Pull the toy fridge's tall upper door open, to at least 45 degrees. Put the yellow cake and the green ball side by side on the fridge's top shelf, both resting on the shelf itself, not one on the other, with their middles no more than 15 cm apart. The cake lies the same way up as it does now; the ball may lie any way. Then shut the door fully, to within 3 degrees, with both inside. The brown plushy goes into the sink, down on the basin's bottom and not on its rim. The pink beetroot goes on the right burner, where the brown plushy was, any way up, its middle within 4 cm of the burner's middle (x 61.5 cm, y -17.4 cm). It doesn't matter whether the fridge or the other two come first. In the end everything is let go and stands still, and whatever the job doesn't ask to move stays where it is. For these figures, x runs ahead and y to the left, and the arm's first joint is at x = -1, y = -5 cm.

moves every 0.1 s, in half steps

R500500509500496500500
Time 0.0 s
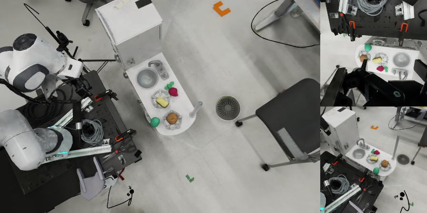C579 R423732314522597487451523584087e328642238

R501500515501492502500
R503498539501482502500
R507496562502474504500
R510494586501464506500
R512494601502458508500
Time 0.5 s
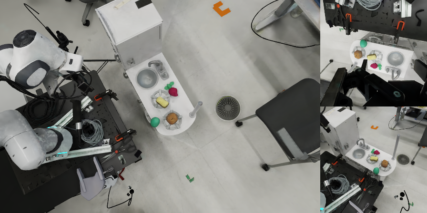C579 R423732319523597490442522579087e331640239

R511496587500464509500
R512498592500464509500
R514498597500460509500
R513498591500464509500
R513496595500462509500
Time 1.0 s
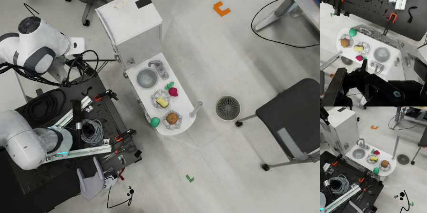C579 R425732336520598496423518562087e343633246

R516494601500458509500
R517492593499462507500
R519490597499460507494
R521490600499458507494
R521490593498460505500
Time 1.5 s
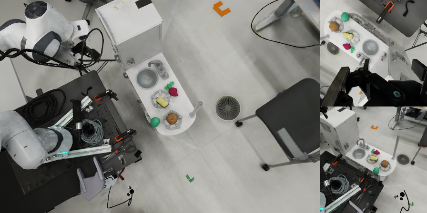C579 R426730352516599500410514541081e354630255

R522492598498460505493
R524494601498458505493
R521496593498462505495
R521504596498460505493
R520510599497456506492
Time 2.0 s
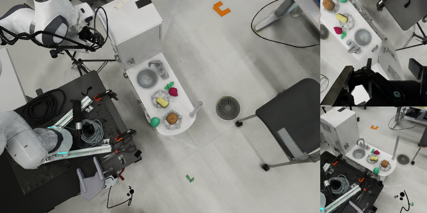C579 R427730366512599503403511521072e364629264

R518510591498460505494
R517518593497460506493
R516524596497458506493
R513526591496462505500
R512534592496462505493
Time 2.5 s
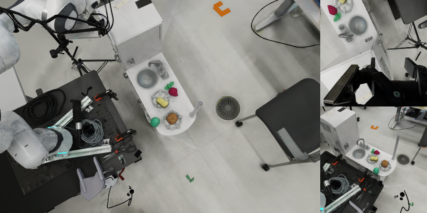C579 R428735382506600504400507494058e376631276

R510538593496460505493
R508538589496460505495
R508546589496462505500
R510552588496462505500
R508558589494462506500
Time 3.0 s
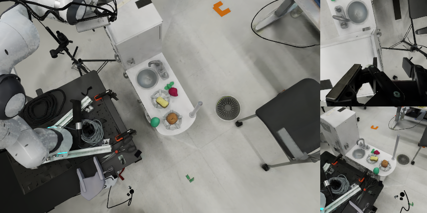C579 R428744396502600503404503471052e387637288

R508544569495470503500
R508552560495476503500
R508560552496478502500
R509568550496478500500
R508558544497482499500
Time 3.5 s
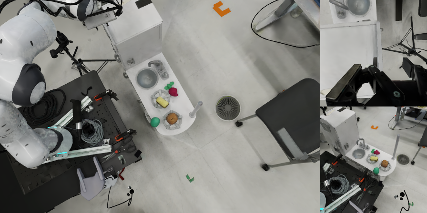C579 R428756404499600500409499458052e394645298

R509556536500486500500
R509550529502490499500
R510544522501494497500
R511538519
R511530517
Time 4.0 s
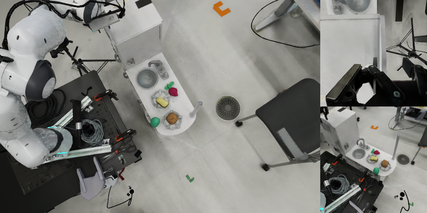C579 R427766407498600499411498454052e398650303

R511524517
R513520516
R512516514
R512516514
R514516513
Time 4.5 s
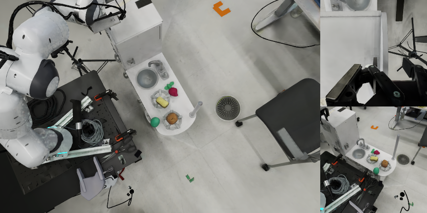C579 R427770407498600499412497453052e400652304

R514512513
R514506513
R514500513
R514498513
R513496511
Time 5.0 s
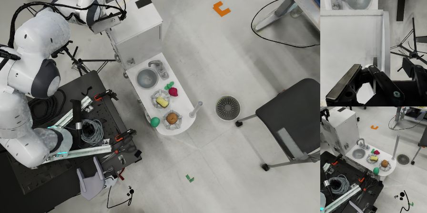C579 R428772408498600499412498453052e400652305

R510498510503500496460
R506498506501500497460
R504500503502500499460
R503500501500500500462
R502500499500500500473
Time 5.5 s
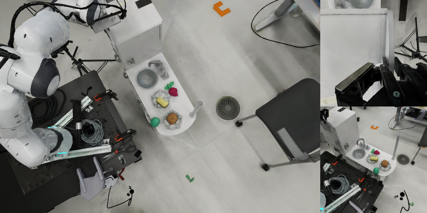C579 R429771409500600500412500453014e400653306

R499500498500500500483
R499500498500500500490
R499500498500500500490
R486500492500510500490
R473500485500522500490
R456500478500534500490
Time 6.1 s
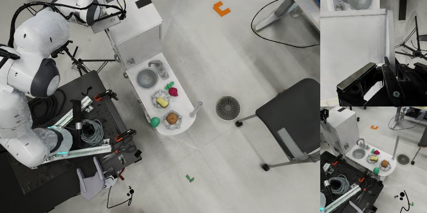C579 R429771409500600500409500458011e399652305

R439500472500542500490
R424500469501548502490
R415500469501552502490
R409500475504554503490
R404500479504556503490
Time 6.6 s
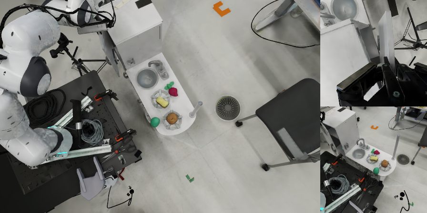C579 R419771405501600498401501483011e395649304

R404500487504558503490
R405500493505558502490
R404500500505558502490
R407500505506558503490
R432500505506540503490
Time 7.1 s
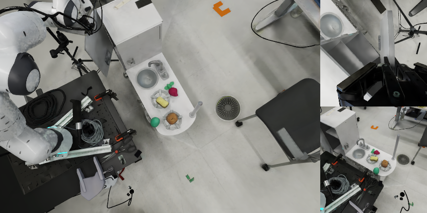C579 R403771404502600498402502522011e387646304

R441500509506536503490
R447502511505534504490
R447502511505534504490
R461502508505526504490
R465502508503522505490
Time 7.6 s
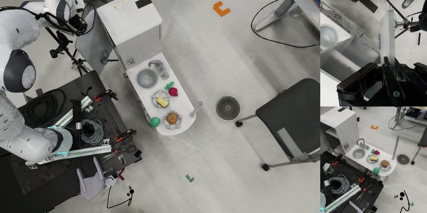C579 R395771406502600499409502540011e384646305

R470502507503520505490
R470502507503520505490
R471502509503518505490
R473502508501518506490
R473502508500518504490
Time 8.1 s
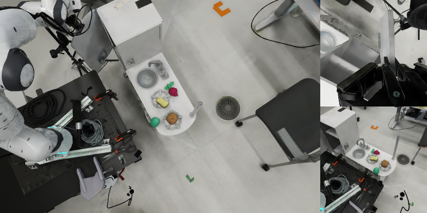C579 R391771408502600500413502550011e383646305

R473502508500518504490
R476502506498514505490
R483502502498508505490
R487502501498504505490
R488502500498502505490
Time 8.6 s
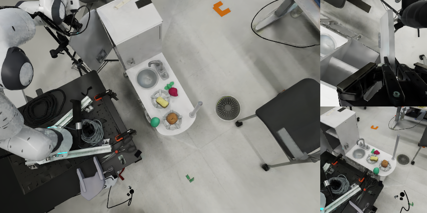C579 R390771409502600500416502554011e382646306

R490502499498502505490
R490502499498502505490
R490502499498502505490
R492502498
R494502497
R495502496
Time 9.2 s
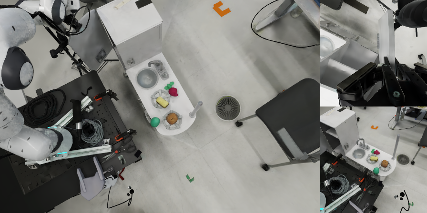C579 R389771410500600501417500556011e382646306

R497502495
R497502495
R497502495
R497502495
R497502495
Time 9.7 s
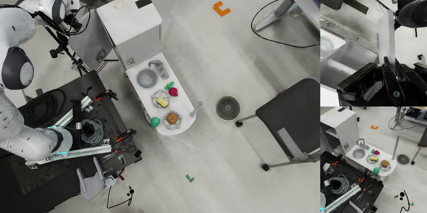C579 R389771410500600500417500556011e382646306

R497502495
R497502495
R497502495
R497500495500500500532
R497500495500500500532
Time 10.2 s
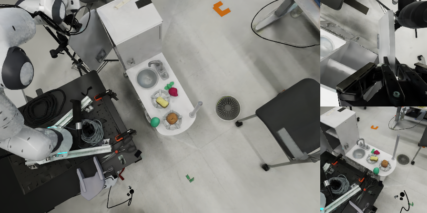C579 R388771409500600499416500555017e382646306

R498474496500500500530
R505444502502502499520
R518404499504502498510
R526370497506504499500
R549360473508504498500
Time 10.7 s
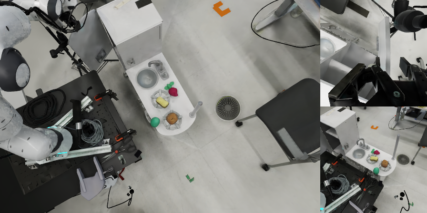C579 R387763408499600498416500554042e380644303

R574364448511506499500
R590406432511506499500
R598450421508506498500
R594484419507506496500
R573498437507506496500
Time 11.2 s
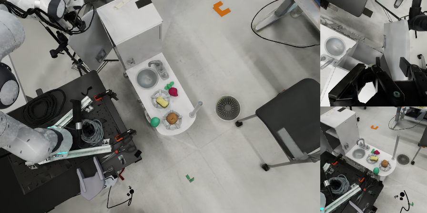C579 R400751398497600500417498556042e380637291

R571508447509504495506
R573516451509504495506
R580520447509504495500
R572514456509506495500
R573516455511506494505
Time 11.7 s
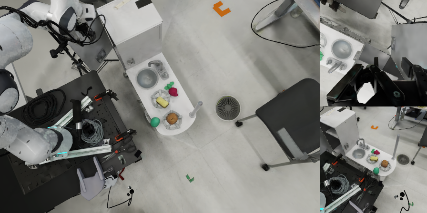C579 R411757388497600499418498557049e381636288

R574518457511504494505
R580524451511504494500
R571516459511504494500
R573520458511504494505
R573524458508504493505
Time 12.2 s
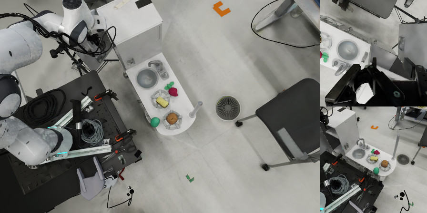C579 R421763381497600501418497557055e383636287

R577530453508504493500
R568524462508504493500
R571528463508504493505
R576534463508504493505
R583538459508504493500
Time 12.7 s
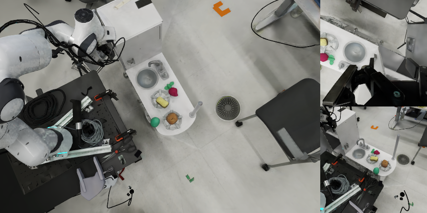C579 R430770372498600501419498558064e386636286

R573532467508504493500
R575534466508504493505
R577534465508504493505
R582538457508504493500
R572530465508504493500
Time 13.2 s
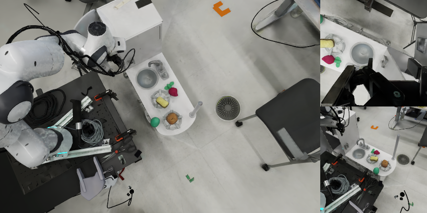C579 R442779363498600502420498560069e392638288

R576532463508504493506
R576534463508502493506
R582538457508502493500
R571530463508504493500
R573532462507504492505
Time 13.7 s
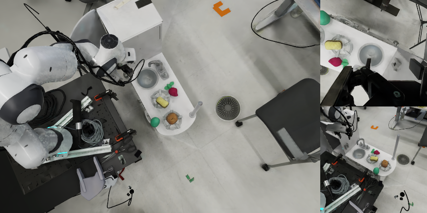C579 R453787354499600502420498560075e398641289

R575534461507504492505
R579538457507504492500
R572530465508504493500
R576532463508504493505
R580534463507504492505
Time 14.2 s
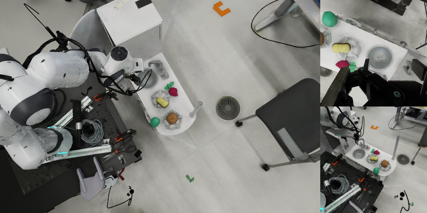C579 R461794346499600503421498561081e404644289

R585538460509504491500
R577532469507502492500
R580536467507502492500
R584538465507504492500
R588540461507504492500
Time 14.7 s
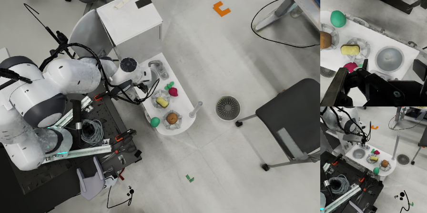C579 R470801338500600503421498562085e411649289

R578534468507504492500
R581536465507504492500
R584538465507504492500
R588542461507504492500
R580536467507504492500
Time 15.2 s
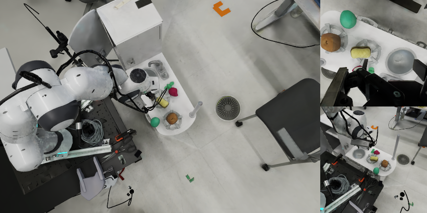C579 R481810328501600504422498563085e421656287

R581538465507504492500
R583542464509502491500
R588544461509502491500
R577536469509504491500
R578538468509504491500
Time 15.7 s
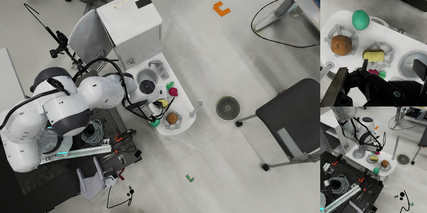C579 R491819319502600505423499563085e429663284

R578540468509504491500
R585544465509504491500
R576538472509504491500
R579540470509504491500
R580544467509502491500
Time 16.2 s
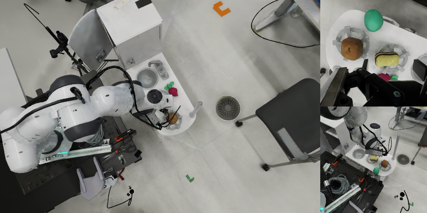C579 R499826312503600505423499564085e435671281

R587548464509502491500
R578540468509502491500
R578544468508502489500
R578550468508502489500
R582554466508502489500
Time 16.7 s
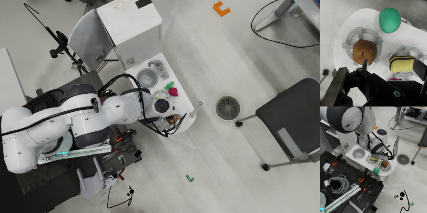C579 R509837303503600507424498565085e441681276

R576546472508502489500
R568546479508502489500
R560544485508502489500
R553540493506502490500
R550534495506502490500
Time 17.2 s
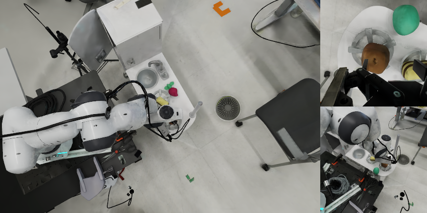C579 R514845299504600508424498565085e445691273

R548526496506502490500
R545518496506502490500
R543514495506502490500
R542510493506502490500
R540510494506502490500
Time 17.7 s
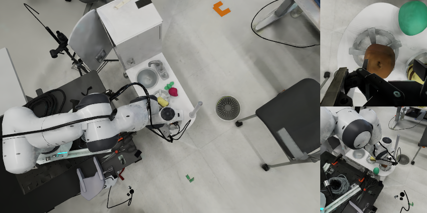C579 R516851298504600508424498565085e447697272

R540510494506502490500
R537506496506502490500
R535500497504502491500
R533494498504502491500
R533490498504502491500
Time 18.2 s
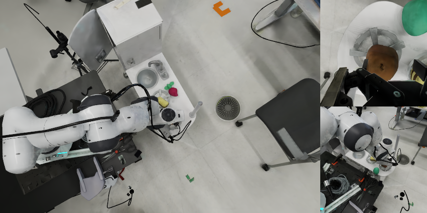C579 R517854297505600509424498566085e447700271

R531490499504502491500
R529490498504502491500
R524492498505502493500
R516496496504502495500
R508500498
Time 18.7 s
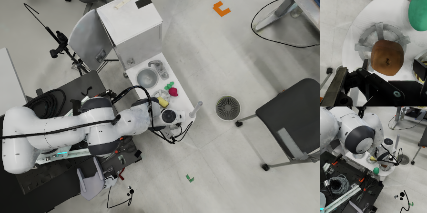C579 R521852297508599511424499565085e447700269

hold
R498502505
R498500505
R497498504
R500498500
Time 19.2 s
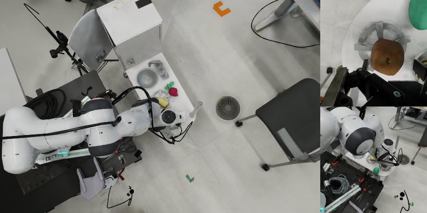C579 R521853297509599512425499566085e448700268

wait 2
R501516502
R504532503
R505542504
R506546503
R505542502
R507536501
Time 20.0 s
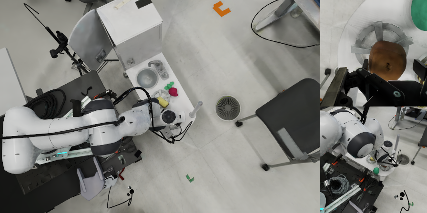C579 R521858299508599512425498566085e448706269

R509528500
R509524500
R509524500
R506522499
R505516497
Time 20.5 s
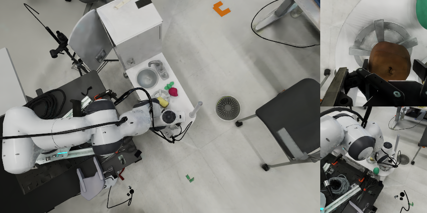C579 R522862299509599512425499566085e448710269

R504512495
R504506495
R503504496
R502502495
R500504496
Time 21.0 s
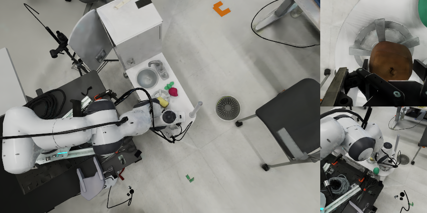C579 R523863299509599512425499566085e448711270

R500502496496500502460
R499502494496500502460
R498500496496500502460
R496500497498500501460
R496500497498500501460
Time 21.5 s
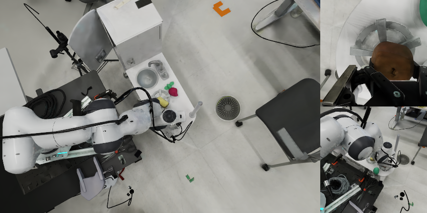C579 R523863299509599511425500566064e448711271

R496500497500500500460
R496500497500500500460
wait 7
R498480501
R498462501
R494430510
R489400517
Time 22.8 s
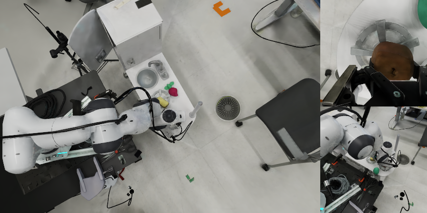C579 R522861299509599510425500566064e448709271

R476396540
R463400561
R450414575
R443434584
R443448584
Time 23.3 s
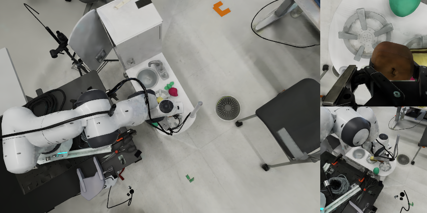C579 R517848311508599511424499565064e445696277

R447458582
R460466561499502498490
R464470559
R464474563
R461476574
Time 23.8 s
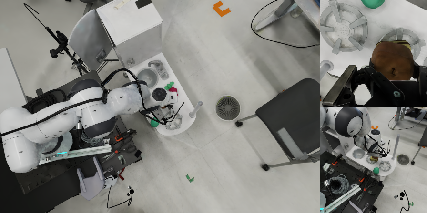C579 R509846323507599510424499565064e442692285

R467478564
R467484568
R465488569
R462492576
R469492565
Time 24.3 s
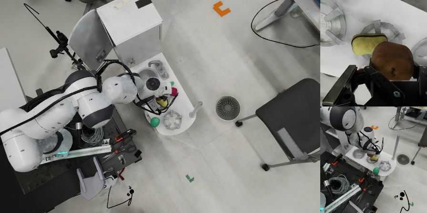C579 R500846337507599509424499565064e438692294

R469500567
R468508570
R464514577
R473516567
R473520572
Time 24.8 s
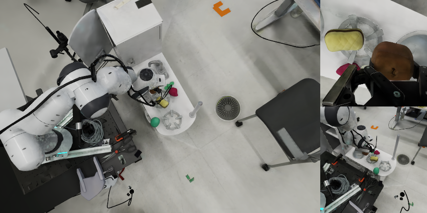C579 R491847349507599509424499565064e433693302

R476524577
R474528585504502495490
R481526574504502495490
R481534574504502495490
R481544574504502495490
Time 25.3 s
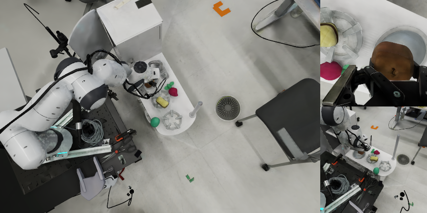C579 R483851361507599509424500565064e429697310

R480552580504502495490
R485546568504502495490
R492562557
R500576546
R508590539504502495490
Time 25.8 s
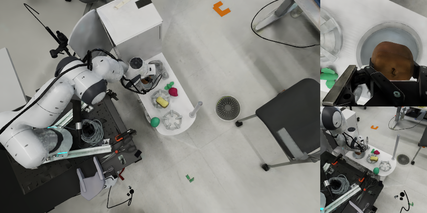C579 R477861369507599509424500565064e425706315

R511582533
R514578529505502497490
R514568526505502497490
R516558525505502497490
R515550524
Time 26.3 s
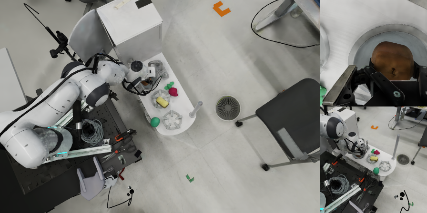C579 R477874370508599509424500565064e424720316

R513542523
R512536521
R511530519
R511526519
R510524518
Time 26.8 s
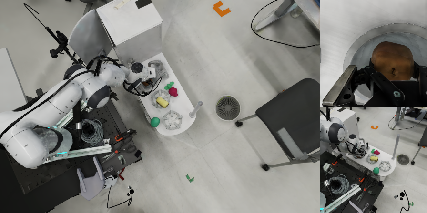C579 R478879371509599510424500565064e423726315

R507524517
R506520515
R506514515
R506508515
R506504515
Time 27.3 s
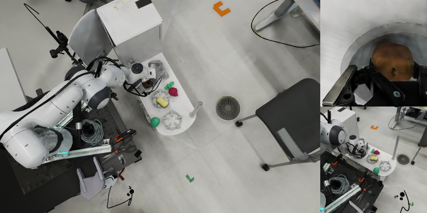C579 R478882371509599510424500565064e423729315

R505504513
R504502511501504502516
R503502510501504502516
R500502509500502500516
R500502504500500500509
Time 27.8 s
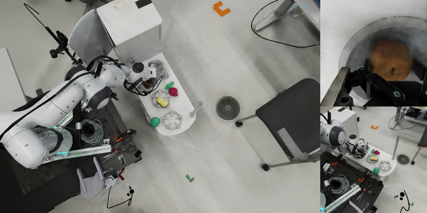C579 R479882373509599511425500566080e422730315

hold
hold
R503500496
R503498496
hold
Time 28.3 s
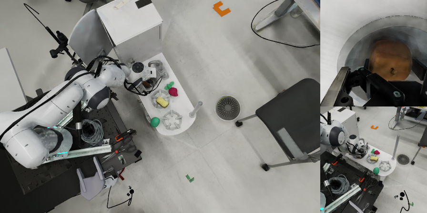C579 R479882373509599510425500566080e422730315

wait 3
R499462498
R499426498
R506386494
R508354486500496500500
R534356463500484500500
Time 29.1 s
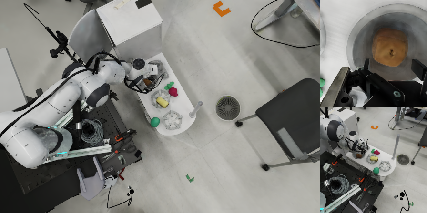C579 R482870375510599511424500565080e424721315

R557370437501474502500
R569406421501468502500
R567440418503466505500
R561462428503466505500
R539476454505472504500
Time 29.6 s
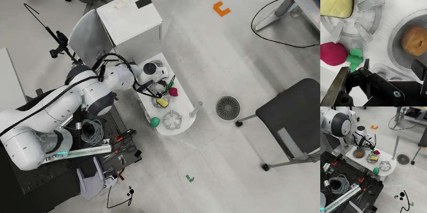C579 R498857363509599512416501554080e433709306

R538476465506470503500
R545474473505468502500
R559470470507466501500
R555472475507472501500
R560472467509472500505
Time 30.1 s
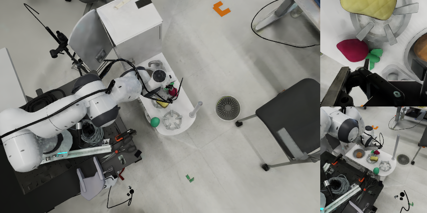C579 R508854353506599515408500539080e440709295

R562474464510472497505
R564474463510470497505
R558478468510474497500
R548498478510478497500
R538514490510482497500
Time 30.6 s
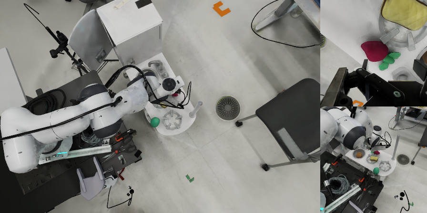C579 R519850345504598519403499526085e444710285

R530526500508484498500
R525528504508486498500
R524524507507488496500
R526518506507490496500
R525512504507490496500
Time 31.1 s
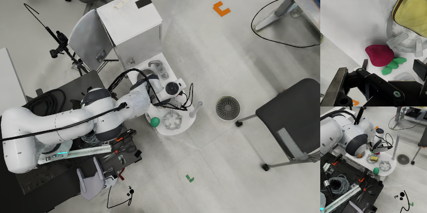C579 R521855343503598521402499520085e445716282

R524510503505490497500
R525510500505492497500
R523506501505492497500
R518504504505494497500
R515500506505496497500
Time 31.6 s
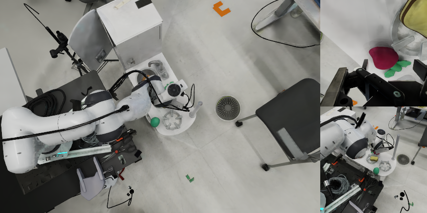C579 R523858343502598522402498518085e445720282

R513496507505496497500
R511494508505496497500
R510494506505496497500
R508496502
R506498499
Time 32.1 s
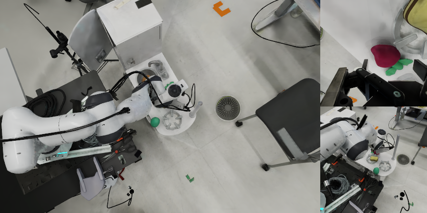C579 R524857343503597524401499516085e445721280

hold
hold
R498500505
R498500505
hold
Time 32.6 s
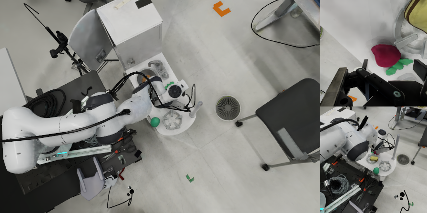C579 R525857343503597525401499516085e445722280

hold
hold
R503518505
R505534509
R504544511
R504546511
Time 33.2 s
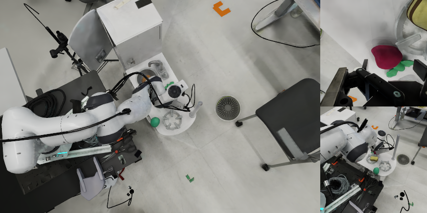C579 R525861344503597525401499516085e444726280

R506540511
R508532510
R509526509
R508522507
R507520508
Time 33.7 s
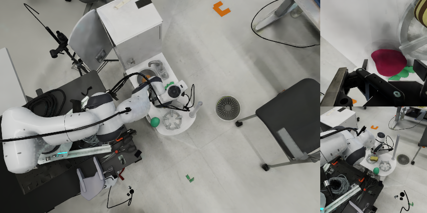C579 R525866345504597524401500516085e442733282

R505518509
R504512507
R502508508e489518517
R501504506e491510516
R500500504
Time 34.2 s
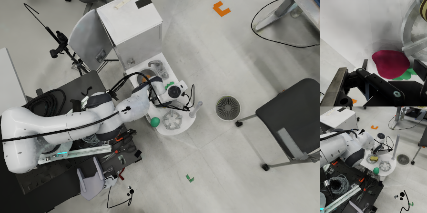C579 R526868346504597525401500516085e440737284

hold
hold
R501498497498500501460
R501498497498500501460
R499498498498500501460
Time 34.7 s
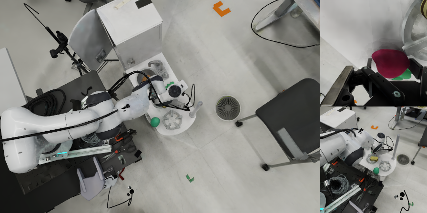C579 R526868346504597524401500516066e439737285

R499498498498500501460
R499498498500500500460
R499498498500500500460
R499498498500500500460
R499470498500500500460
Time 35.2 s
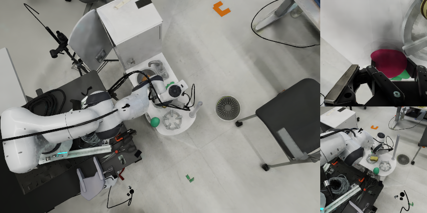C579 R526868346504597524401500516058e440736285

R498440496
R494410476500502500490
R488390454501506502490
R480400422499508503490
R470418400500510504490
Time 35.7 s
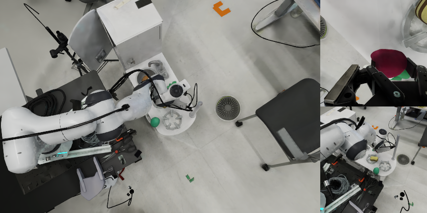C579 R529857344505597524401501516058e444724283

R463436390500512504490
R460456419500508504490
R462462427502506504490
R469460430503506501490
R477458424
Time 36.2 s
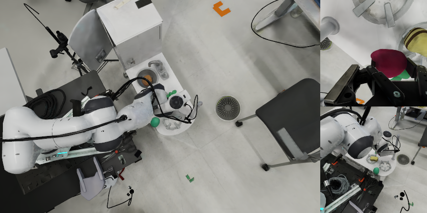C579 R527851326504597523403499523058e448710273

R481460435
R483466432502502499490
R484472429504504498490
R484478425
R483482441
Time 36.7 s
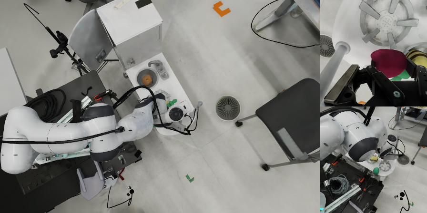C579 R527848308505597522404499527058e448704263

R483494441504502498490
R482504442
R482512442504502498490
R485512451504502495490
R490524469504502495490
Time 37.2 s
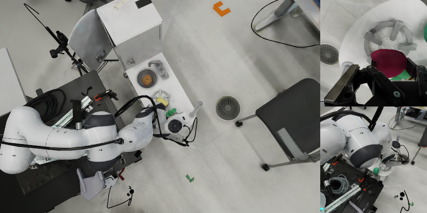C579 R525851294504598522404498529058e449703256

R492534490504500495490
R496540505503500494490
R501540511503498494490
R507536512503498494490
R513530511503498494490
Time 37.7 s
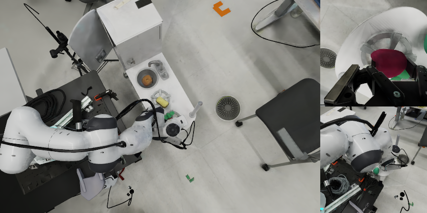C579 R522857291504598522405497530058e449707254

R516526512503498494490
R516522512502498492490
R515522510503498494490
R513522511503498494490
R513516511503500494490
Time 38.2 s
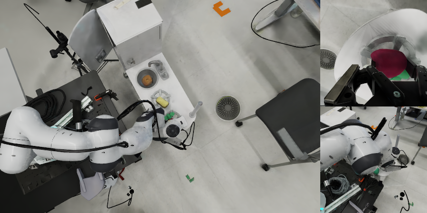C579 R522861290504598522405497530058e449711254

R511510512503500494490
R512506514503498494490
R512502514503498494490
R512500514503498494518
R510500515503498494518
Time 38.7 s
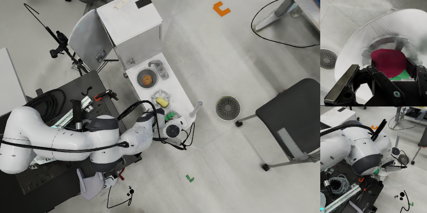C579 R523862290505597522405498530061e449712254

R508500514503498494518
R505500513503500496511
R501500511
R501500506
hold
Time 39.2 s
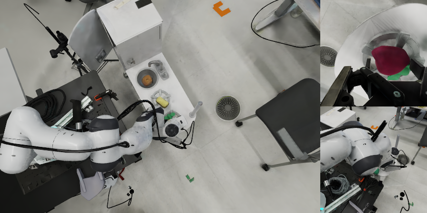C579 R524862292507597523404500529076e449713254

hold
hold
hold
hold
hold
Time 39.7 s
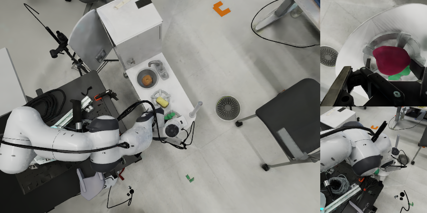C579 R524862292507597523404500529076e449713254

hold
hold
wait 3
R495462491
R490424485
R466410484490512503500
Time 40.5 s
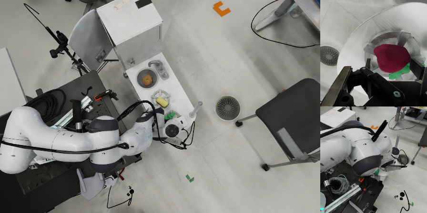C579 R525861292507597524405500530076e449712253

R441406484483524507500
R416432492474534512506
R400460496469540515506
R395478500467544516509
R400486500466546517500
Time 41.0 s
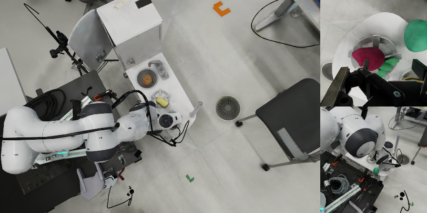C579 R511854293503599510414497551084e447697266

R407480496467548516506
R418472492470544516500
R436468487476536515500
R452476483483528511500
R464486481487522509500
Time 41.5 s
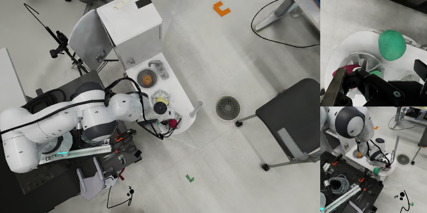C579 R499855295496600496427499568087e443693282

R470496478491516509500
R473500480491514509500
R479504486492512507500
R483506489494510506500
R484508493493508504500
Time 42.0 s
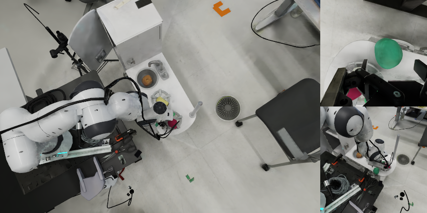C579 R495856294492599494432499573087e443694284

R485510494493508504500
R489508492493508504500
R494504494493506504500
R499500494495504503500
R503496494495504503500
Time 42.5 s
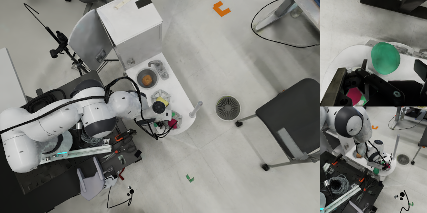C579 R493858294490599493433499575087e443695285

R505494493496504502500
R505494493
R503494494
R503494496
R502496499
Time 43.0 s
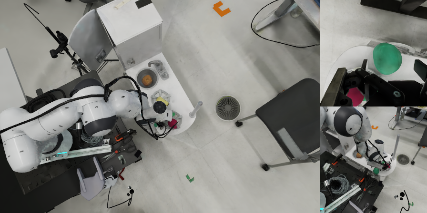C579 R493858293489599491435500576087e442695286

hold
hold
hold
hold
hold
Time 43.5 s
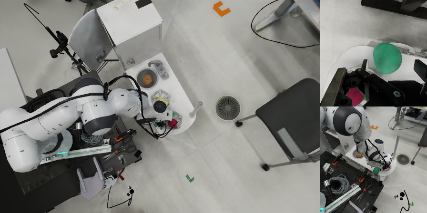C579 R493858293489599491435500576087e442695287

hold
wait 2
R497518499
R496532497
R498544496
R501548497
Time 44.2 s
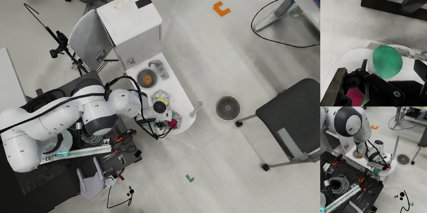C579 R492860292488599490434500576087e442697287

R504546500
R507540501
R510534501
R511530503
R511528503
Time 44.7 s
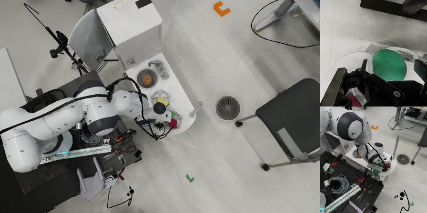C579 R491866291487599490434500576087e443702287

R511528503
R511522503
R512516505
R512512505
R510510506
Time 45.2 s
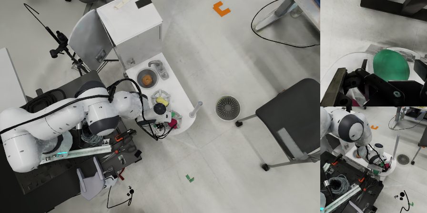C579 R491868291487599490434500575087e443704287

R510508506
R507508505
R507508505503500496460
R503506505504500498460
R501502506502500499460
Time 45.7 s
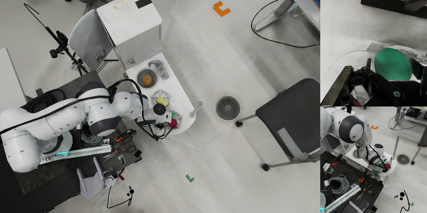C579 R493869291489599491434500576068e443705287

R500500504502500499460
R501498502500500500460
R499498503500500500460
R498498501500500500460
R498498501500500500460
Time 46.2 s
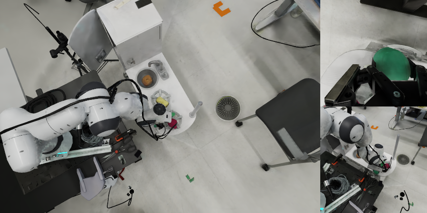C579 R493869292489599491435500576057e443705287

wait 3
R499480498
R499460498
R493428508
R486398517
R469376544496498500490
R451364568493498499490
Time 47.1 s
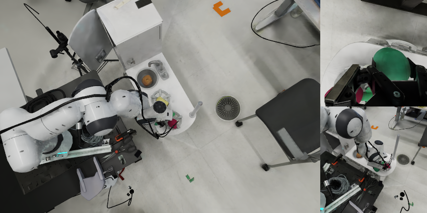C579 R494859296492599493434500575056e442697288

R429364591490498499490
R434396566488500500490
R428402565486500499490
R426404565486500496490
R423398576485500494490
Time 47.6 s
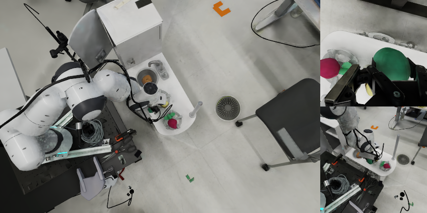C579 R486844313495599490432503573056e433683298

R424402574487500493490
R426408565489502492490
R430416552489502492490
R446434527490502494490
R449438523492502493490
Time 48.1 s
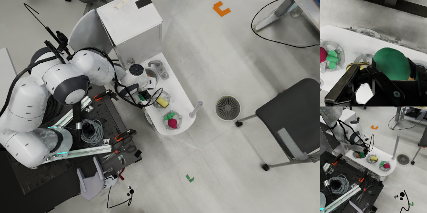C579 R475831331501599487430510571056e418672309

R446440527493502492490e437446514
R442436536494502489490
R450442530494500489490
R446442534496500489490
R445442537497498486490
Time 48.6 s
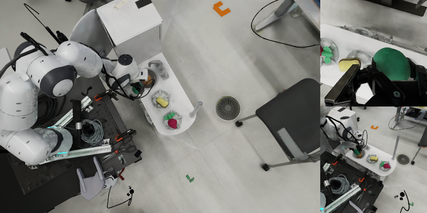C579 R466825340506599486429513570056e408666313

R441442542499498485490
R449448532499500485490
R446450534499500485490
R445450537500498484490
R440448544502498483490
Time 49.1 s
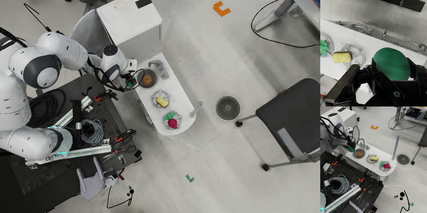C579 R456819351514598488429519568056e396662317

R449454535503498485490
R445454537505498484490
R443456538506496481490
R440454544507496480490
R449460535505498484490
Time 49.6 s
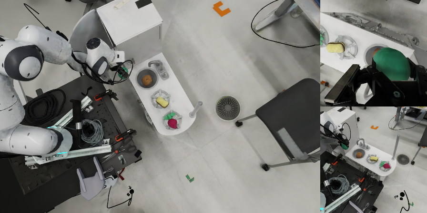C579 R446814361524597492428523566056e382660320

R444462540507496483490
R446462543510496481490
R442462548511494478490
R450468539510496481490
R452474545512494480490
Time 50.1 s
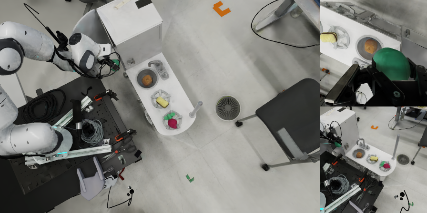C579 R435809371532595499427526564056e368659321

R458478553517492477490
R458480562521490475490
R470486546516492480490
R478486555518490479490
R486484567522490479490
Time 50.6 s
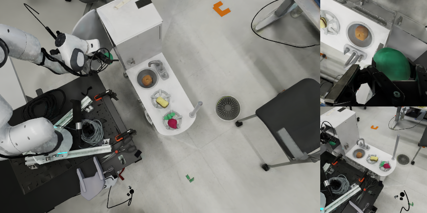C579 R425807383543589513425527561056e353664323

R493480575524488478490
R497480586529486477490
R501482598531484478490
R508484598531484481490
R516486601529484482490
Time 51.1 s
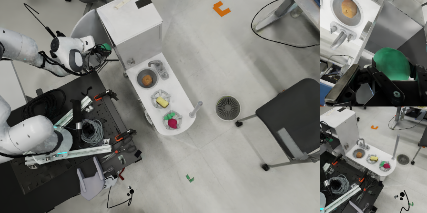C579 R423804396548582532421524557056e344672326

R522486607530484484490
R525486612533484484490
R519490585524488489490
R527500583520490491490
R533506589520490491490
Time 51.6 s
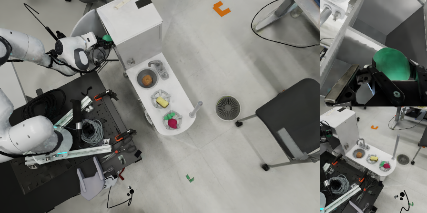C579 R426804412550572549417522552056e344685332

R536508599521490493490
R532508587519492494490
R530518579514494497490
R526522568511496499490
R520522562509498500490
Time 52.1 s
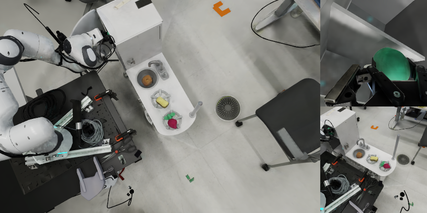C579 R432806423550566556416521549056e348695336

R519518556507498501490
R515516549505500502490
R511512542
R509510536
R507510533
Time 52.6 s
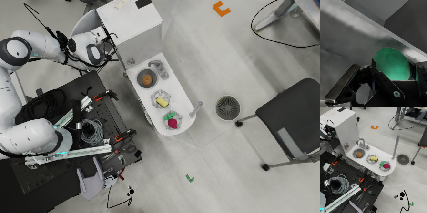C579 R435809429549564559415520549056e353700338

R506510531
R507510530502502504490
R505508527
R504506520
R501502518
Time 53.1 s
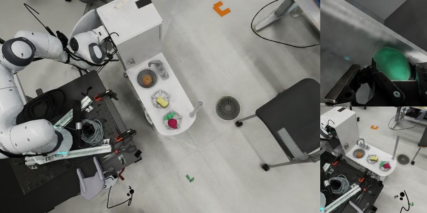C579 R437811431549564559415519549056e355702338

R497502515
R496500514
R496500514
R497500511
R499500507
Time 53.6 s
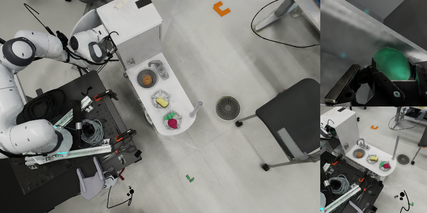C579 R436811433549564559415519549056e355703338

hold
hold
hold
hold
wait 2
R497500499499498498518
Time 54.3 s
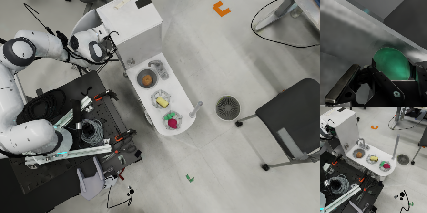C579 R436811433549565559415519550056e355703338

R496498497499498498518
R497498499500500500518
R499498498502500499511
R493492492
R490488485
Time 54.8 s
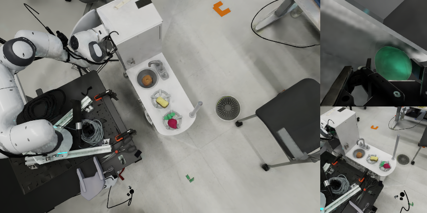C579 R436811433549565559415519550074e355702338

R475476463
R461462442500502500500
R465462444
R462456427496508500500
R465452415495514503500
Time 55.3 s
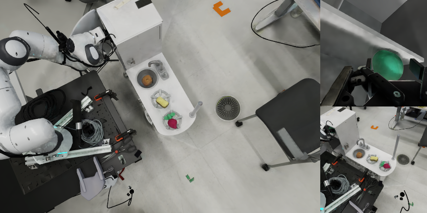C579 R431810427548566558415519549074e350698337

R463452399493516504500
R465460387489522506500
R468466379486528508500
R472472374482532510500
R479474395487526509500
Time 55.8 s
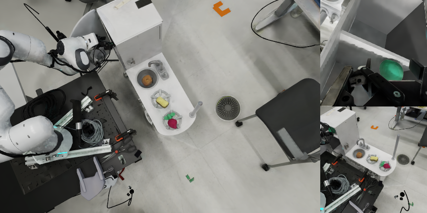C579 R425808412551572547420519558074e342688332

R483476395488528511500
R492480390486532512500
R494484385485534515500
R496486381486536517500
R500486379489540517500
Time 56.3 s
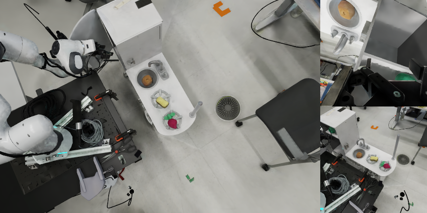C579 R425808395553579531431519569074e340679328

R502488387491538516500
R512490393493540516500
R523492396495540516500
R529492407497538515500
R544492414499540514500
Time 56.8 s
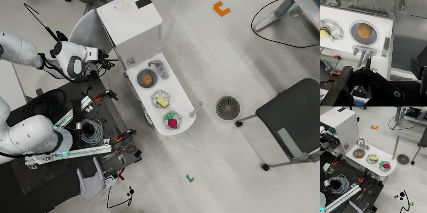C579 R429809380553583517445519581074e342673326

R556492419500542516500
R558492427501542515500
R564494433501542515500
R567496438503542514500
R564496447503540514500
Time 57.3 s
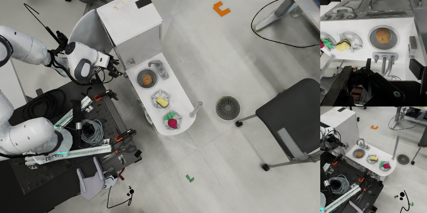C579 R444810365550587502467517593074e353670327

R568500454503542514500
R570502457506542515500
R568502462506540515500
R571506463508542514505
R572510465508542514505
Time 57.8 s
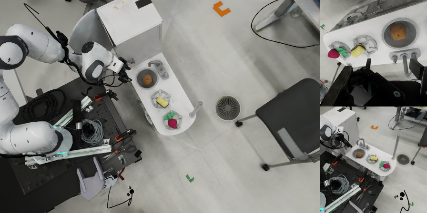C579 R460811357544589491489515598077e367670329

R567512468508542514505
R567522468508540511500
R569530467508542510500
R569536467507540508500
R570548466507540505500
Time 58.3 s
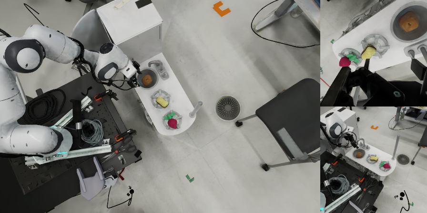C579 R474814349535592485512512599079e380672329

R570558466509540504500
R569566464508540502500
R549554473505530502500
R546558472507530501500e551550506
R542562472507530501500e552554503
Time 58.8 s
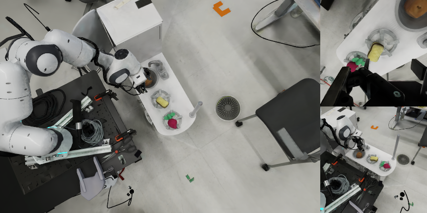C579 R485823343531593482531508595079e392680329

R546570468509534500500
R541560471507528501500
R542568468508528498500
R540574469508526498500
R539582467507528496500
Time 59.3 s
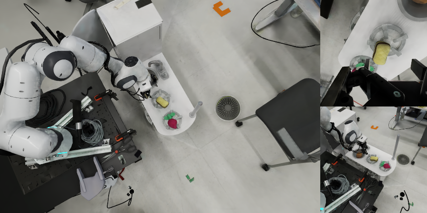C579 R492832337528594481545505589079e400688329

R534572475507522496500
R530570479506518494500
R525564487506512494500
R520556491504510495500
R517550493504508495500
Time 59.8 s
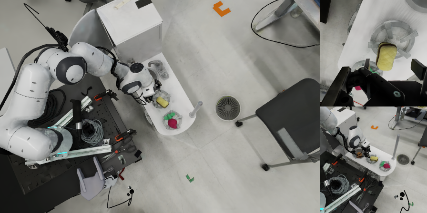C579 R496845332527594479553503584079e407699328

R515542494504508495500
R513536495504506495500
R511530496504506495500
R511528496504506495500
R511526494504506495500
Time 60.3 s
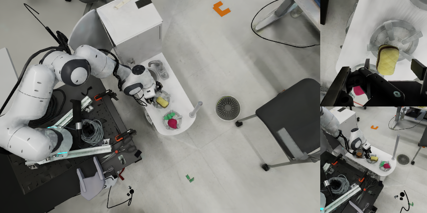C579 R498850331527594479555503583079e408703328

R511526494504506495500
R509522495504504495500
R507516496504504495500
R505512497504504495500
R505508497504504498500
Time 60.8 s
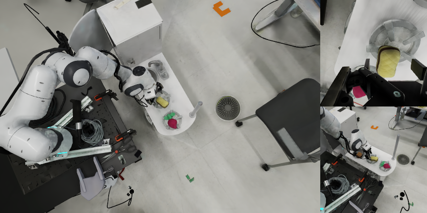C579 R499852331527594479556502583079e409706328

R504506498
R504506498
R503506496
R501504497
hold
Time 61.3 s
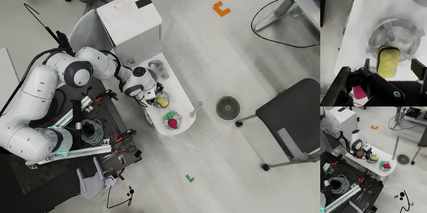C579 R499853330527594480558500582079e410707328

hold
hold
hold
hold
hold
hold
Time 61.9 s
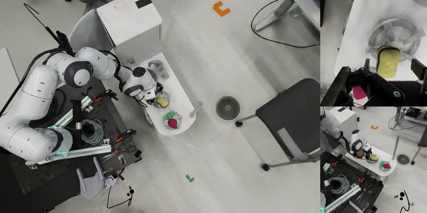C579 R499853330528594480557500582079e410707328

R506516494
R511528492500502500500
R515538490
R515542490499504498500
R514540492
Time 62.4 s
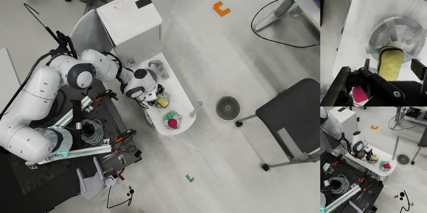C579 R501857328527594480558501582079e411711327

R512534498
R511528499502506499500
R509524500502506499500
R509522500502506499500
R509522500500506500500
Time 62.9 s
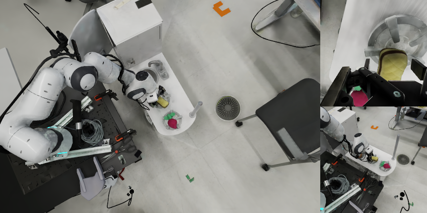C579 R502861328528594480558500581079e413715326

R504516500
R503512501
R500508500
R498506501
R498504501
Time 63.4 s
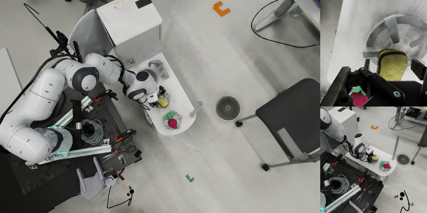C579 R503863328528594480558500581079e413717325

R497504499
R497502499498504501460
R499500498498502501460
R499498498498502501460
R501498497497500499460
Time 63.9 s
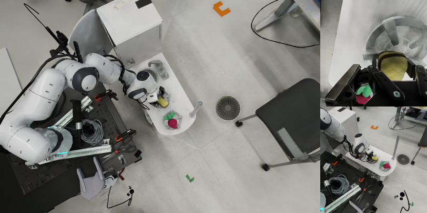C579 R502863328527594480560500580050e413717325

R503498496497500499460
R503498496497498499460
R501498497497498499460
R499498498499498498460
R499498498499498498460
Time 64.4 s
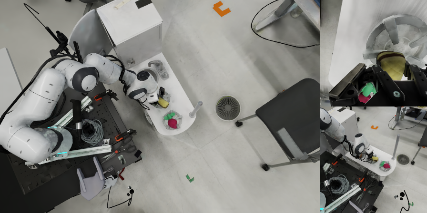C579 R503863328527594480560500580040e413717325

hold
R498466501
R495434503
R479398512496496502490
R460372522496492505490
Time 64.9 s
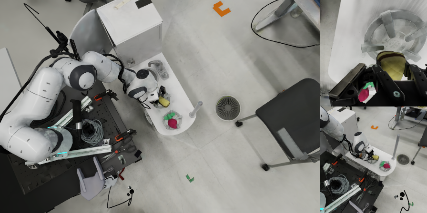C579 R504857329529593479559500581040e410713327

R429358537494486510490
R403354544490482515490
R412390528493486516490
R402394529490482515490
R396394530489476513490
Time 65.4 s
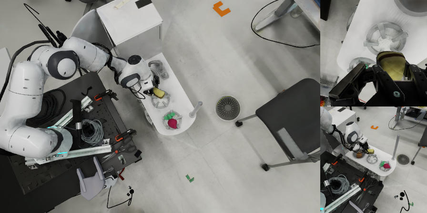C579 R494837339529593476551507586040e398695332

R385388536486468512490
R372380545485464510490
R396408530490474510490
R390412528490470508490
R386414526491466505490
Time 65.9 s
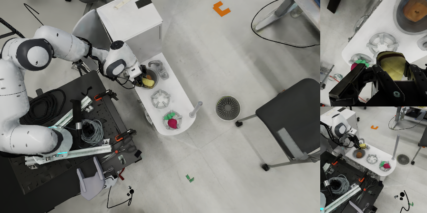C579 R477820349533591473534515593040e379682333

R389420522492462502490
R387426523494462501490
R392434523497462499490
R420450512500470500490
R423456510502468499490
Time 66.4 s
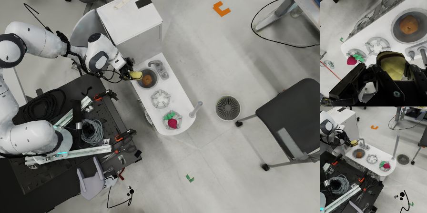C579 R461810356542588476515519597040e361673330

R424456512503466496490
R419456515503464496490
R408458519503458496490e438444454
R401460523505456497490e438444450
R409466518506460499490
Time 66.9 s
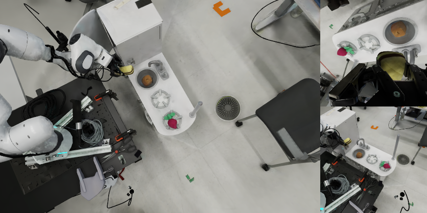C579 R449804360551585485496519598040e349669326

R408468516509460500490
R408468519509456500490
R423474513507462501490
R421474514506458503490
R419476519507452505490
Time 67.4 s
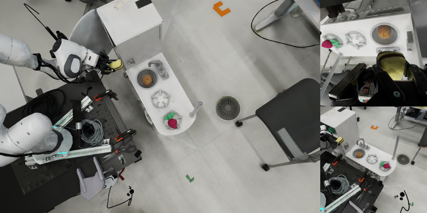C579 R434800366556583503471516594040e338666320

R421476523508444507490
R424478523509442509490
R433482519508440514490
R440484519505440518490
R452488522505440522490
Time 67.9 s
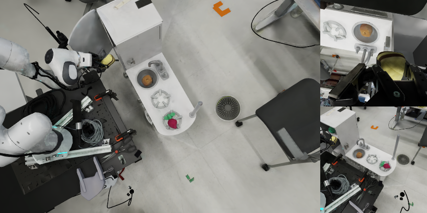C579 R423799371550583525440512579040e341663318

R464486526505442525490
R476482536505442527490
R485478547505442527490
R497478573508460518490
R510478597512476509490
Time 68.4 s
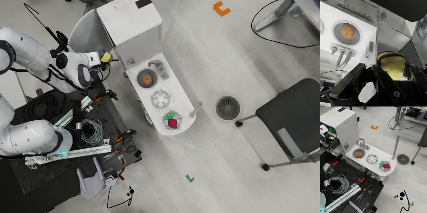C579 R422801376529589536419503558040e362658320

R512482610514488501490
R504498612511506492490
R509510607511524483490
R514522604511538478490
R516528603509544475490e362608548
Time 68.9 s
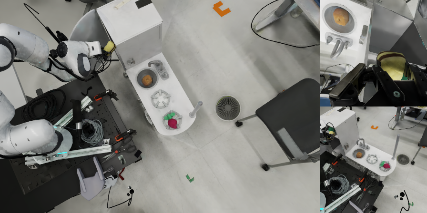C579 R425800391536585538424503565040e360662323

R529534598509540475490
R547536595509538475490
R559536582506532478490
R566536566505522484490
R561534553506512490490
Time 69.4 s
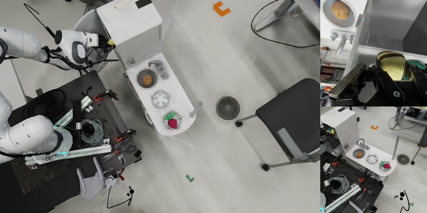C579 R430806406555578529442510581040e342681330

R554530541503506494490
R547526531
R538522527
R529518523
R520516521
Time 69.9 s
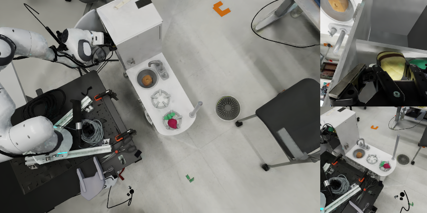C579 R438810411559575529445512582040e345690334

R517518518502504504490
R514518517
R513520516
R509518513
R506516511
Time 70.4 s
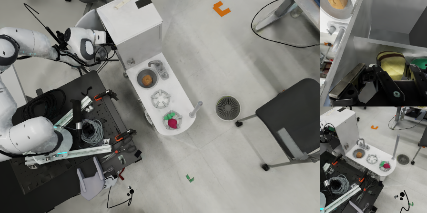C579 R441811413560575528445513583040e346692335

R502514508
R498512505501502506490
R497512504501502506490
R497510504501502506490
R497508504
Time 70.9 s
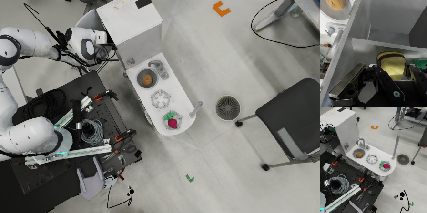C579 R441812413560575528446511584040e347693335

R499504503
hold
hold
R497496499
R496496497
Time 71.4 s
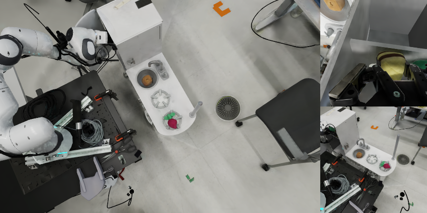C579 R442813414559576528446511583040e349693335

R496496497
R496496497
R496496497
R498498496
R498498496
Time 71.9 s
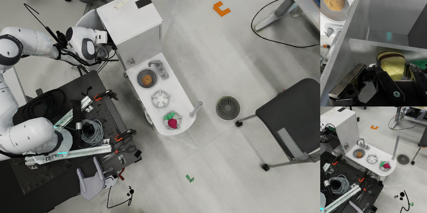C579 R441813414559576528446511583040e349693335

R500498496
R500500496
R500500496
R500500496
hold
hold
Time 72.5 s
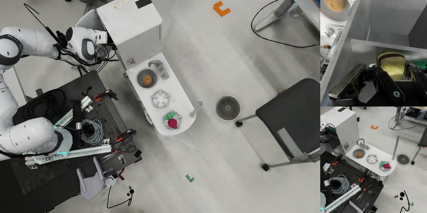C579 R441813413559576528446511583040e349693335

hold
hold
R498498501500500500520
R497498499500500500520
R497498499500500500520
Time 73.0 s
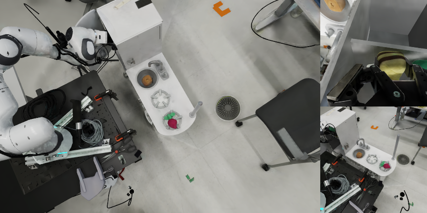C579 R441813414558576528446511584053e348692335

R499500498500500500512
R493496495
R486492492
R463476479500496500500
R443462467500494500500
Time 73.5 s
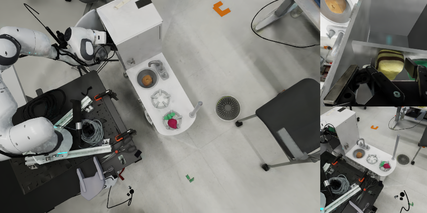C579 R439812412558577528446511583060e348690334

R452464471
R449460457499484507500
R452458446498474513500
R470466453497478511500
R472470449494472519500
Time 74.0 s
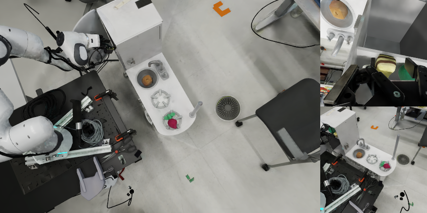C579 R430807405552579531438510578060e345680331

R471476452492464523500
R471476452490456528500
R477472449490454531500
R478460451488454532500
R478450451487456530500
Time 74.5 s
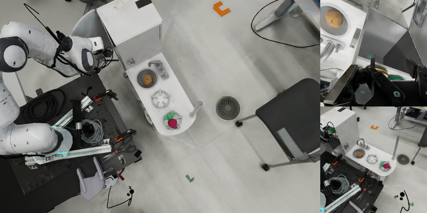C579 R422805396527590535417503555060e371662323

R471428456482462526500
R470418457479468520500
R477430467483478511500
R474412478483492507494
R462402484481502503494
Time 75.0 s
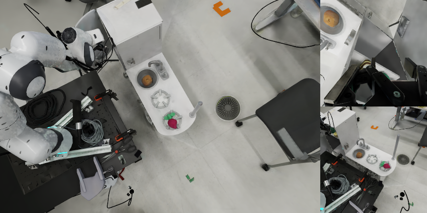C579 R417789393511595530408499539056e391646302

R448386501480514502494
R445370512481522499500
R442368523482526501500
R444368535482530501500
R433384553478528510500
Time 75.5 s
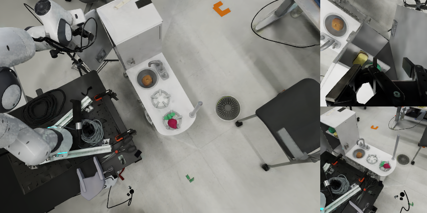C579 R404763397514597518411505545052e381636290

R421400568476528518500
R423460572474522523500
R430516572476518527500
R448558567478516526500
R473592554484516520500
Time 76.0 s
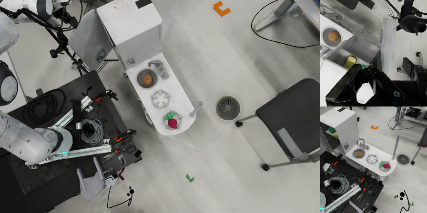C579 R389752405505600504413502549052e378637292

R492600543490514515500
R501594531494514510500
R505580527497514506500
R508564527499514503500
R512556526499514503500
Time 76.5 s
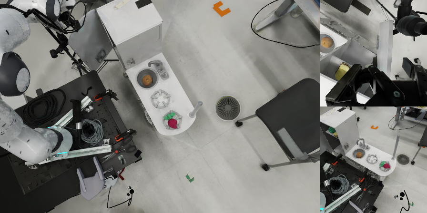C579 R387762406500600500413500549052e382642300

R514550526500514500500
R514550526500514500500
R514552526500514500500
R515552524502514499500
R515548524502514499500
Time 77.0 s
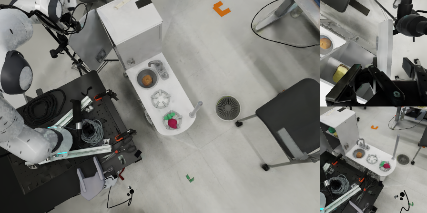C579 R387766407499600500413499549052e383643302

R517542523501514497500e517526532
R518538520501514497500
R516534521501512497500
R514534522500512500500
R514532522500512500466
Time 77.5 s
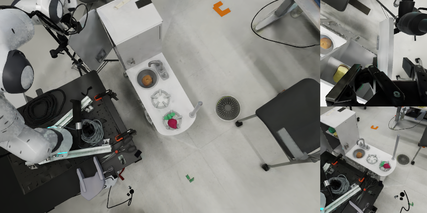C579 R387767407500600500414500550052e384644303

R512528518500512500466
R509524513500508500469
R508514507500504500480
R506506503500502500490
R505500502
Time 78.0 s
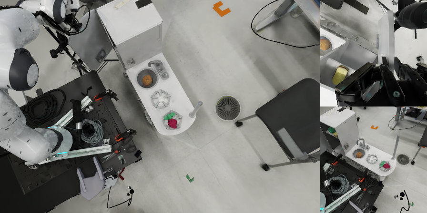C579 R388771410500600500416500554018e385647306

R504498500
hold
R503500496
R503502496
R501502497
R500500496
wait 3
R516502487500488500500
R534502479500476500500
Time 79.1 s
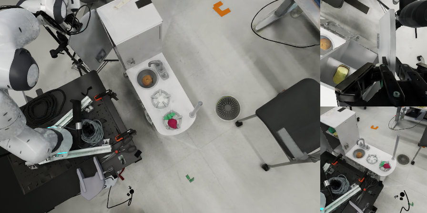C579 R389771410500600500415500552018e386647306

R551502472500464500500
R563500470500456500500
R570496470500450500500
R572494474503446501500
R573492478503444501500
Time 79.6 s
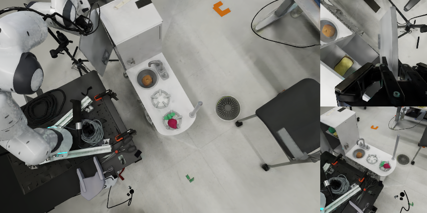C579 R401772406500600499404500528018e390647304

R571492484503442501500
R570492491503440501500
R570492498503440501500
R570494507501440502500
R571494518502440504500
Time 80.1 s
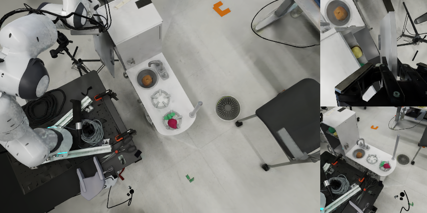C579 R414771403501600499400501496018e394647302

R566496525500444504500
R558498527500450504500
R549498528499456503500
R530498522499470503500
R523498521499474503500
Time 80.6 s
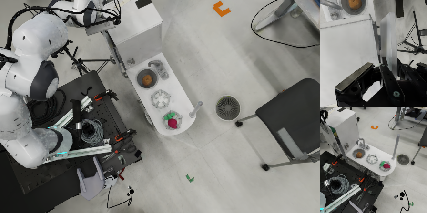C579 R426771406502600500406501467018e400651303

R518498520497476504500
R518496520500478504500
R518496520500480504500
R518496520500480504500
R518496520500482504500
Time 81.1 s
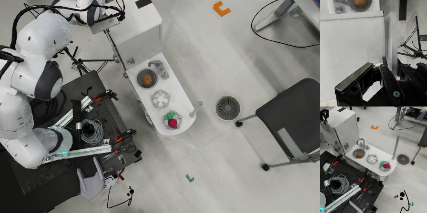C579 R429772408501600500410501457018e402653304

R518496520500482504500
R512496518500486504500
R508496514500490504500
R502496512500492504500
R502496512502494504500
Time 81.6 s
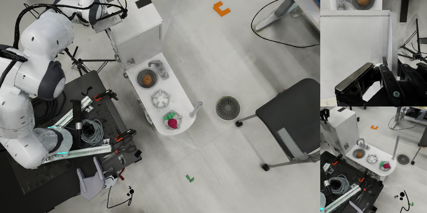C579 R430772409501600499412500452018e403654305

R504496511
R504496511
R504496511
R504496511
R504496511
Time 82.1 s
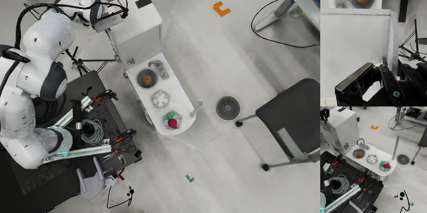C579 R430772409499600499413499450018e404655305

R504496511
R504496511
R504496511
R504496511
R497484506504500498516
R490472503504500498516
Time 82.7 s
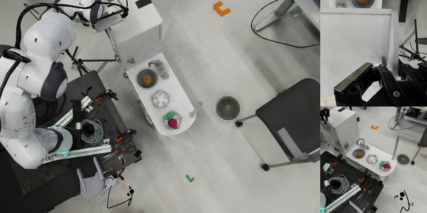C579 R430771410499600499413499450021e405655305

R488430500502500499539
R483398486499500498529
R479366475496502500540
R474348464496502500540
R473386463495502503537
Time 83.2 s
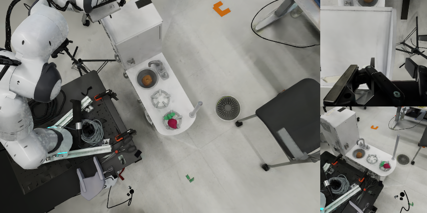C579 R431751414501600502413502450066e402650301

R474434462495502503526
R475480463495502503517
R477506467494500506507
R477512467494500506500
R476512470494502506500
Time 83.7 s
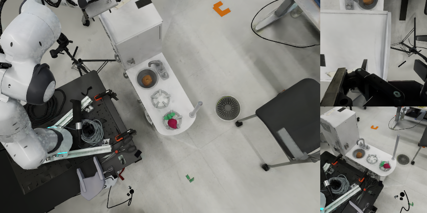C579 R430746412500600501413501450087e399647299

R481506474
R487500480
R494492485
R499490489
R503492494
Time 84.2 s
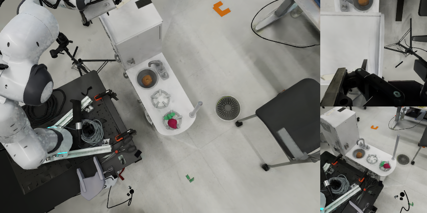C579 R427746409499600500413499450087e398646298

R505496497
R504502500
R502504504
R500504504
R498504505
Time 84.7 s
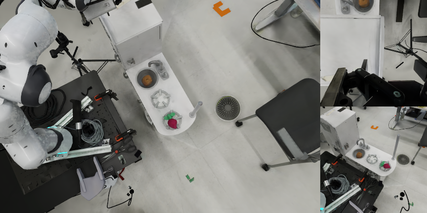C579 R428746408500600499413499451087e397645297

R498504505
R498504505
R498502505
R499502507
R499502507
R499502507
R499502507
R501502506
R501502506
R503500505
R503500505
R503498505
R502500504
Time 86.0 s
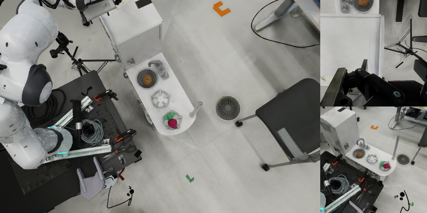C579 R428746409499600499413499451087e398646297

hold
hold
hold
hold
hold
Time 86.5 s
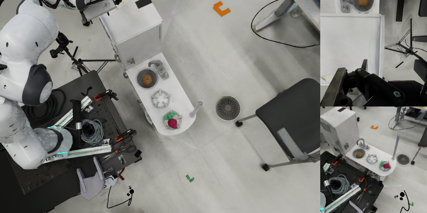C579 R428746409499600500413499451087e398646298

done
